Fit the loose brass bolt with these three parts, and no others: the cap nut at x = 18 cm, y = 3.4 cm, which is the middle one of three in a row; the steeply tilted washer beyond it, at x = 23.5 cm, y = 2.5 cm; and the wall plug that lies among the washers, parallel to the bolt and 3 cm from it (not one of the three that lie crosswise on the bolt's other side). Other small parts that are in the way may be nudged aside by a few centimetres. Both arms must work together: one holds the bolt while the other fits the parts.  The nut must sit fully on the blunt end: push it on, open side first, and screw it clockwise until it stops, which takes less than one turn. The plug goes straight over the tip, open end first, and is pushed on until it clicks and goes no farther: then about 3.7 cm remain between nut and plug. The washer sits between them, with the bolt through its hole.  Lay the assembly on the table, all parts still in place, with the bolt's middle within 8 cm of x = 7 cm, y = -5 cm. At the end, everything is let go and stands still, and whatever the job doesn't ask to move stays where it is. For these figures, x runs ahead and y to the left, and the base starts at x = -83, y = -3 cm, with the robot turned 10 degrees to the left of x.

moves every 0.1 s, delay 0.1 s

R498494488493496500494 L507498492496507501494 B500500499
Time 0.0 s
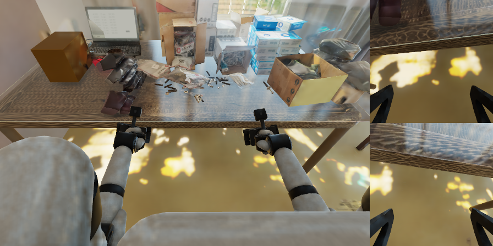C545 R582655383509564576598480505089e577604264 L448653383487563577598520500089e458603263

R496490475486491501494 L515499482492515502494
R496483473485489501491 L518495480491518503500
R497485473484489500494 L516496479490518504500
R495485473484488500491 L516498478490518503494
R496483474485488500494 L515497478490518503494
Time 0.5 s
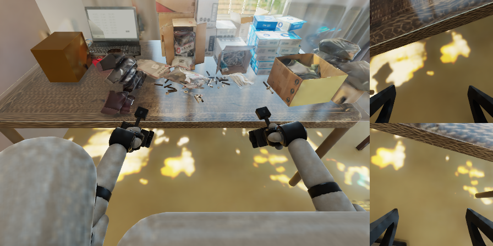C545 R580648370496582557596487526075e589598263 L456651374505574567593521470081e447599260

R497484472485489500491 L515495479491518504500
R497486471484489500494 L516495479491518503500
R497488470484489500491 L515497478490518503493
R498488471484489500494 L514496478490518504493
R499490472488487497491 L514495479491518504500
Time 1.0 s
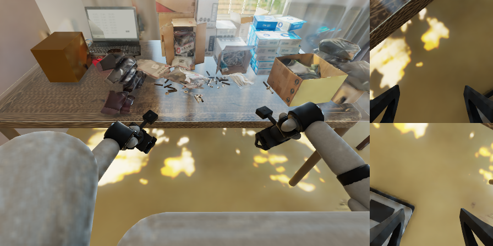C545 R578641356485594530588499547060e603586265 L465648364520584550577518439071e434589261

R499491473492484494494 L513495479491518504500
R500494471493483493490 L513495479491517504493
R501496471493483493493 L513495480491517504493
R502496473494484493491e520457503 L513496481491518504500
R501496472494484493494e516457504 L511497481491518504500
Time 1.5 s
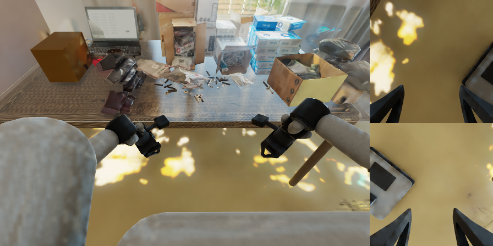C545 R577639343488598515573498569047e613571266 L473646355527592530556510418064e427578265

R503494473494484493491 L512496481492518503491
R503494475495483493494 L510498480491517503491
R502495474495483493490 L511499481495518504500
R501496473494483493493 L511498484499519505500
R501496486497490495500 L511500482501519505500
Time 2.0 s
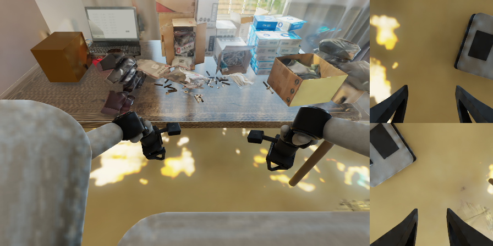C545 R576638328497600501548500588031e618554267 L481645346528596509526502404055e425569271

R501496498 L513499482501520504500
R502498501 L512500482501520504492
L511500483501519504492
Re499493503 L511500482501519504500
Re499492503 L511501481501520504500
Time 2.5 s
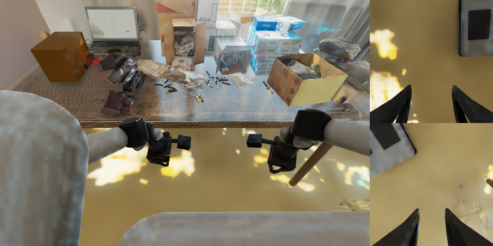C545 R576637326500600500543500590029e619550268 L487645338523597504492506400047e424564272

L513501481501520504500
L514501482501520504500
L514501482501520503492
L514502482502520503492
L512503481501520504500
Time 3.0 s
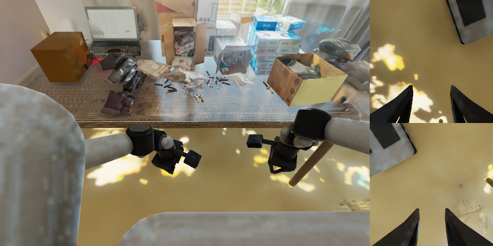C545 R577636326500600500543499590029e618549268 L494646330515599500454507411039e425561274

L513503481501520504500
R499501499 L513503483501520504500
L512503481501520504500
L513503481501520504492
Re499494502 L511503482501519504492
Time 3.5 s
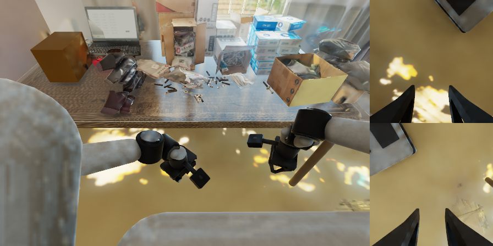C545 R577636326501600500543500590029e618548268 L501646322509600499428506431037e427560276

Re499494503 L507502489500511502500
R500498502 L505503490500510503500
R500498503 L504503488501512504500
L508503485500513502500
L504502491500507501500
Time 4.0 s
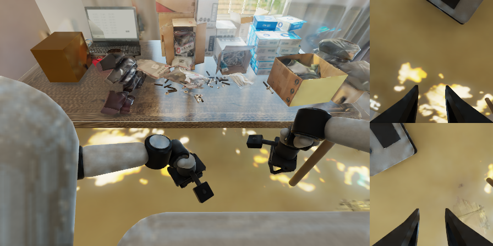C545 R576637326500600500543500590029e618547269 L506647316505600500413504451031e429560278

L502501494500506502500
L502503492500507503500
L504503490500508502500
R500501498 L503503490499508502500
R499501498 L501503491499507502500
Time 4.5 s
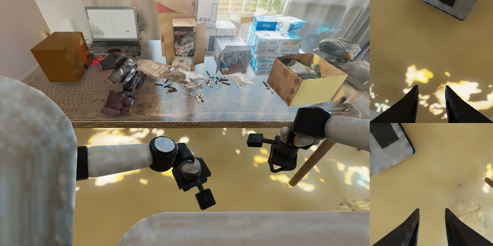C545 R577636327500600501543499590029e618547269 L508647314503600501408503460031e430560279

L501502493500506502500
L499503494500503502500
L499502496
L498502496
L498502496
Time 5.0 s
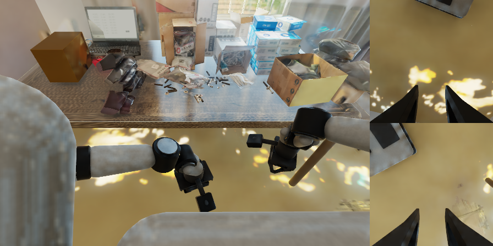C545 R577636326500600500543500590029e618547269 L509647313501600501406502466031e431561280

L498502496
L498502496
L498502497
L499501498
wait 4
B505500500
B510499500
B515499500
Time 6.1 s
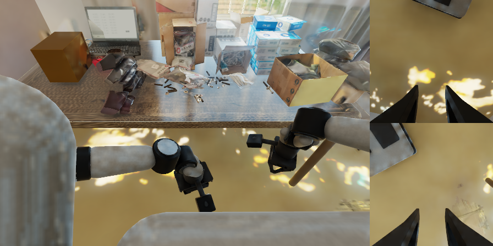C545 R576637326500600500543500590029e618547270 L509648312500600501406501466031e431561280

B518499500
B519498500
B519498500
B519498500
B519498500
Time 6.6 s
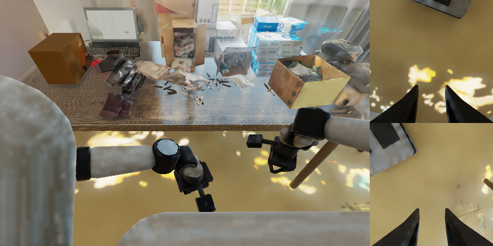C545 R576640331500600500544500590029e617550273 L508651317500600501406500467031e430564286

B519498500
B519497500
B519497500
B519497500
B519497500
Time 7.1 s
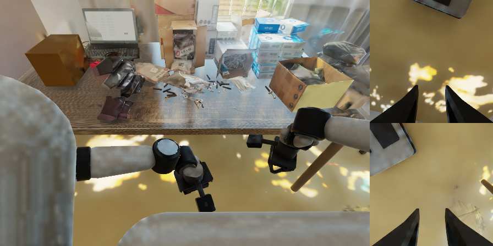C545 R574630331500600500544500590029e614540274 L506641318500600501405500467031e428554287

B519498500
B519498500
B519498500
B519498500
B520497500
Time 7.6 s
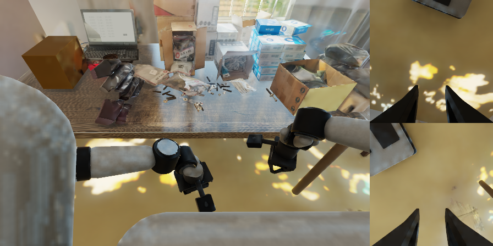C546 R574636333500600500544500590029e615546275 L506647319500600501406500467031e428560287

B520497500
B520497500
B519497500
B519498500
B519498500
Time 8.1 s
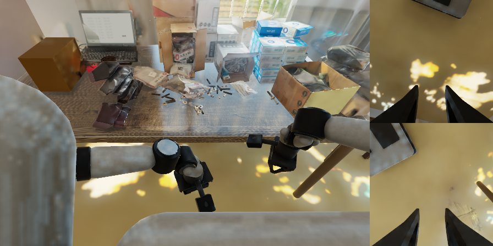C546 R577633329500600500544500590029e617543272 L509644316500600501406500467031e431557285

B519498500
B519498500
B519497500
B519497500
B519497500
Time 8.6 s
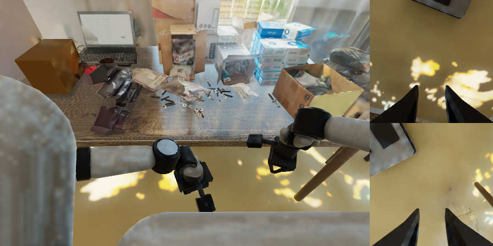C545 R571630328500600500544500590029e611541270 L503642315500600501405500467031e425554283

B519497500
B519498500
B519498500
B519498500
B519497500
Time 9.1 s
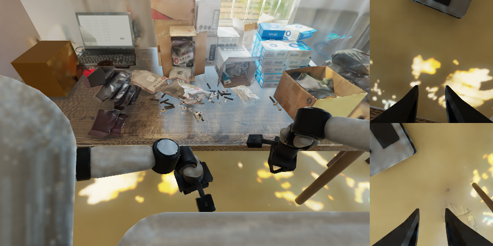C545 R573636332500600500544500590029e614546275 L505647319500600501406500467031e427560287

B519497500
B519497500
B520498500
B520498500
B520498500
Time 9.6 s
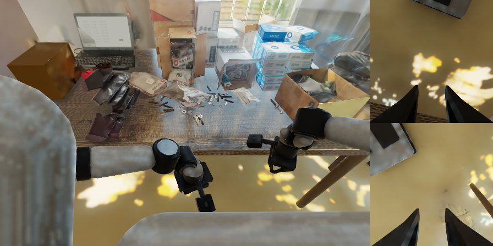C546 R573637329500600500544500590029e614548271 L505649315500600501406500467031e427561284

B519497500
B519497500
B519497500
B519498500
B519498500
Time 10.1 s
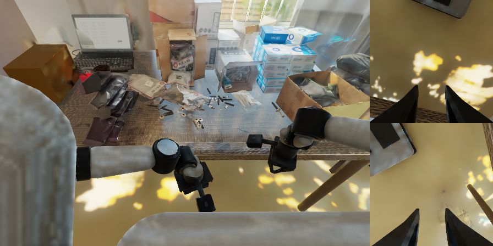C546 R573636331500600500544500590029e614547274 L505648317500600501406500467031e428561285

B519498500
B519497500
B519497500
B519497500
B519498500
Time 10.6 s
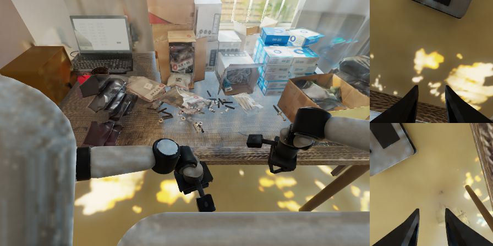C545 R575635331500600500543500590029e616545274 L507646317500600501406500466031e430559285

B519498500
B519498500
B519497500
B520497500
B520497500
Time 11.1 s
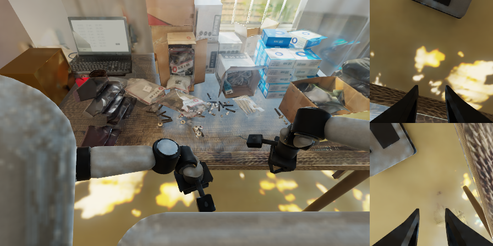C545 R572636330500600500543500590029e614546273 L505647316500600501406500466031e427560284

B520498500
B519498500
B519498500
B519497500
B519497500
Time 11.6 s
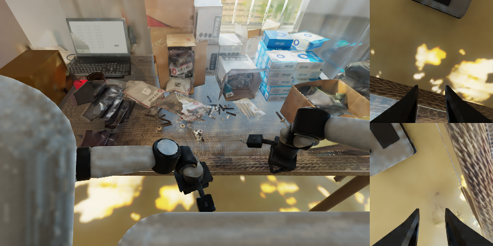C546 R572637329500600500544500590029e612548272 L504648316500600501406500467031e426561284

B519497500
B519498500
B519498500
B519498500
B519497500
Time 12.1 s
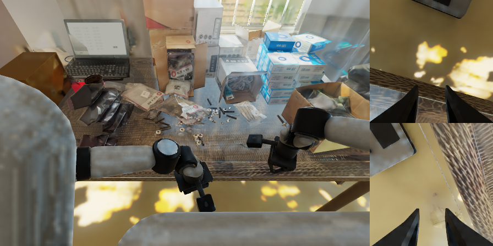C546 R576637327500600500544500590029e617547270 L508648314500600501406500467031e431561282

B519497500
B519497500
B519498500
B519498500
B519498500
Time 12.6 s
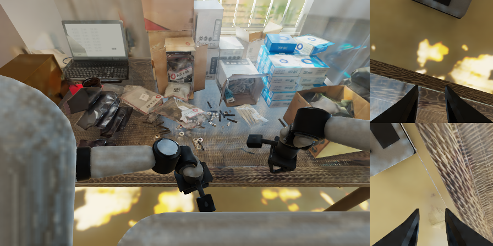C546 R575635330500600500544500590029e616545273 L507646316500600501406500467031e429559284

B520497500
B520497500
B520497500
B519497500
B519498500
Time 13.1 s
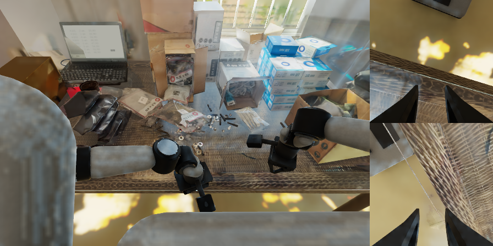C545 R571635327500600500544500590029e612546269 L503647313500600501406500467031e426559281

B519498500
B519498500
B519498500
B519497500
B519497500
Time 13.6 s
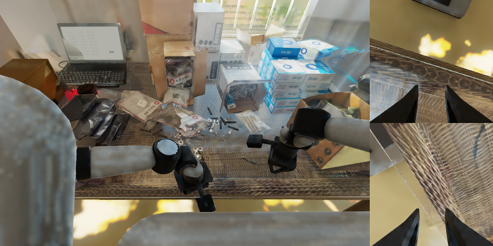C545 R574635330500600500544500590029e615545273 L506646317500600501406500467031e428559285

B519497500
B519497500
B519498500
B519498500
B519498500
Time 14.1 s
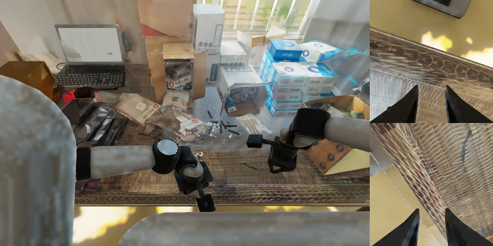C547 R573638328500600500543500590029e614548271 L505649314500600501406500466031e427562281

B519498500
B519497500
B519497500
B520497500
B520497500
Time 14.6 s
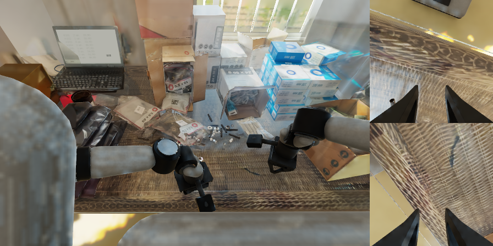C545 R573636330500600500544500590029e614546272 L505647316500600501406500467031e427560285

B520498500
B519498500
B519498500
B519498500
B519497500
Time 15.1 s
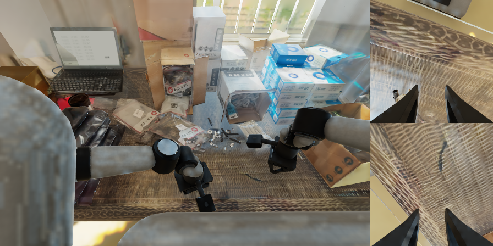C546 R571635335500600500544500590029e612545278 L503646322500600501406500467031e425559290

B519497500
B519497500
B519497500
B519498500
B519498500
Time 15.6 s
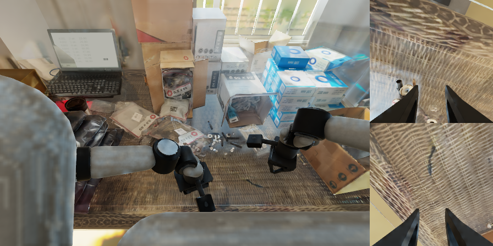C545 R575631332500600500544500590029e616542274 L507643318500600501406500467031e429556286

B519498500
B519498500
B519497500
B519497500
B519497500
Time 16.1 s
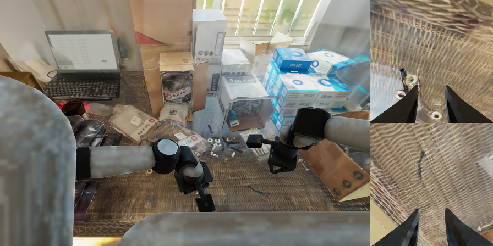C545 R574635333500600500543500590029e616545275 L507646318500600501406500466031e429559286

B520497500
B520498500
B520498500
B519498500
B519497500
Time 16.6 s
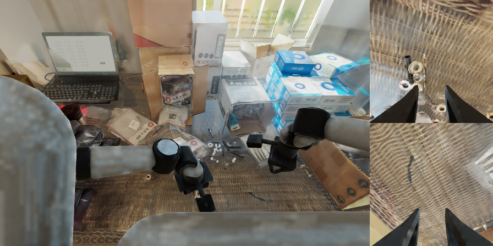C546 R573640332500600500544500590029e615551275 L506651319500600501406500466031e428564286

B519497500
B519497500
B514498500
B509498500
hold
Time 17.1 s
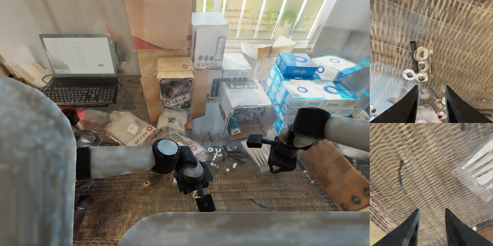C546 R575636328500600500544500590029e616546270 L507647314500600501406500467031e429560282

hold
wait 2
L502508491500500500491
L505514484500500500491
L506516479
L507513484499500498495
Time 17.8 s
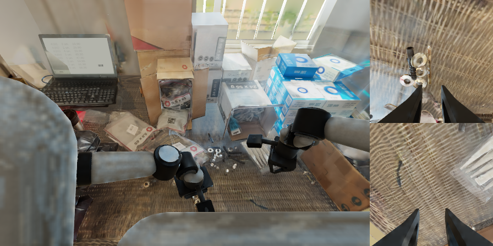C546 R575636327500600500544500590029e616546270 L507650310499600501406500467022e429561281

L505510491500499499495
L503510492
L503509493
L502507494
L502507497
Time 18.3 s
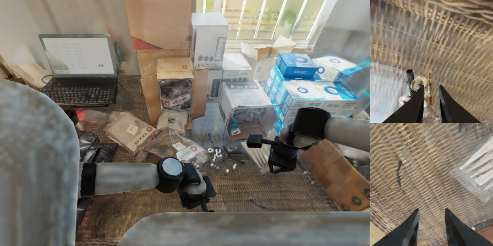C546 R575636327500600500544500590029e616546270 L509655306500600500406500466017e430565280

L502508498
L501509500
L501507500
L501503500
hold
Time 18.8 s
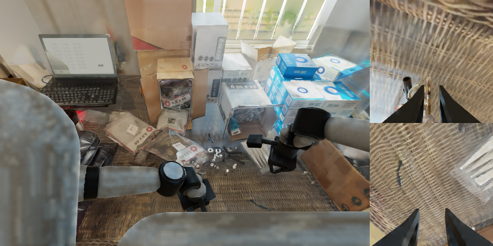C546 R575636327500600500544500590029e616546270 L509658305500600500406500466017e431567280

hold
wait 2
L501502499
L501504497
L501506498
L501507499
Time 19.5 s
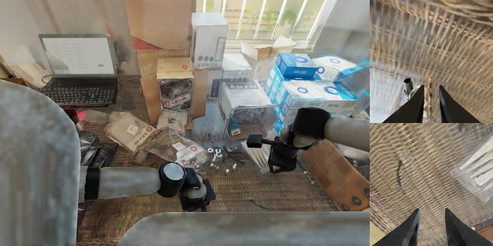C546 R575636327500600500544500590029e616546270 L509659305500600501406500466017e431567280

L500507500
L500507500
L498508498
L497510497
L495509496
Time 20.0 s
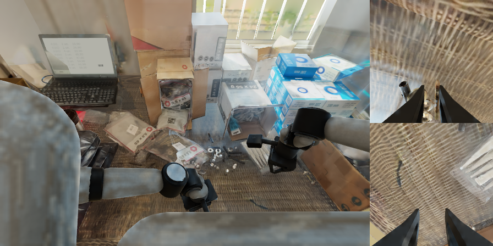C546 R575636327500600500544500590029e616546270 L511660306502600502406502466017e433569280

L494509495
L492509494
L493509494
L492509494
L492509494
L492509494
L492509494
L492509494
L492509494
L492509494
L492509494
L492509494
L492509494498499502495
L492509494498499502495
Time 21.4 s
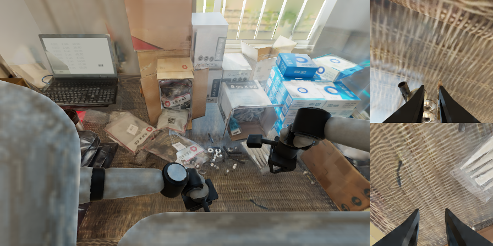C546 R575636327500600500544500590029e616546270 L512660307502600502406503466016e433569280

L491509494498499502495
L491509494498500502495
L491509494498500502495
L490508494498499503495
L491508494498499503500
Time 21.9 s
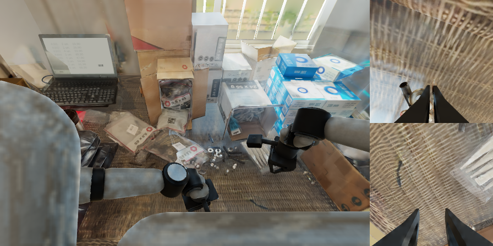C546 R575636327500600500544500590029e616546270 L512660307503600503406504467002e433569280

L491508494498499502500
L491508494498499502500
L491508494498499502500
L491508494498499503500
L491508494498499503500
L491508494498499502500
L491508494498499502500
L491508494498499502500
L491508494498499503500
L491508494498499503500
L491508494498499502500
L491508494498499502500
L491508494498499502500
L491508494498499503500
L491508494498499503500
L492508494498499502500
L493504496498499502513
L496500498498499502513
L494499497498500502510
L496497496
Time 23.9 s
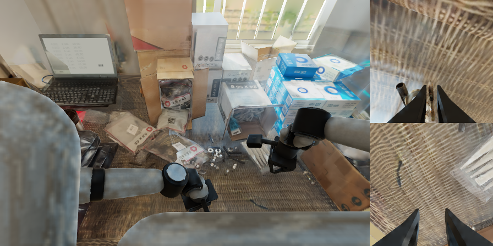C546 R575636327500600500544500590029e616546270 L511661306502600502406503467012e433569280

L496496494
L498495493
L499496495
L498498498
L498499499
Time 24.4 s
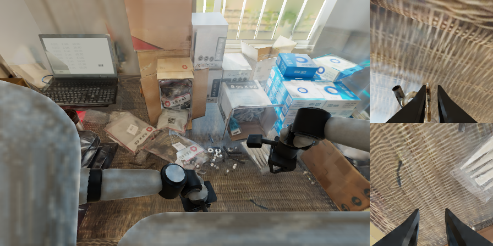C546 R575636327500600500544500590029e616546270 L511660305502600501406502467013e432568280

L498499498
L498499498
L498499498
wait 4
L503500503500499501500
L506500505
L507499505
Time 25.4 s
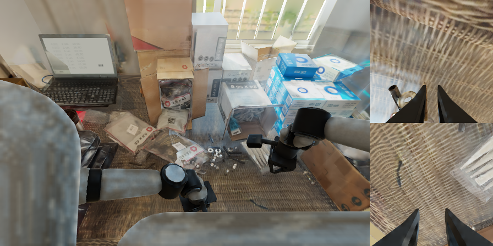C546 R575636327500600500544500590029e616546270 L510659304500600500406500466013e432568280

L503501504
L500502503
L500504503
L501505504
L501505504
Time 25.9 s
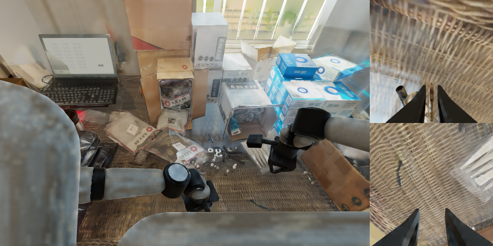C546 R575636327500600500544500590029e616546270 L512660305500600500406500466013e433569280

L502505503
L502506502
L502506502
L501505503
L501505503
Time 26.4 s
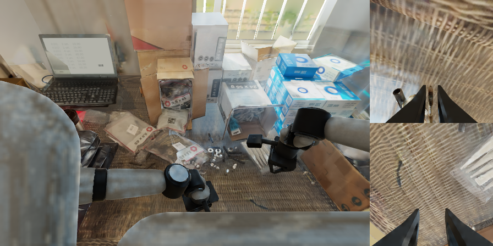C546 R575636327500600500544500590029e616546270 L511661305499600500406499466013e434570281

L501505503
L501505503
L501505503
L501505503
L501505503
L501505503
L501505503
L501505503
L501505503
L501505503
L501505503
L501505503501499500495
L501505503501499500495
L500505502501500500495
L499505501501500500495
L498504502
L498504501
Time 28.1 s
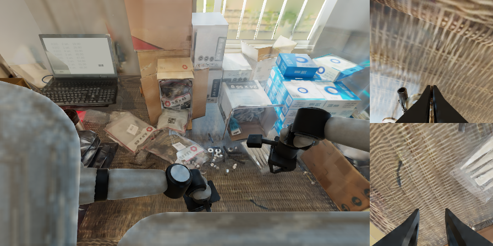C546 R575636327500600500544500590029e616546270 L513661305500600500406500466003e434570281

L499504501
L498504501
L499504502500499500507
L499504501
L498504501
L498505501
L498504501
L498504501
L498504501
L498504501
L498504501
L499504501
L499504501
L498504501
L498504501
L498492500
L498480499
L496471503501498500500
L496470509501496500500
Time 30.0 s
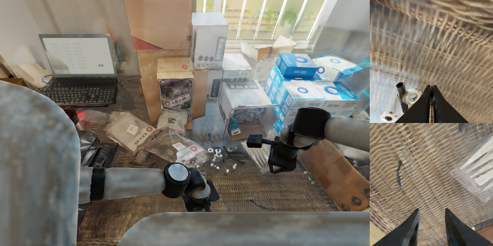C546 R575636327500600500544500590029e616546270 L512657305500600500407500465004e432568280

L488476514500489500500
L483480520501483500500
L480482521501481501500
L481483518500481500500
L482482519500481500500
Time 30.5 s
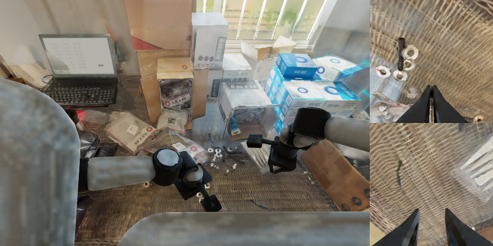C546 R575636327500600500544500590029e616546270 L505646312500600500418500443004e427562279

L482483519500481500500
L483483518500481500500
L482483518501481500500
R494502503500500501495 L482483518500482500500
R487504506500500501495 L482483518500482499500
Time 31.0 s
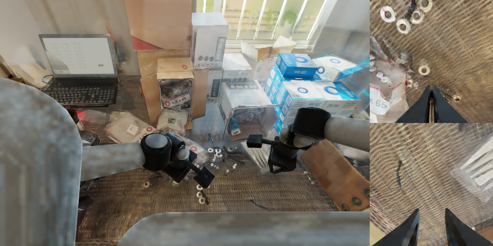C546 R574636327500600500544500590028e615547270 L495638322499600501443500418004e424558277

R482504507500500500495 L483482520500481499500
R482503507e490508514 L484482519500481500500
R482504507e490506514 L488487514496484497500
R483503507 L493491509493486493500e497495501
R482503507500500501495 L493493508491486492500e497496500
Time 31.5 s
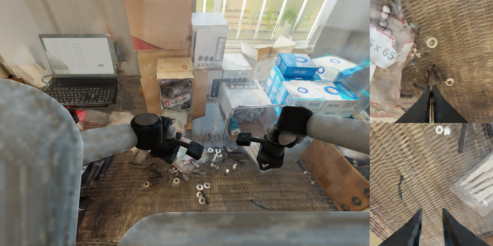C546 R567638331500600500544500590023e611551276 L488630331504600497472498404004e422556277

R482504506500500501495 L493495507490487491500
R483504506500500500495 L494493511491487491500
R482504507 L496496506489488491500
R483504507 L498496504488488491500
R483504507 L498495507489487490500
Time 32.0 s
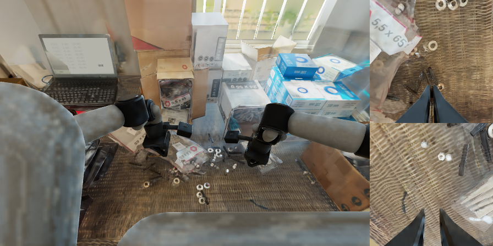C546 R558640334498600500544501590016e606556281 L484627335522596482494483402004e421557276

R483504506500500500495 L498494507490487490500
R482504506500500500495e486502513 L497495506489487491500e501500503
R483503507501499499495e486500513 L498495506489488490500e502499504
R482502507 L496493510490487490500
R482502509 L496490512491487491500
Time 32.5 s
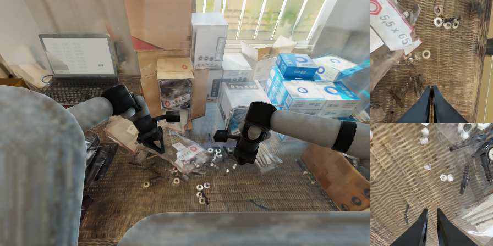C546 R550642337499600500545501590010e600559287 L482625338544585472512463408004e421559277

R483504507 L498492508489487491500
R484504506500500500495 L499495506489488490500
R483503506500500500495 L498494508490487489500
R483504507500500500495e484500511 L498493508490487490500e502497504
R483504507e484499512 L498494507489488490500e502495506
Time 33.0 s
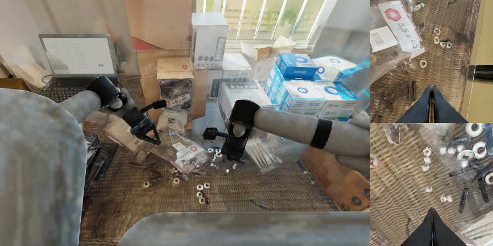C546 R541643341499600500545500589000e593562291 L480621342564570470525444421004e422562278

R483505506 L498495507492486491500
R484508505 L501493507495484491500
R490510502500499500507 L503498502495484492500
R495509501 L502503498494484492500
R498510499 L501502499494484492500
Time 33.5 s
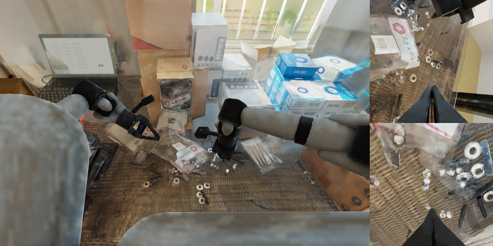C546 R535646344499600500545500589000e586563295 L480619345582554482533429438004e422565275

R498509499 L500501499495484492500
R498509498e496498502 L501501499495484492500
R499509498e497497503 L501502498494485492500
R500508499 L502502498494485491500
R499506502 L504501499495484491500
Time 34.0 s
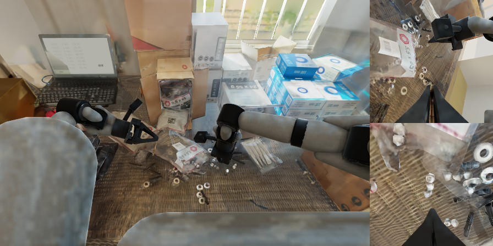C546 R535651343499600499545501589000e585564295 L478619346591541503538419456004e421575266

R499504500 L504502498497491494500
R499505500 L504502497496491494500e506515487
R500508500 L502498501496487492500
R500507499 L501499501497491495500
R500504497e498496502 L504503497498498498500
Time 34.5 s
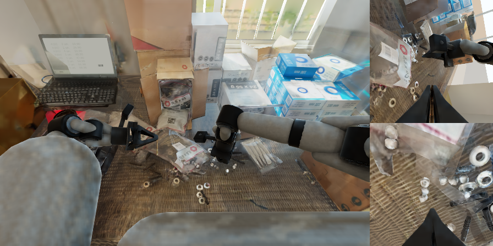C546 R535653344499600500545501589000e584564296 L478620346593530522536411472004e425585258

R499502499e499495502 L503499499
L501497501
R499498502 L501497501
L501497501
L501498501
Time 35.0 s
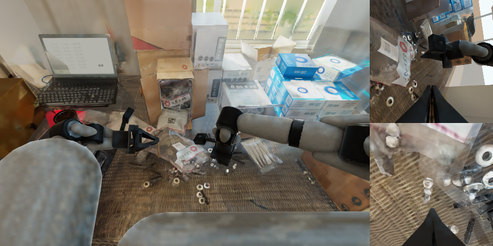C546 R535654344499600500545501590000e583564296 L479620345593530521536411472004e426586257

hold
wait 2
R503508502
R505514503
R506513501
R501511496
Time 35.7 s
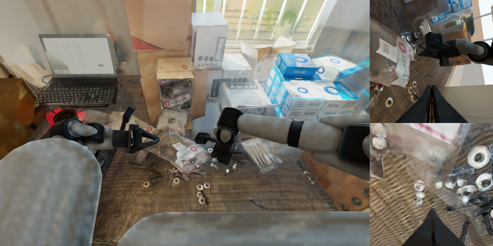C546 R537656346500600501545499589000e583564296 L479620345593530521535411472004e426586257

R498510497
R499510497
R500510496
R500507494499500500514
R500504492499500500509
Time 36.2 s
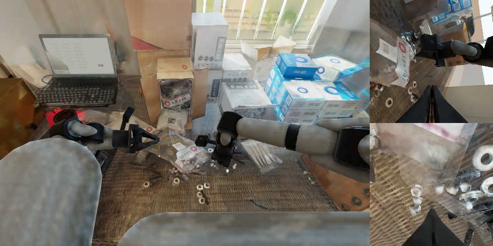C546 R536659345499600501545500589004e582566296 L479620345593530521535411472004e426586257

R500502491499500500510
R500502492
R501503492499500499510
R500503492499500499508
R500502493499500500505
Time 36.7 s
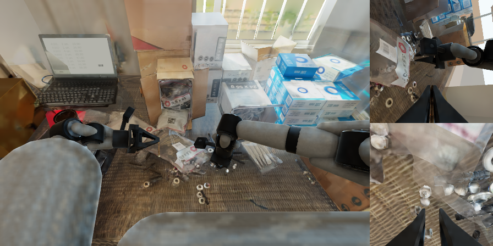C546 R535659344499600502544499590017e583566295 L479620345593530521535411472004e426586257

R501502494
R502503496
R502502497
R501502497
R501502497
R501502497
R501502497
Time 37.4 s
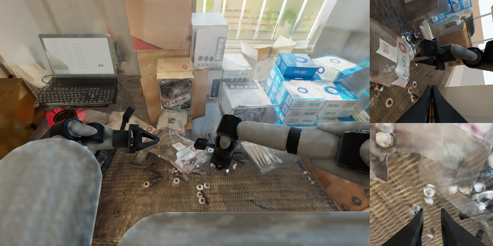C546 R535660343499600501544500590020e583567295 L479620345593530521535411472004e426586257

hold
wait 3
R497499503
R495498505
R493498506
R492498505
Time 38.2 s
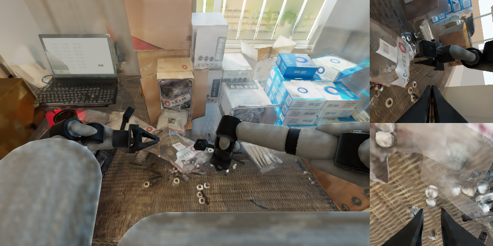C546 R534660342499600500544500590020e582567295 L479620345593530521535411472004e426586257

R493498505
R494498505
R496499504
R497501503
R499502502
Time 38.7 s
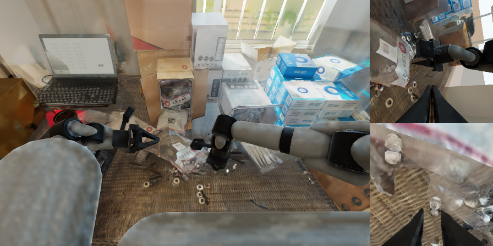C546 R532661343499600500544501590020e580568296 L479620345593530521535411472004e426586257

R500501503
R499501502
R499500502
hold
hold
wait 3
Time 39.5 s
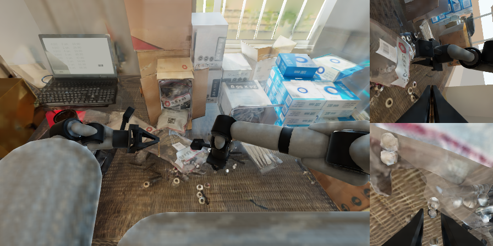C546 R532661343499600500544500590020e579568296 L479620345593530521535411472004e426586257

R500500501501500500495
R500500501501500500495
R499500500500501500495
R499500499499501500495
R498500500500500500495
R498500500500500501495
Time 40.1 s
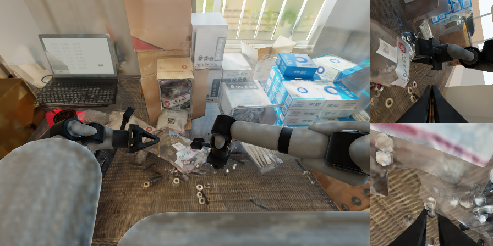C546 R532661344500600501545499589012e579568296 L479620345593530521535411472004e426586257

R499500499500500500495
R500500499500500500495
R500500499500500500495
R500500499500500500507
hold
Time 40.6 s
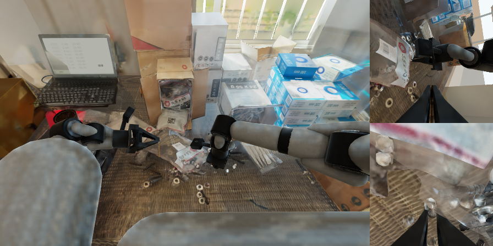C546 R532661344500600501545499590010e579568296 L479620345593530521535411472004e426586257

hold
hold
R504490499
R507480498
R511475500501499500500
R513474504503499499500
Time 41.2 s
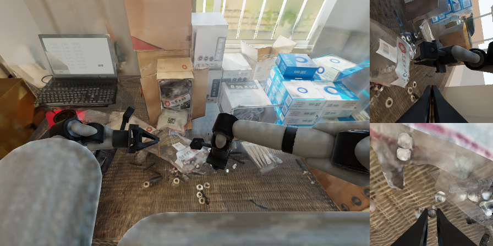C546 R531657342497600499544502590010e582567295 L479620345593530521535411472004e426586257

R509479503509495501500
R505485502515491504500
R505488501516490505500 Le495495500
R508489500515490504500 Le495494500
R506485503516490504500
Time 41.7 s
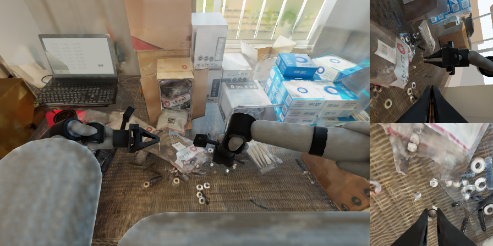C546 R532648342489598518533487594010e594561290 L480619345593530521535411471004e425586257

R505483505517490504500
R505484505517489505500
R506485503516489505500
R506485503516490504500 L503500502500497497500
R504483503517490504500 L506501505499494494500
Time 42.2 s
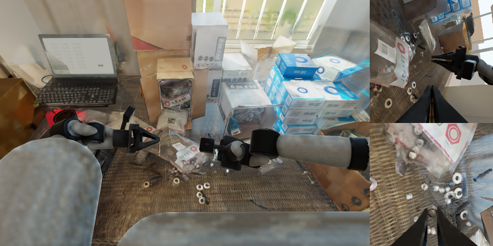C546 R532641342473587540517463591010e604555281 L480619346593530522535411471004e425586257

R503484502517489505500 L508502506498492492500
R504485501516490505500 L508503505498492492500
R505486502516490504500 L507501506498492492500
R503486500516489505500 L507500506498492492500
R503487500516489505500 L507501506498492492500
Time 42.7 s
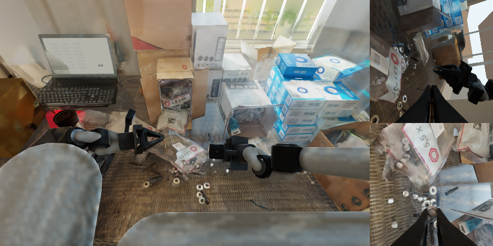C546 R531631343452566557505437577010e611550274 L484619349592518534526406478004e432593254

R506489500515490504500 L507502505498492492500
R504487501515490504500 L507501506498492492500
R503485502516490505500e506504489 L507500506498492492500
R503486501516490505500e506508489 L507500506499492492500
R504488500515490505500 L506501505499492493500
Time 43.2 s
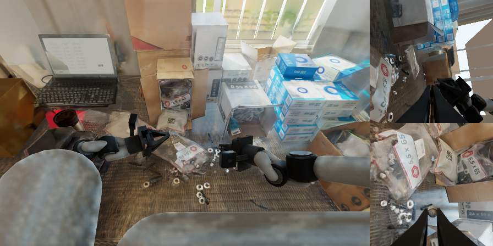C546 R531623343435543562500418557010e613551270 L488619352589507545516403484004e439599251

R500488500515489505500 L508501505498493493500
R500486504517490504500 L509500505498493492500
R497487505517490503500e501519493 L509499505499492492500
R494490503516490502500e502530486 L509501504498492492500
R495497499514493496500 L510500503498493492500
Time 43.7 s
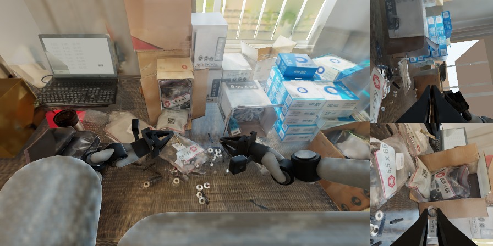C546 R530617344422522559498405533010e614555268 L491620354583499556507401488004e447604248

R495504494513495490500 L509499505499493492500
R496498500515496488500 L510499505499493492500
R496494505517496489500e501510493 L510500504498493492500
R496496505517496489500e501514491 L509499504498493492500
R498503502515496488500 L508499504498493492500
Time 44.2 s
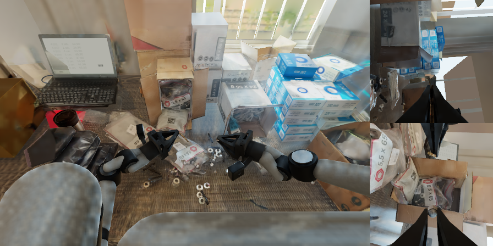C546 R528615345420519557481402505010e614562265 L495621357575491566495400491004e455608245

R497505500514496488500 L509499505499493492500
R496499506516497488500 L509499505499493492500
R495498506517496488500e497512497 L509500504499493492500
R494498505517496488500e497513495 L508502504498492492500
R495500504516496489500 L508501504498492492500
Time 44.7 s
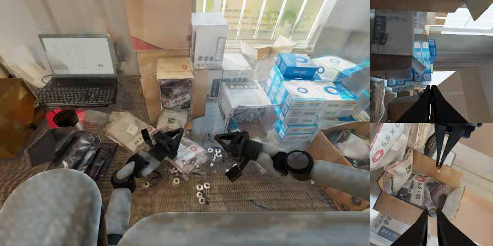C546 R526616346420520557461411476010e613566264 L499621359564483575483402493004e464610242

R494501503515496489500 L509500504498493492500
R495498506516496489500 L508500505499493493500
R495499506516496488500 L508501505499493493500
R494499507512498491500e495509501 L505501503499496496500
R493499508507499495500e495511501 L502501500
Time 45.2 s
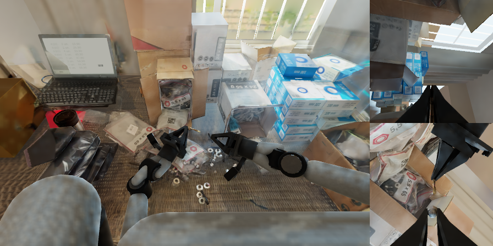C546 R523617347420520557448430452010e612569264 L503621362552478582472404492004e473611240

R494499507504499498500
R494500505
R496502507
R496501507
R495500507
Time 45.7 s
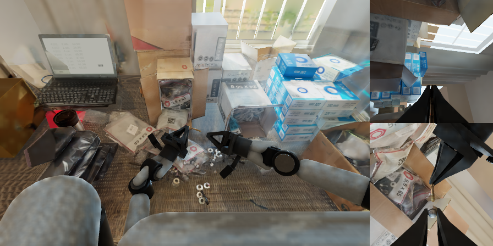C546 R520617349420519556447433448010e610573264 L503621362552477583471405492004e473612240

R498500506
R500499505
R502499504
R502499504
R502499504
R502498504
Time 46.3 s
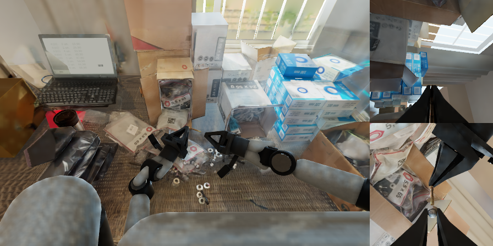C546 R518618350420519557447433448010e608574265 L503621362552478583471405492004e473612240

R501498503
R501499502
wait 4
R499499502
R497498503
R496498503
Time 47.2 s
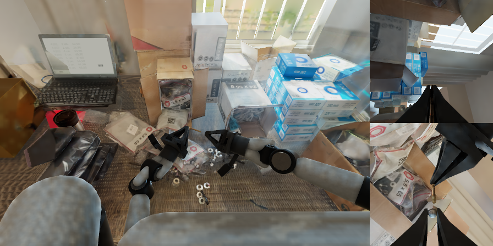C546 R518617351420520557446434448010e608574266 L503621362551478583471405492004e473612240

R496498503
R497500502
R497500502
R497500502
R496500503
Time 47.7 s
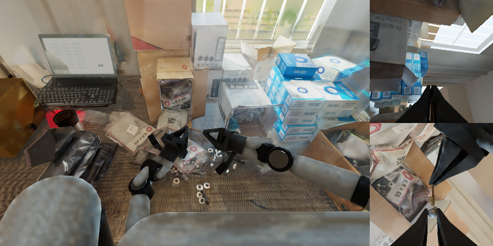C546 R517617352420520557447434448010e607575266 L503621362551478583471405492003e473612240

R496499503
R496499502
R498500501e498505498
Re499505497
hold
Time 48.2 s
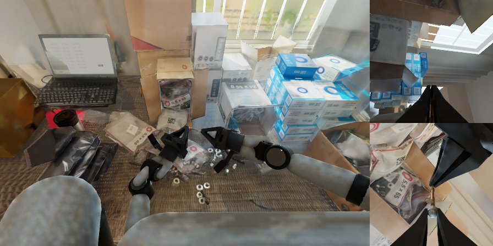C546 R516617354420520557446434447010e606576267 L503621362551478583471405492003e473612240

hold
R499499499
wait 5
R498500501500500500490
R497500501
R497501502
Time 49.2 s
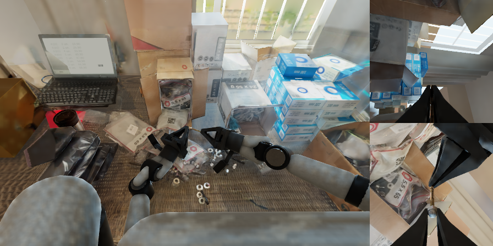C546 R515617354420520557446434448010e606577267 L503621362551478583471405492003e473612240

R496501502
R496500502
R496500502
R497500501489503508490
R498499501478506516490 L502499500
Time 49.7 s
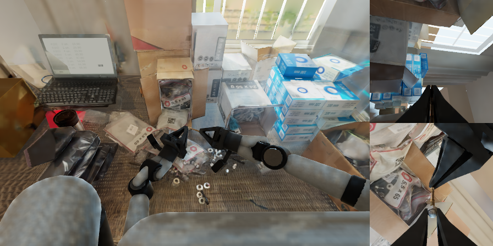C546 R514618354420520557447431450010e605578267 L502621362551478583472404492003e473612240

R499499501474507519490 L503499499
R498499501475506518490 L503499499
R498499501475506518490e496512492 L503499499
R499499501474506519490e495513491 L503500499
R498500500474507520490 L502500499
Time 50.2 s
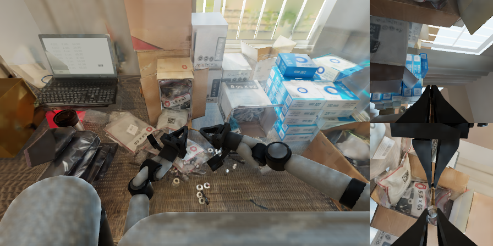C546 R514618355420521557471405494010e604581265 L502621362551478583471404492003e473612240

R498501499474506519490
R497500500475506519490
R497499500475506519490
R497499500485504511490
R497498500496501503490
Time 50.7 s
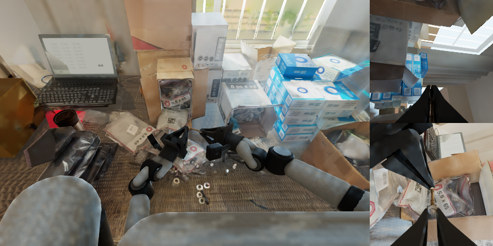C546 R514619355420520557505409540010e603584262 L503621362551478583471405492003e473612240

R497497499
R497497499
R497497499
R497497499
R497497499
R497497500
R497497500
R497498499
R497498499
R497498499
R497498500
R497498500494501506490
R498499501488503510490
R498499501486504511490
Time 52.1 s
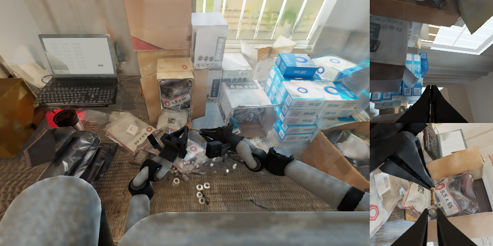C546 R514619355420520557512413548010e603585261 L503621362551478583471405492003e473612240

R497499500486503511490
R496498500486503511490
R496498500486503511490
R497498500492502507490
R497498500498501502490
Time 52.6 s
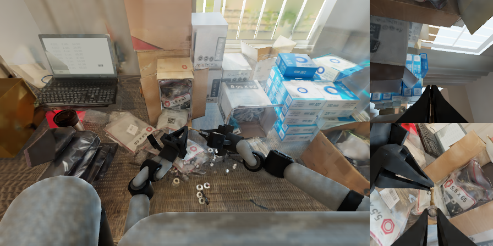C546 R514619354420520557528429565010e602586260 L502621362551478583471405492003e473612240

R497498500
R497497500
R498497500
R498497500
R498497500
R498498500
R498498500
R498498501
R498498501
R498498501
R498498500
R498498501 L502500500500500499514
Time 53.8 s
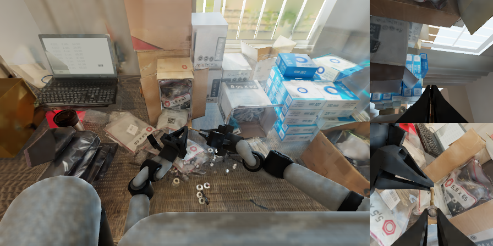C546 R514619355421520557529429565010e602586260 L502621362551478583471404492003e474612240

R498498501 L502500500500500499510
L497500501500499500505
R501502500 L491501503
R501502499 L493500503
L496500502
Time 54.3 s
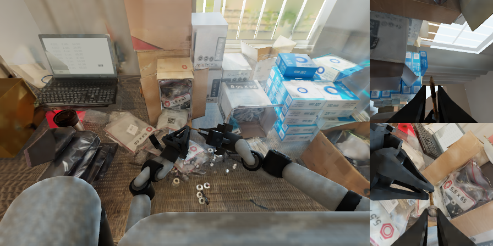C546 R513618355420519557530429564010e602586260 L504621361552477583470405493013e474612239

L502498499
L506496497
L506497497
L507498497
L507498497
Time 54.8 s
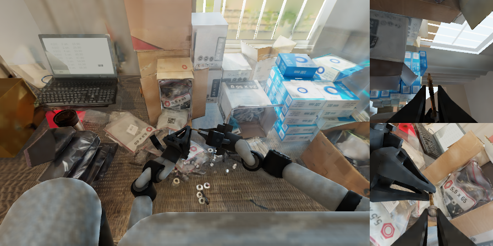C546 R513618355420519557529429564010e602586260 L505620361551477583470405492013e475612238

L509497496
L508497496
L507498497
L508498497
L506498498
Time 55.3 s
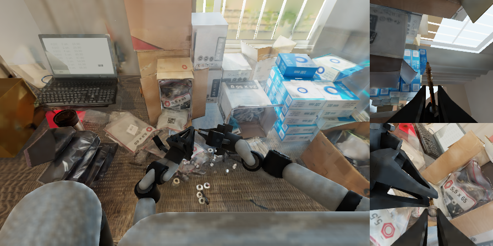C546 R513618355420519557529429564010e602586260 L509619359551478583470405492013e476612236

L503499499500500500487
L501499500500500500487
hold
hold
hold
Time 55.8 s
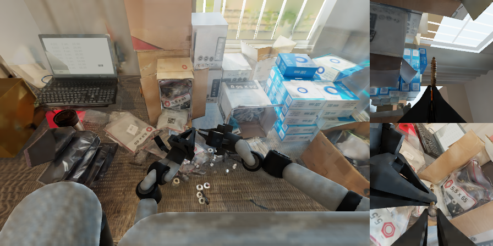C546 R513619355420520557529429565010e602586260 L509619358551478583471405492002e477612236

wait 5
R500500500489502508490
R500500500478505516490
R499499500475506519490
R499499499476506518490
R499499499475506518490
R499499500475506518490
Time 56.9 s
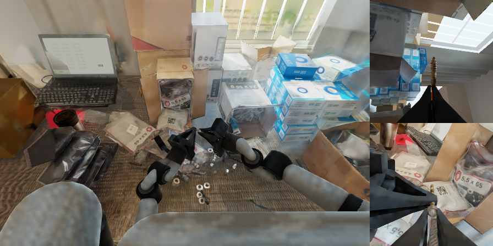C546 R513619354420519557550469581010e602587258 L509619359551478583470405492002e477612236

R499498500475506518490
R500498500475506519490
R500498501476506519490
R499498501476507518490
R500498501475507518490
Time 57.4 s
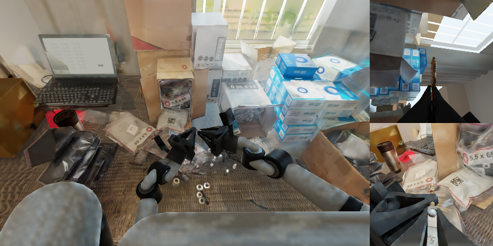C546 R513619354420519557560525576010e601589257 L509619359551478583470405492002e477612236

R500498501475507518490
R500498502486504511490
R500498502497502503490
R501499502
R501499501
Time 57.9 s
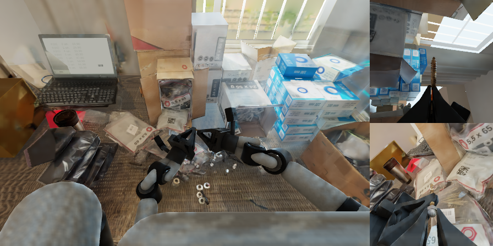C546 R512619354420520557557555561010e599591256 L509619359551478583470405492002e477612236

R501499501
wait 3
R501500501491502507490
R501500501482504513490
R500499502479506516490
R500500502479506516490
R500500501478506515490
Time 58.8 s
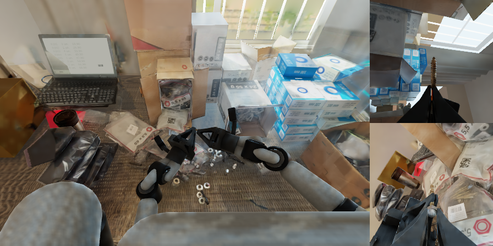C546 R512619354420519557548577541010e597593255 L509619359551478583470405492002e477612236

R501499501478506515490
R501500501479505515490
R501499502479505516490
R501500502488503509490
R502500502497502503490
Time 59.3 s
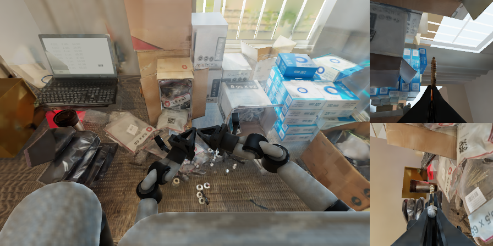C546 R512618354420519557526597503010e593596255 L509619359551478583470405492002e477612236

R502501502
R502501501
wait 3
R501500501494501504490
R501500501488503508490
R501500502485504510490
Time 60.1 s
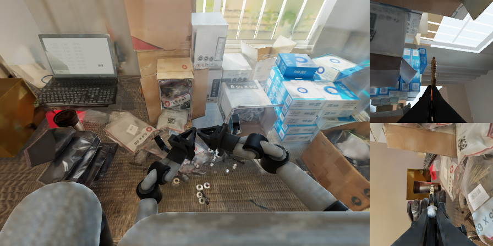C546 R512618354420519557521598498010e593597255 L509619359551477583470405492002e477612236

R500500502485504510490e505494506
R500501502485504510490e508491508
R501501502486503509490
R501501501491502505490
R501502501497501501490
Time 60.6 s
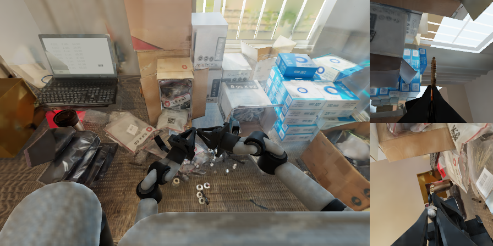C546 R511618354420518557502596472010e593596256 L509619359551478583470405492002e477612236

R501502501
R501502501
R501502501
R501502501
R501502501
R501502501
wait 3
R501500500
R502499499
R503499499e511490503
R504499498e514488504
R503499498
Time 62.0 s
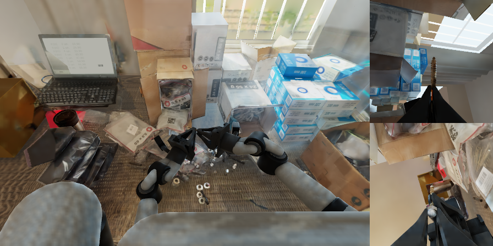C546 R512618354420519557502596471010e595595257 L510619358551478583470405493002e477612236

hold
hold
hold
R501500499500500500514
R501500500500500500509
R500500499500500500507
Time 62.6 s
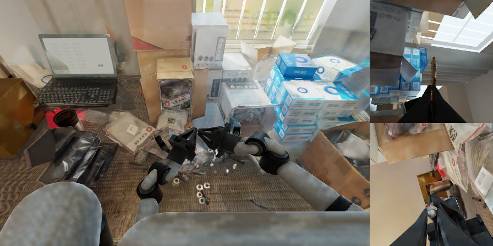C546 R513619354421520558503595470019e596593257 L509619358551478583471405493002e477612236

R498497499 L502500499
R498497499 L502500499
R498498499
R498498499511497493500
R498498500522494485500
R498500499525493481500
R498500499524493482500
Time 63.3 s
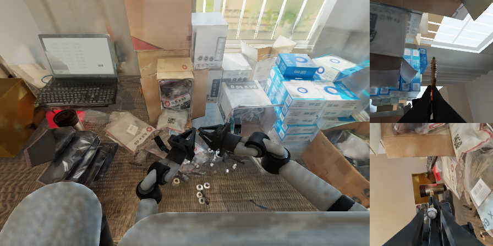C546 R513618355421519559521598495019e598592258 L509619358551478583471405493002e477612236

R496500497524493482500e508490504
R498502498525493482500e508491503
R498501498525493482500
R499501499524494482500
R497500497524493482500
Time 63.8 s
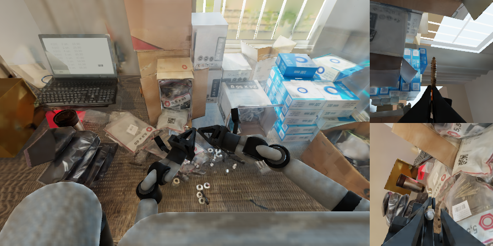C546 R513618355421519558546581536019e601588259 L509619358551478583470405493002e477612236

R498501498525493482500
R498501498525493482500
R498502498524493482500
R499502499524493482500
R499503499525493482500
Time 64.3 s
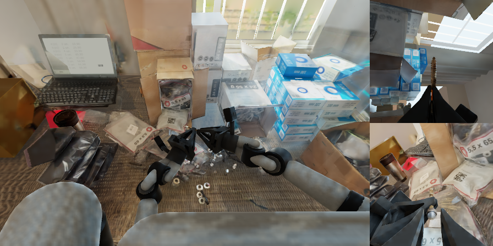C546 R513618355421519558560537571019e602586259 L509619358551478583470405493002e477612236

R499504498524493482500
R499504498524493482500
R499502499525494481500
R499502499524494481500
R499502499513496490500
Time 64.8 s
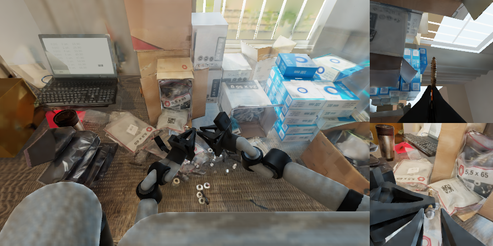C546 R512618355420519557554481582019e603585261 L509619358551478583470405493002e477612236

R500502500504499497500e498503498
R499502499e498504497
R499501498
R498500498
R498500499
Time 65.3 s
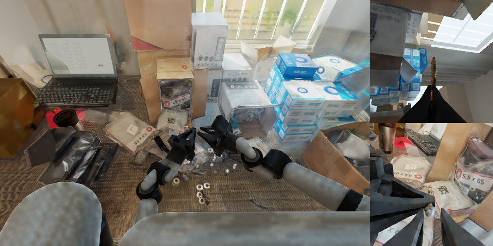C546 R513619355420519557551471581019e603585261 L509619358551478583470405493002e477612236

hold
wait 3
R498501500 L500500500500500500504
R496502500
R497502499
R499503499
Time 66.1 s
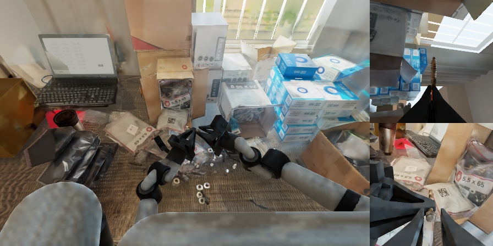C546 R511618355420518557551470581019e602586261 L509619358551478583470405493002e477612236

R500503499499500500494
R500503499499500500494
R500503499499500500491
R500503499499500500493
R500502500499500500494
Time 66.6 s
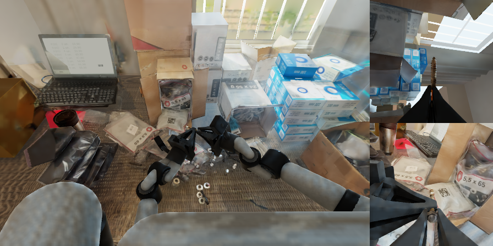C546 R511618355420518557551470581011e602586261 L509619358551478583470405493002e477612236

R500502499499500500495
R500502499499500500495
R500502499482504512504
R500501499465508524500
R500499499460510529500 L500498501
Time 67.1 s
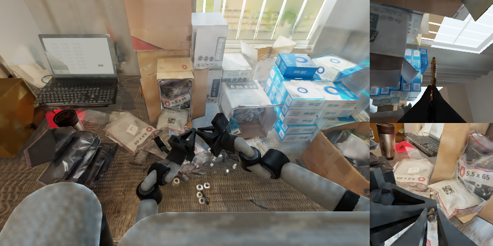C546 R511619355420519557558502581011e601587260 L509620358551479584471405493002e477612235

R500498500460510529500 L500498501
R500499500460510529500 L500498501
R500499500460511529500 L500498501
R500499500460511529500
R500499500460511529500e484517493 L500499500500500500504
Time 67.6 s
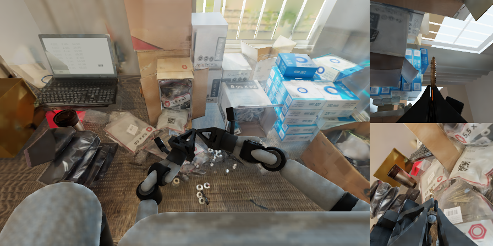C546 R512619355420519557550575544011e599590258 L509620358551478583471405493003e477612235

R499499500460510530500e482517494
R499499500459510530500
R499499501477506517500
R499499500495502504500
hold
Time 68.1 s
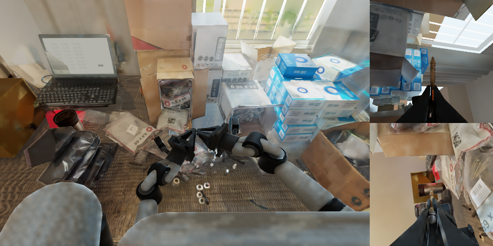C546 R511619355421519558514598486011e593596256 L509620358551478583471405493003e477612235

hold
hold
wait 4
R500500500500500500514 L500500500500500500490
R500500500500500500509
R500499501500500500505
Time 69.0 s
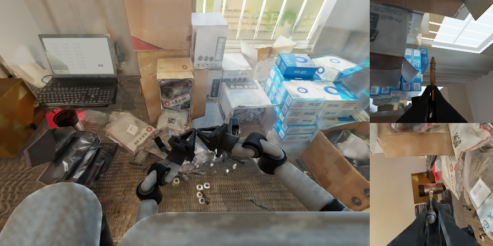C546 R511620354421519558513598486021e593596256 L509619358551478583471405493003e477612235

R500498502
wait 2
R505498497505499496500
R510496493509498493500
R518494488513497491509
R523498484514496489509e529480488
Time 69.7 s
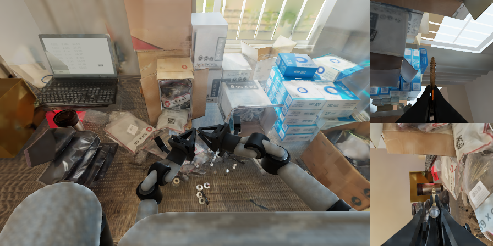C546 R514618353421519558520598496022e595595255 L509619358551478583471405493003e476612236

R520505490512492488506e525478501 L496500497502505506497
R516510499509489487500 L493499495504511511497
R512510504508487487500 L489500494505513514497
R511507505509487487500 L491499494505514513497
R511509504509488487500 L492500493504514513497
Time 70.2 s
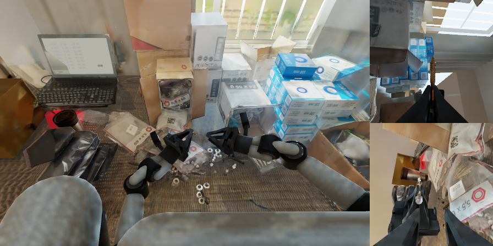C546 R521621350416526548539590519028e604586257 L507619356565482574483402491003e467611239

R510510501508487487500 L491501494504513513497
R510510501508487487500 L491501493505513513497
R511508503509487487500 L490502493505514514497
R511509503508487488500 L490502493504514514497
R511509502508487488500 L489501494504513513497
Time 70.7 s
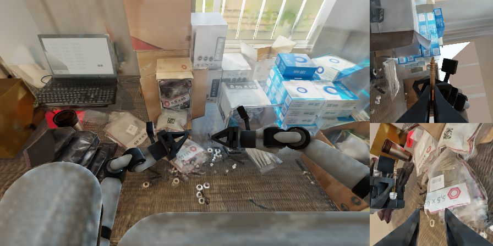C546 R527626352414541532552573545028e606579265 L503619352585495552504401484003e451606246

R512509502508487487500 L490501493505513513497
R511509502508487487500 L490502493505513514497
R511509503508487487500 L490501493504513514497
R511509503508487487500 L491501492504514513497
R511508503508487487500 L491502492504514513497
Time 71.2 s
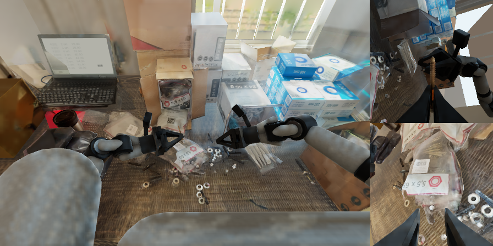C546 R531631353419555521554553565028e607574270 L499618348594510534520406474003e439598254

R511508503508487488500 L490502493504513514497
R510507502508487488500 L490501493504513514497
R509507503508487488500 L490500492504514513497
R509507503508487488500 L489501493504514513497
R511508504509487487500 L488502495505513514497
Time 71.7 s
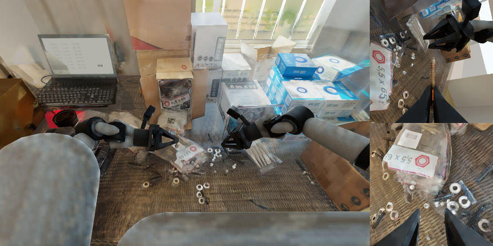C546 R537636354430571512546531583028e607568275 L495619344595530512533414460003e428587262

R509508503508487488500 L487502494506514512497
R509508503508487488500 L486503493506515510497
R509509503508487488500 L486503493507515510497
R507509502508487488500 L484504494507514510497
R504513502506489490500 L485504493507515509497
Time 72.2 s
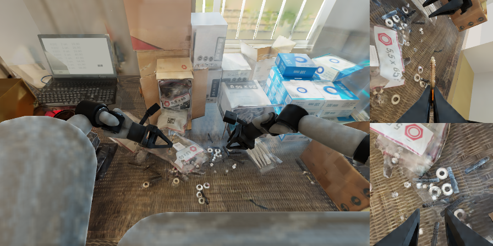C546 R542641356446584511530507595028e606565278 L490621340587548492535426443003e422573268

R500517502504492493500 L485505494507515509497
R494521501502496497500 L486504495507514508497
R489521499 L488503495506511507497
R488519499 L491503496504509505497
R493513498 L495502497502505503497
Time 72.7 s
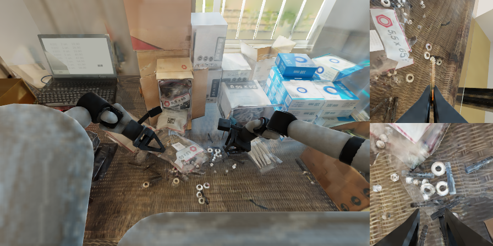C546 R541649358453587511522499598028e602567281 L484624337576561478529438428003e419565271

R497505498 L494502497503507504497
R500502498 L491504495505510506497
L491503495504510505497
L495501498503505503497
L496501498502505503497
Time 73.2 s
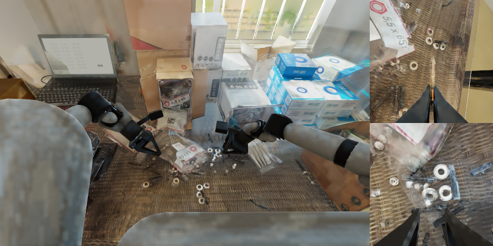C546 R540651357452587511522500598028e601569281 L480626335568567472524444421003e418561271

L494503496503507504497
L494502496503508504497
L493502496504508504497
L496501497503506502497
L498500498
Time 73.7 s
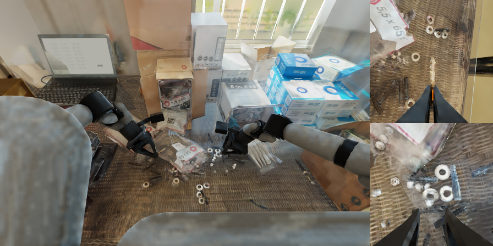C546 R540651357452587511521500598028e601569281 L478627333561573469518449416003e418559272

hold
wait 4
R496506500
R492511500
R489513499
R488511498
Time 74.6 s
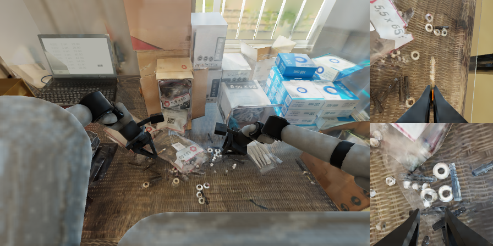C546 R539654357453588511521499598028e600570282 L477627333560573468517450415003e417559271

R492509499
R495507500
R496506501
R497506501
R497505501
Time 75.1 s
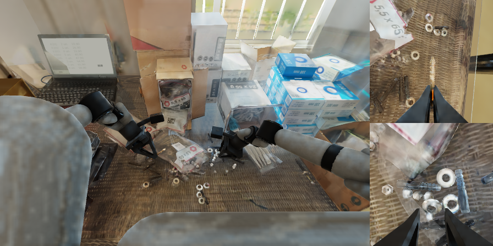C546 R537658357453587511521500598028e597573282 L477627333560573468517450415003e417559271

R497503501
R497501501
R496501501
R497501501
R498501501500500500495
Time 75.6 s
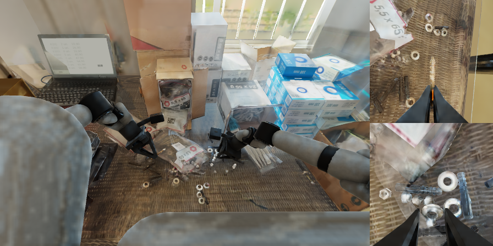C546 R535660357453587510521500598028e595574283 L477627333560573468517450415003e417559271

R499501500500500500495
R499500500499500500495
R500500500499500500495
R500500500500500500495
R500500500500500500495
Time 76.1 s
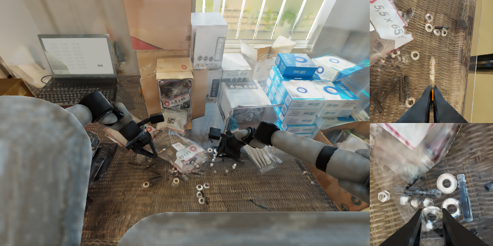C546 R535660358453587511521499598022e595574283 L477627333560573468517450415003e417559271

R500500500500500500495
R500500500500500500495
R500500500500500500508
hold
hold
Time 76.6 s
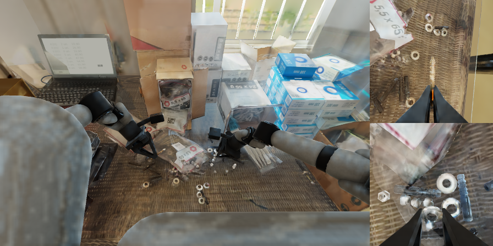C546 R535660358453587511521499598022e595574283 L477627333560573468517450415003e417559271

hold
R500488499
R500475498
R497469499500498501500
R495470501502496502500
R489476497504491505500
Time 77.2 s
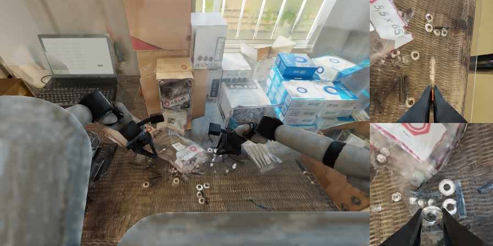C546 R534651357451587510519499598022e598571283 L477627333560573468517450415003e417559271

R483480493505486508500
R482482493505485508500
R482481494506485508500
R480481494506484508500
R480482493506484508500
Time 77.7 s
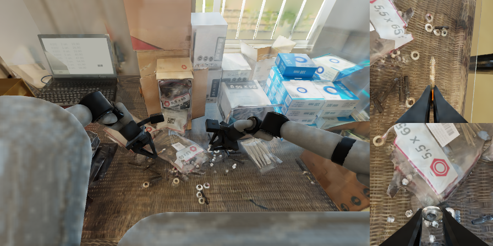C546 R523641353437577502491490599022e600568282 L477627333560573468517450415003e417559271

R481481495507485508500
R481480497507486508500
R481480497506486509500
R480480497506485509500
R480480497507485508500
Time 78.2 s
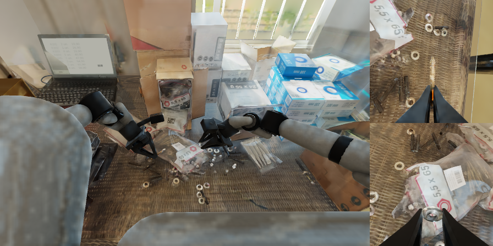C546 R513632349427567491467476591022e598569283 L477627333560573468517450415003e417559271

R479479496507485509500
R479478497506485509500
R480479498506485509500
R478478496507485509500
R477477496507485509500
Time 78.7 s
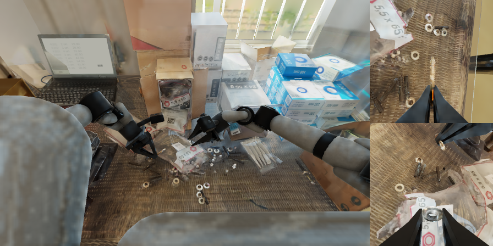C546 R504624346422558477450462578022e593572287 L477627333560573468517450415003e417559271

R478481496506485509500
R478484496506486509500
R479491495504492505500
R482496495502498502500
R486500495
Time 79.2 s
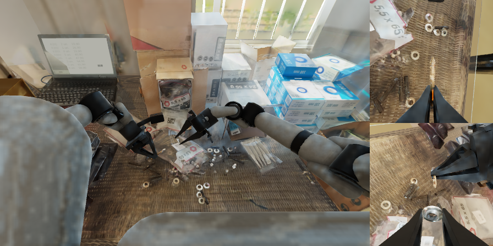C546 R494618342421551465440449562022e584576291 L477627333560573468517450415003e417559271

R491501496
R492502496
R492501497
R491501496
R491501496
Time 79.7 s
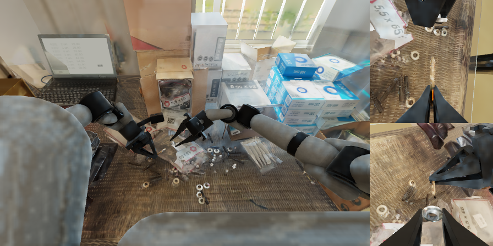C546 R491619341422552466440449562022e582577291 L477627333560573468517450415003e417559271

R491500497
R491500497
R494499498
R497498499
R498498500
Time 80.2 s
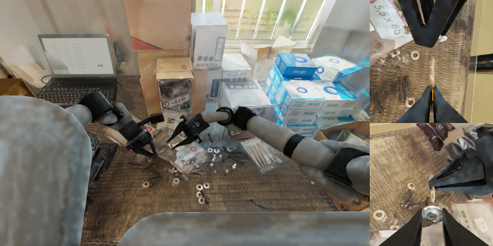C546 R488620339422552466440449562022e581578291 L477627333560573468517450415003e417559271

R498498500e499504498
R498498500
R499498501
R500498502
R500498502
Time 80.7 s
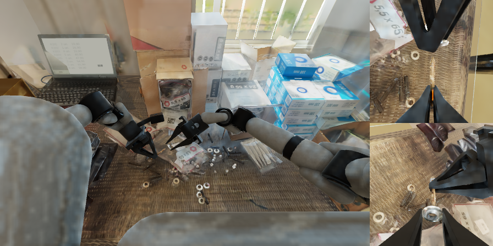C546 R487620339421551465440449562022e581579290 L477627333560573468517450415003e417559271

hold
hold
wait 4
R498503499
R496505498
R494506497
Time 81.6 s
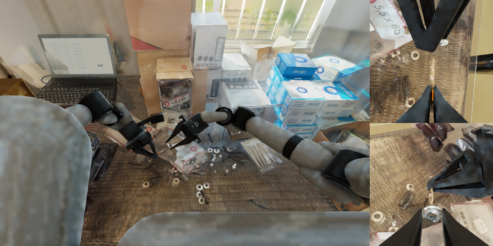C546 R487620339421551466440449561022e581579290 L477627333560573468517450415003e417559271

R494507496
R493507495
R492507495
R494506495
R495506494
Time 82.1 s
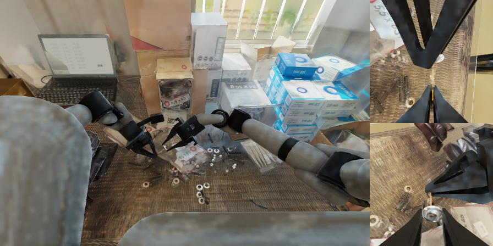C546 R484622338421551466440448561022e579580290 L477627333560573468517450415003e417559271

R495506495
R494506494
R493506494
R494506494
R494506494
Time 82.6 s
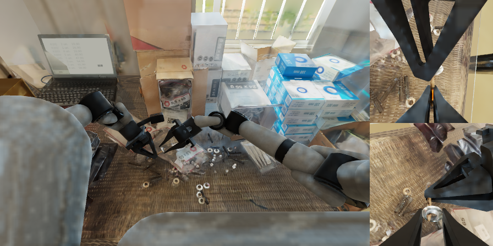C546 R481623337421551466440448561022e578581290 L477627333560573468517450415003e417559271

R496505495
R498503496
R499504497
R499504497
R499503497
R500503497
R500503497
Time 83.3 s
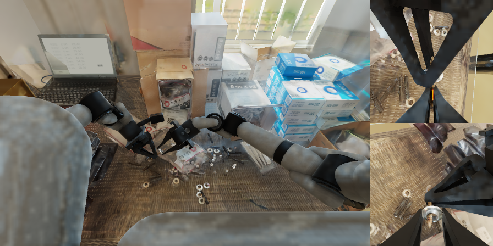C546 R480624336421551466440449561022e577582290 L477627333560573468517450415003e417559271

R500502498
hold
hold
hold
R500500500500500500514
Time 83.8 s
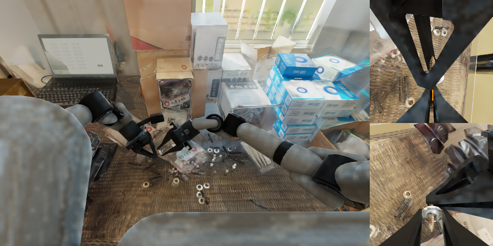C546 R480624336421551466440449561022e577582290 L477627333560573468517450415003e417559271

R500500500500500500506
hold
hold
hold
hold
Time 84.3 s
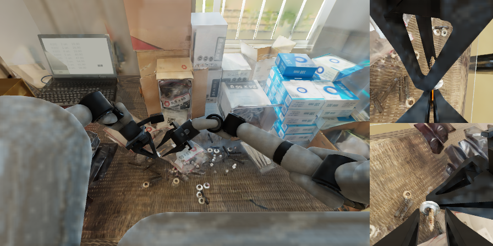C546 R480624336421551466440449561029e577581290 L477627333560573468517450415003e417559271

hold
R512493506
R524486513
R522487513
R522487512501501499500
R526488506500500497500
R530500495501500490500
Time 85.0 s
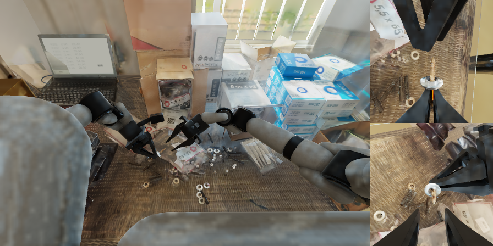C546 R490620339422552465439451562029e583577289 L477627333560573468517450415003e417559271

R528509485502500485500
R517510481501499488500
R518511482500501488495
R523513480501501485495
R519509484502500488495
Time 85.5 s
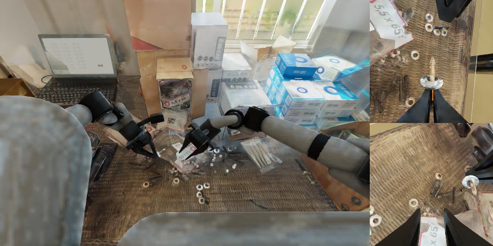C546 R500625331435568466430465562025e593572286 L477627333560573468517450415003e417559271

R519509486501501488500
R522511481501501486500
R518509481501500488500
R520509484501500488500
R523511482502500485500
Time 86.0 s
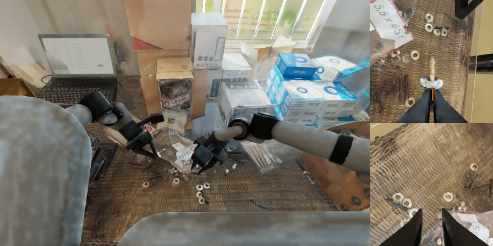C546 R510632321453583468424482563022e601565282 L477627333560573468517450415003e417559271

R518508483501500488500
R517511483501500487495
R520515482501500484495
R512510484500499489500
R505504494504492496500
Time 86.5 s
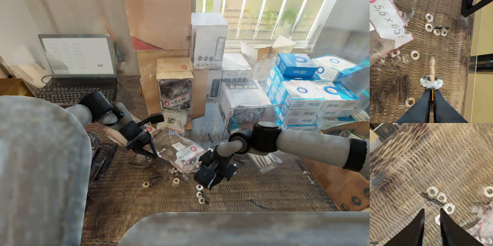C546 R519639311473591469422498562017e604561281 L477627333560573468517450415003e417559271

R502502499507485498500
R501504496507482498500
R501505496507482499500
R500505498507482499500
R500505499507482498500
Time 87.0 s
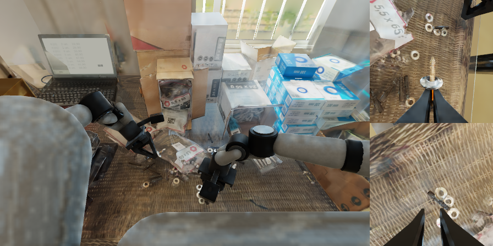C546 R521642309484595474408496540017e603560282 L477627333560573468517450415003e417559271

R498505498507482499500
R498505498508482499500
R499506499508482499500
R498506498507482499500
R498506499507482499500
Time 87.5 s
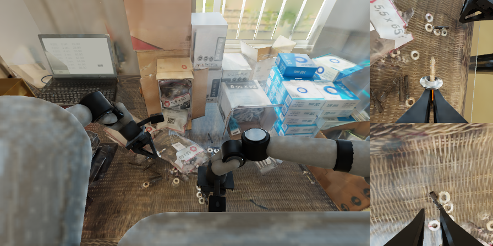C546 R521646308494599484400495507017e600561284 L477627333560573468517450415003e417559271

R498506499508482499500
R498506499508482499500
R498506499507482499500
R497507499506485499500
R497508499505489500500
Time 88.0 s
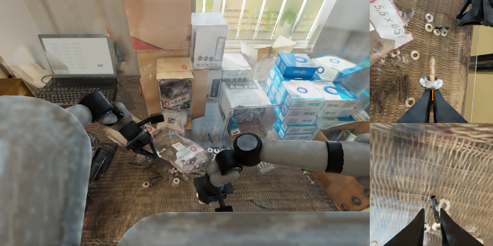C546 R521650307500600496403499475017e598562286 L477627333560573468517450415003e417559271

R497506498503493500500
R499505499
R498506498
R498507498
R498507498
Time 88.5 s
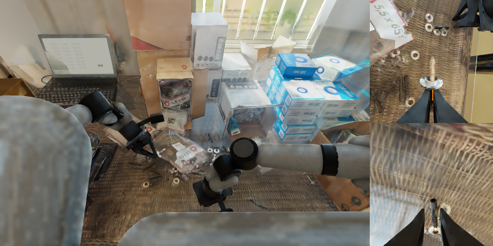C546 R521654307501600501405501467017e596563286 L477627333560573468517450415003e417559271

R498506499
R498504499
R498501499
R498499499
R498499499
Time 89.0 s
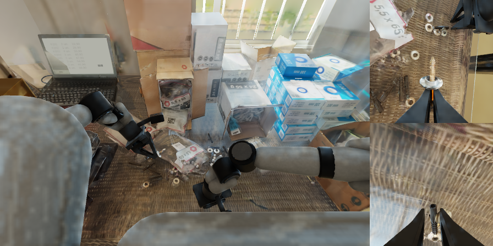C546 R521656307501600500406501467017e595565286 L477627333560573468517450415003e417559271

R498499499
R498499499
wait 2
R499504501499497500500
R499508501499495500500
R500508504
R499506503
R499506503
R499505503
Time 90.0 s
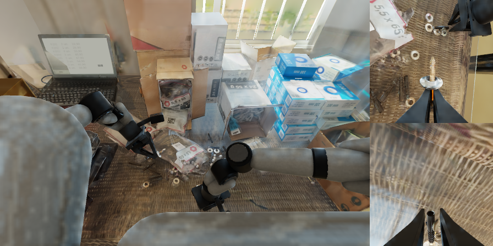C546 R520659306501600499407500462017e594566287 L477627333560573468517450415003e417559271

R499502507
R498499511
R496498513
R496498512
R498498508
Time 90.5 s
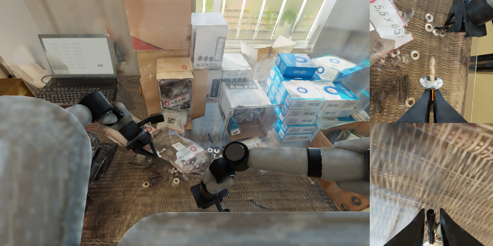C546 R519661309501600499407501462017e592567288 L477627333560573468517450415003e417559271

R498498508
R498498510
R497498510
R498499506
R499502502
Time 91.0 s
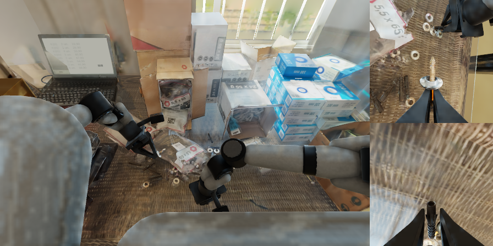C546 R518661311501600499407501462017e590568289 L477627333560573468517450415003e417559271

R501502502
R500502503
R500501503
R501501503
R501501503
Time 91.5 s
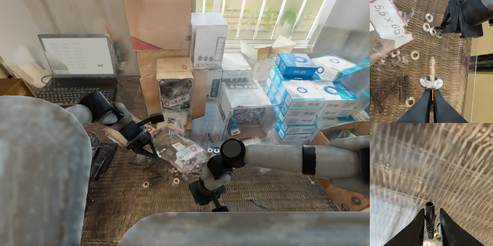C546 R518661311500600499408500462017e590568289 L477627333560573468517450415003e417559271

R501501503
R501501503
R501501503
R501501502
R501501502
R501501502
R501501502
R501501502
R501501502
R501501502
R501501502501500500495
R501501502501500500495
R502501502501500499495
R503501503501501499495
R503501503501501499495
R503500503501501499495
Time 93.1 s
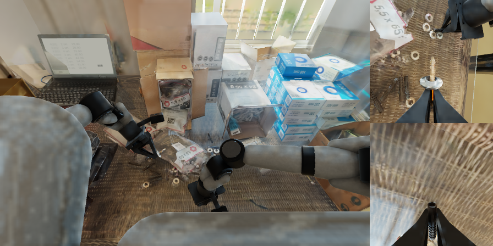C546 R517661311499600499408499461008e590568289 L477627333560573468517450415003e417559271

R504501503501501499495
R503500503501500499495
R503500503501500499495
R503500503501501499507
R503500503
R503500503
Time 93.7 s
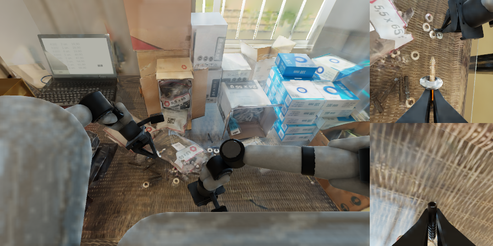C546 R517661311499600499408499461009e590568289 L477627333560573468517450415003e417559271

R503500503
R503500503
R503500503
R503500502
R503500501
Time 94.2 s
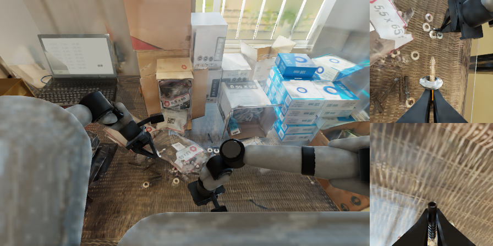C546 R517661311500600500408499462009e590568289 L477627333560573468517450415003e417559271

R502500501
R502501500
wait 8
R502488501500500500490
R503475501
R496467502500500502492
R487466504501500505492
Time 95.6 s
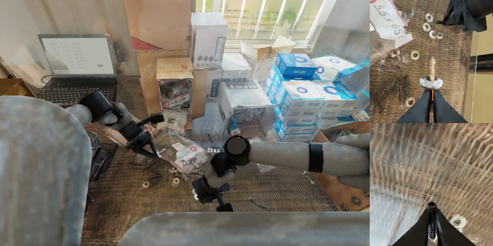C546 R521655312502600501407502463008e594565288 L477627333560573468517450415003e417559271

R485473506504505510492
R486479508508509513492
R487484508509510515492
R485485506508509516492
R484483508508509516492
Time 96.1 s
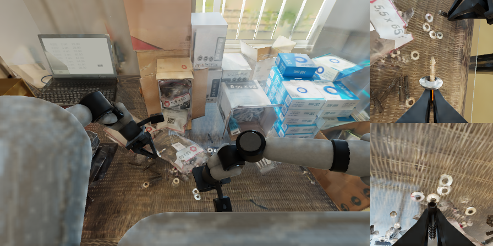C546 R517646318487598514404491475008e600561284 L477627333560573468517450415003e417559271

R484482509508509515492
R484483509508509515492
R483483509509510516492
R483483508509510516492
R483483505508509516492
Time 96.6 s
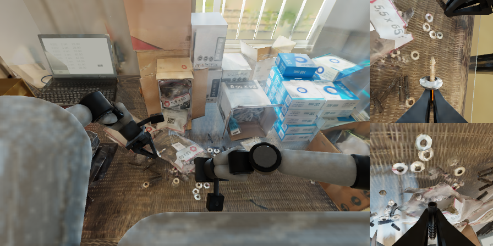C546 R512638326468587538405469491008e606562276 L477627333560573468517450415003e417559271

R483482506508508516492
R483482508509509516492
R482481509509509516492
R481481508508509516492
R482481510509509516492
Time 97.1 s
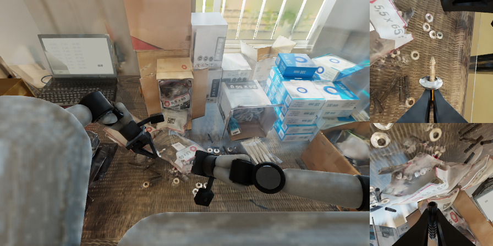C546 R509631333459570559414449500008e607568271 L477627333560573468517450415003e417559271

R482480511510509517492
R483480511509509517492e490519496
R484482510509509516492e487520496
R482481509509508516492
R481482507509508517492
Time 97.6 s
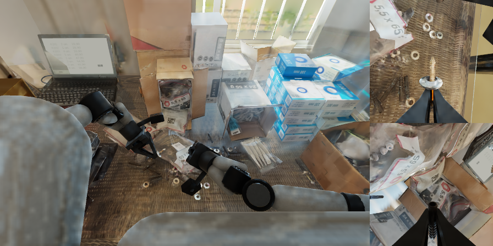C546 R504623340457546577429429503008e602578267 L477627333560573468517450415003e417559271

R484481511509509516492
R485480512510510516492
R482481510510509516492
R481486506508508515492
R481492500504504510492
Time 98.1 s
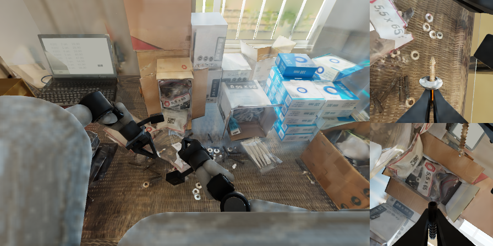C546 R500618345463525589446416501008e593589264 L477627333560573468517450415003e417559271

R482495496502501505492
R485497496501500503492
R488497496
R488497495499499503492e494500506
R489498495e494499507
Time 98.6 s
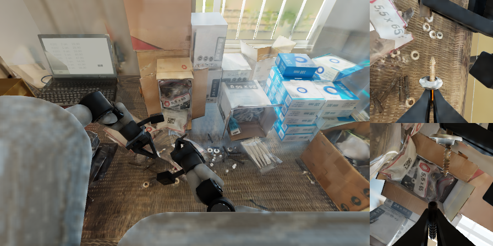C546 R495618344465521591449414500008e587594262 L477627333560573468517450415003e417559271

R488497496
R489496497
R488497496
R490496497
R492496497
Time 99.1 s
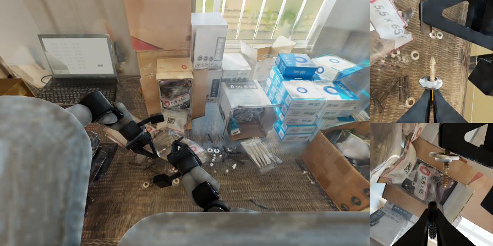C546 R492620343465521591449414500008e585594264 L477627333560573468517450415003e417559271

R493495497
R494495497e498499504
R494495497e498499504
R494495499
R496495501
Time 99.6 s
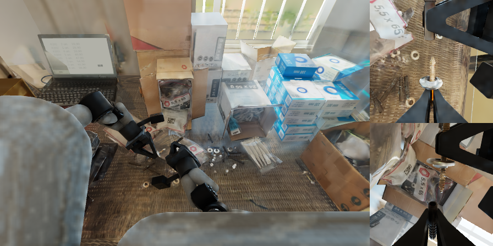C546 R491619342464521591450413500008e585594264 L477627333560573468517450415003e417559271

R498497500
R499498500
hold
hold
hold
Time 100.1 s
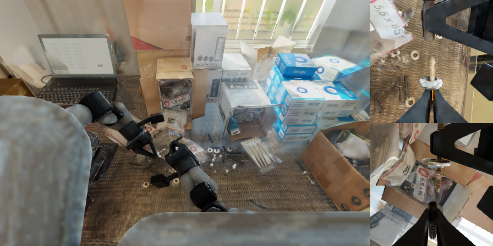C546 R491619342464520591451413500008e584595264 L477627333560573468517450415003e417559271

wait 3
R497500498
R494500497
R496501498
R497503498
R497505498e497498506
R497504497e498498506
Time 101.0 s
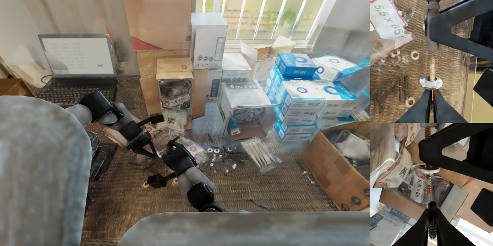C546 R489618341463519591452412499008e583595265 L477627333560573468517450415003e417559271

hold
R502501503
R502502502
R502502502
R502502501
R501501501
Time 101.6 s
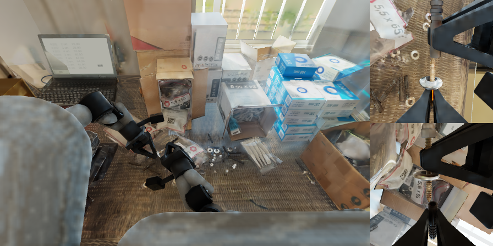C546 R488619340463520591452413499008e582595266 L477627333560573468517450415003e417559271

hold
hold
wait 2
R501501502
R502502503
R500502500
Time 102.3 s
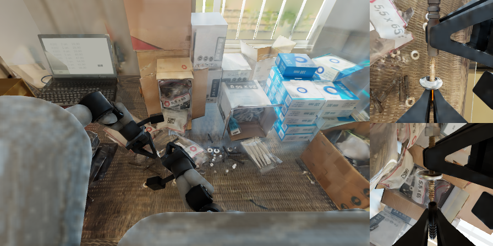C546 R489619341464520591451413500008e582594266 L477627333560573468517450415003e417559271

R497501497
R497500497
R497499498e499498505
R498500498e499498504
R497499497
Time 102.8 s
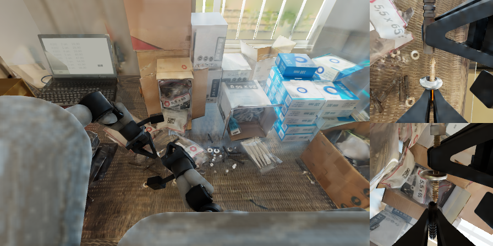C546 R489620341464520591451413500008e582594267 L477627333560573468517450415003e417559271

R498499497
R498499497
R498500497
R499500498
hold
hold
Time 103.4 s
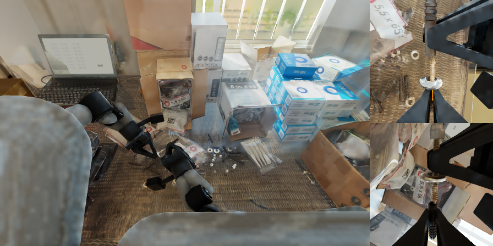C546 R488620341464520591451413500008e582594267 L477627333560573468517450415003e417559271

hold
R499500499
R498499499
R497500499
R497501498
R497502498
R497502498e497498506
R497501498e497497507
R499500501
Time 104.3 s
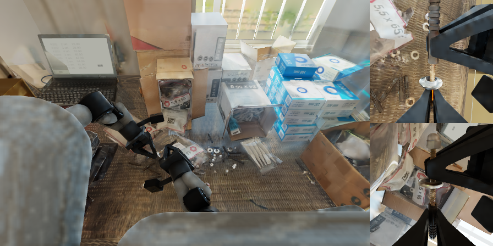C546 R486620339463520591451413499008e581594268 L477627333560573468516449415003e417559271

R500500502
hold
hold
R498501499
R495503498
R493504496
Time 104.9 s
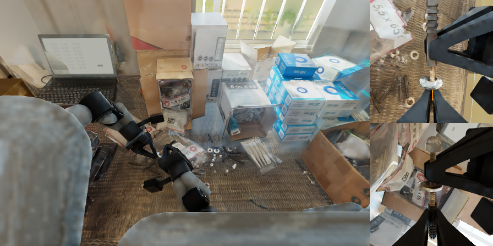C546 R486620340464520591451413500008e580594269 L477627333560573468517449415003e417559271

R492504495
R494504496
R495502497e495498506
R496502497e496497507
R495502498
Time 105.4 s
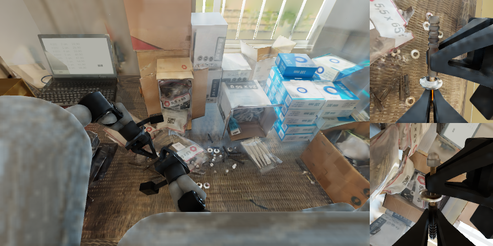C546 R484622338464519591452412500008e577595269 L477627333560574468517450415003e417559271

R495502498
R494503496
R494503495
R493504495
R494503495e496499504 L502499500
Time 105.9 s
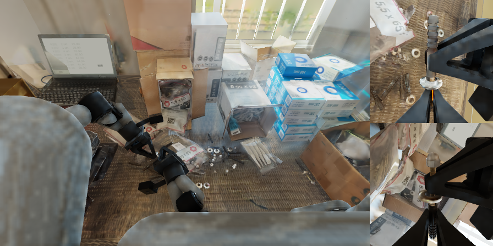C546 R483622339465519592452412500008e576595270 L476628333559574468518450415003e417559271

R495503495e497498504 L503499500
R495501495 L503499500
R495500496 L503499500
R495501496 L502499500
R496501497500499500493
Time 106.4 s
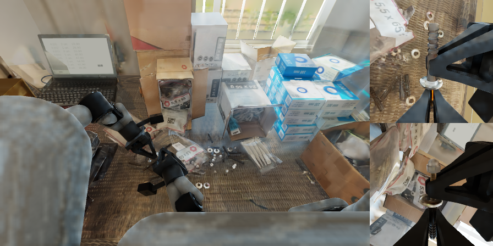C546 R482623338465520592451413500008e576594271 L477628333559574468517450415003e417559271

R496500497500499500492
R497500498500499500492
R497501498500499500492
R497500498
R498500498
R498500498
R498500498
R498500498
R498500498
R498500498
R498500498
R498500498
R498500498 L501499500500500500518
R498500498 L501499500500500500518
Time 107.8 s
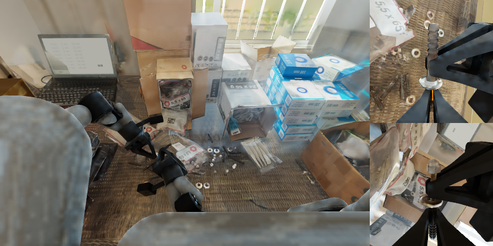C546 R482623338465520591451413500008e575595271 L477628333559574468517450415007e417559271

L501499500500500500513
hold
hold
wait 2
L494492505
L488484509
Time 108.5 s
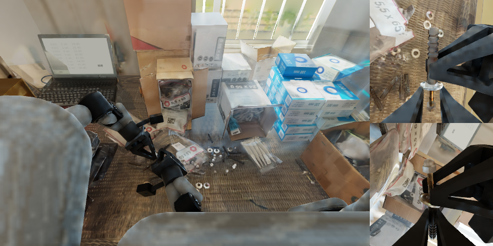C546 R481623338464519591451413499008e575595271 L477627333559574468517449415019e417558272

L480475513
R502504500 L474470518
R504503502 L478483512
R520505502493504498492 L484500503499497503500e498486501
R533510499485505497492e526484505 L490507498498498502500e499489501
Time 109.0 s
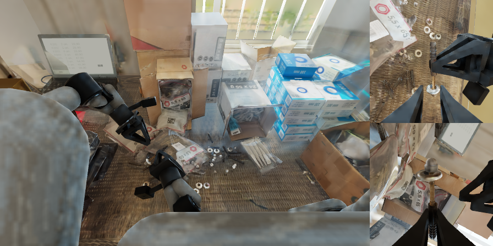C546 R481624336463522590451413501008e576594271 L473616338561573468514451414019e416553273

R526507498489503497492e522486505 L489506500500498503500
R527506499490503497492 L488502504501498503500
R532507496486504497492 L489504502
R526505498490503497492 L493503500
R527508498490503497492 L494503500
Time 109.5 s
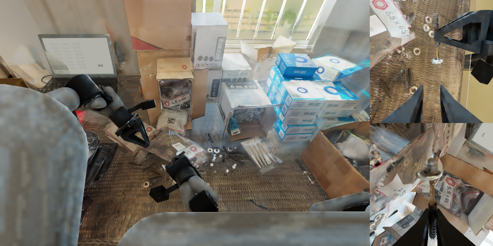C546 R496629333471546584448419526008e588587271 L471617337560573468516450415019e416551273

R530509495485504497492 L497502500
R526505499490503497492 L498501500e500492502
R526505500490503497492 Le501491502
R531508496485504497492 L499498502
R526503500491504497492 L500498502
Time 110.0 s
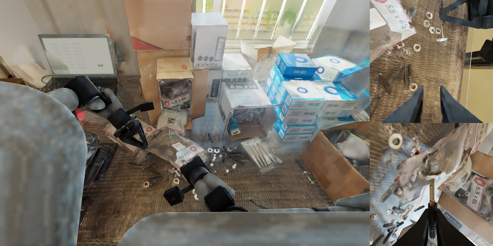C546 R508634328477567570446431548008e596580270 L470618337559574468517450415019e416549273

R528504502491504497492
R531508497486504497492
R527505500490504497492
R527504501490504497492
R530506497486504497492
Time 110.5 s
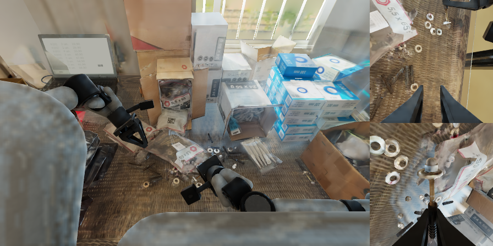C546 R519638326483580558446444563008e604573269 L470617337559574468517450415019e416548273

R527503501491503497492 Le501493502
R528504500491503497492 Le501492502
R529506496486504497492 L499498501
R526504500490504497492e508480504 L500498502
R526503501490503497492e507479505
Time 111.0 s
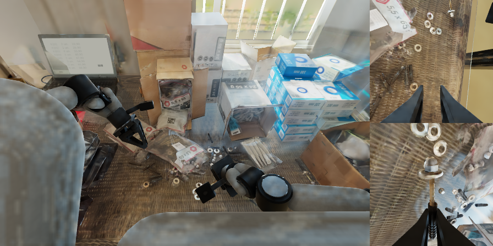C546 R532643323490592537448463577008e609566267 L470618337559574468517450415019e416547274

R530506497487503497492
R527504501491504496492
R527504501491504496492
R529507497486504497492
R529505501490503497492
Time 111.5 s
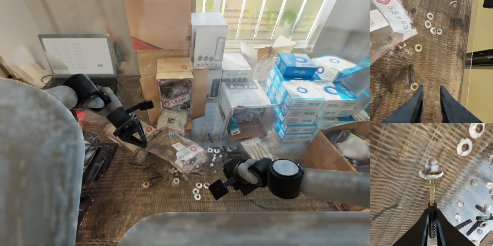C546 R544647319495599513451486586008e612559268 L470617337559574468517450415019e416546274

R528508502492503496492
R523510497489503497492
R519506502493503497492e500494505 Le501494502
R511506504e500496503 Le501493502
R507508503
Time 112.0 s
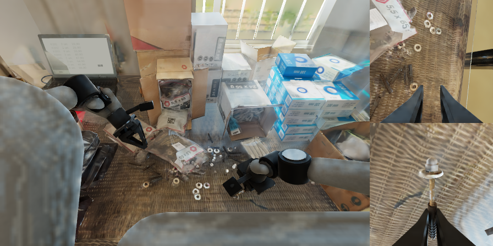C546 R555652318501600500454500589008e614556268 L470618337559574468517449416019e416546274

R503507501 L501498501
R503507501
R502507503
R502508504
R502506504
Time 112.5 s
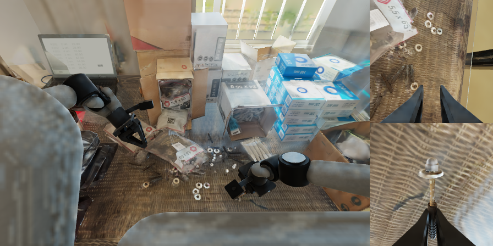C546 R557656317500600499454501589008e613557268 L470617337559574468517450415019e417545274

R502505505
R503505506
R503505506
R502502506
R502499507
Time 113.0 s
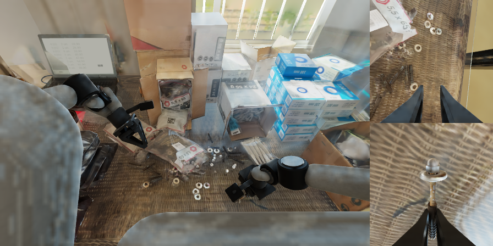C546 R558660316500600498454502589008e613559268 L470617337559574468517450415019e417545274

R502498508
R501498507
R501498507
R501498507
R501498505
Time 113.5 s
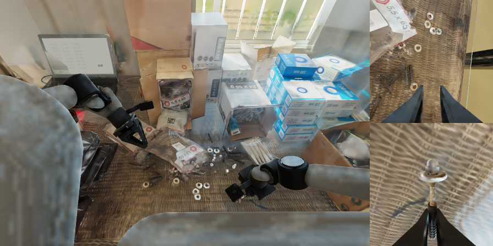C546 R558660317500600499454500589008e613559268 L470617337559574468517450415019e417545274

R501499503
hold
hold
hold
hold
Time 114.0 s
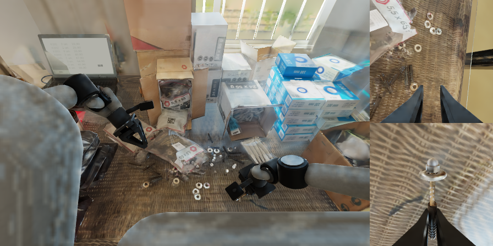C546 R558660318500600500454500589008e613559268 L470617337559574468517450415019e417545274

R500500500500500500518
R500500500500500500518
R500500500500500500515
hold
hold
hold
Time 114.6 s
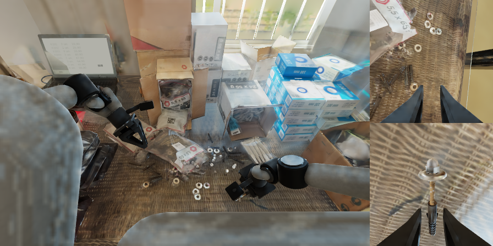C546 R558660318500600500454500589025e613558268 L470617337559574468517450415019e417545274

hold
R501482499
R501464498
R502454499
R504457496
R503477493
R503494494
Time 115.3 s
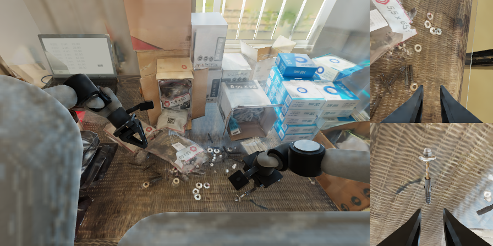C546 R557641320499600503453497588025e616548266 L470617337559574468517450415019e417545274

R502503493
R501503492
R501503492
R500503492
R501502495
R501501497
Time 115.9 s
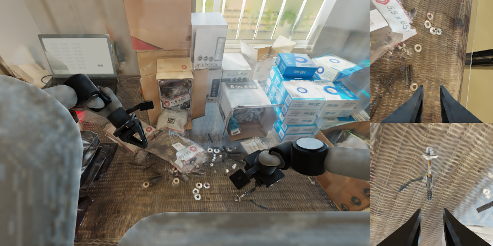C546 R558641318500600501453499588025e616547266 L470617337559574468517450415019e417545274

hold
hold
hold
hold
hold
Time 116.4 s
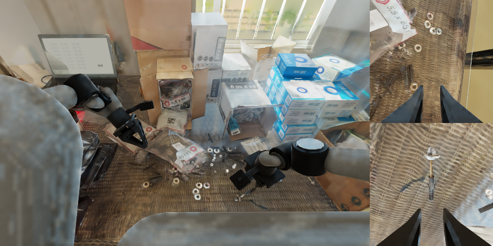C546 R558642318500600501453499588025e617547266 L470617337559574468517450415019e417545274

hold
hold
hold
hold
hold
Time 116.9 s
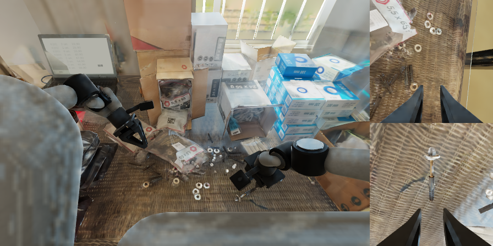C546 R558642318500600501453499588025e617547266 L470617337559574468517450415019e417545274

hold
hold
hold
hold
hold
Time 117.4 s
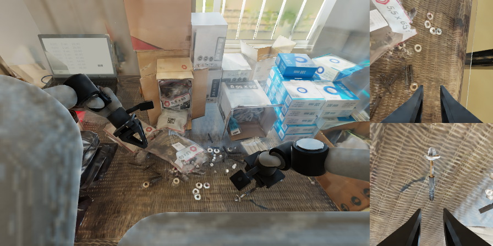C546 R558642318500600501453499588025e617547266 L470617337559574468517450415019e417545274

done
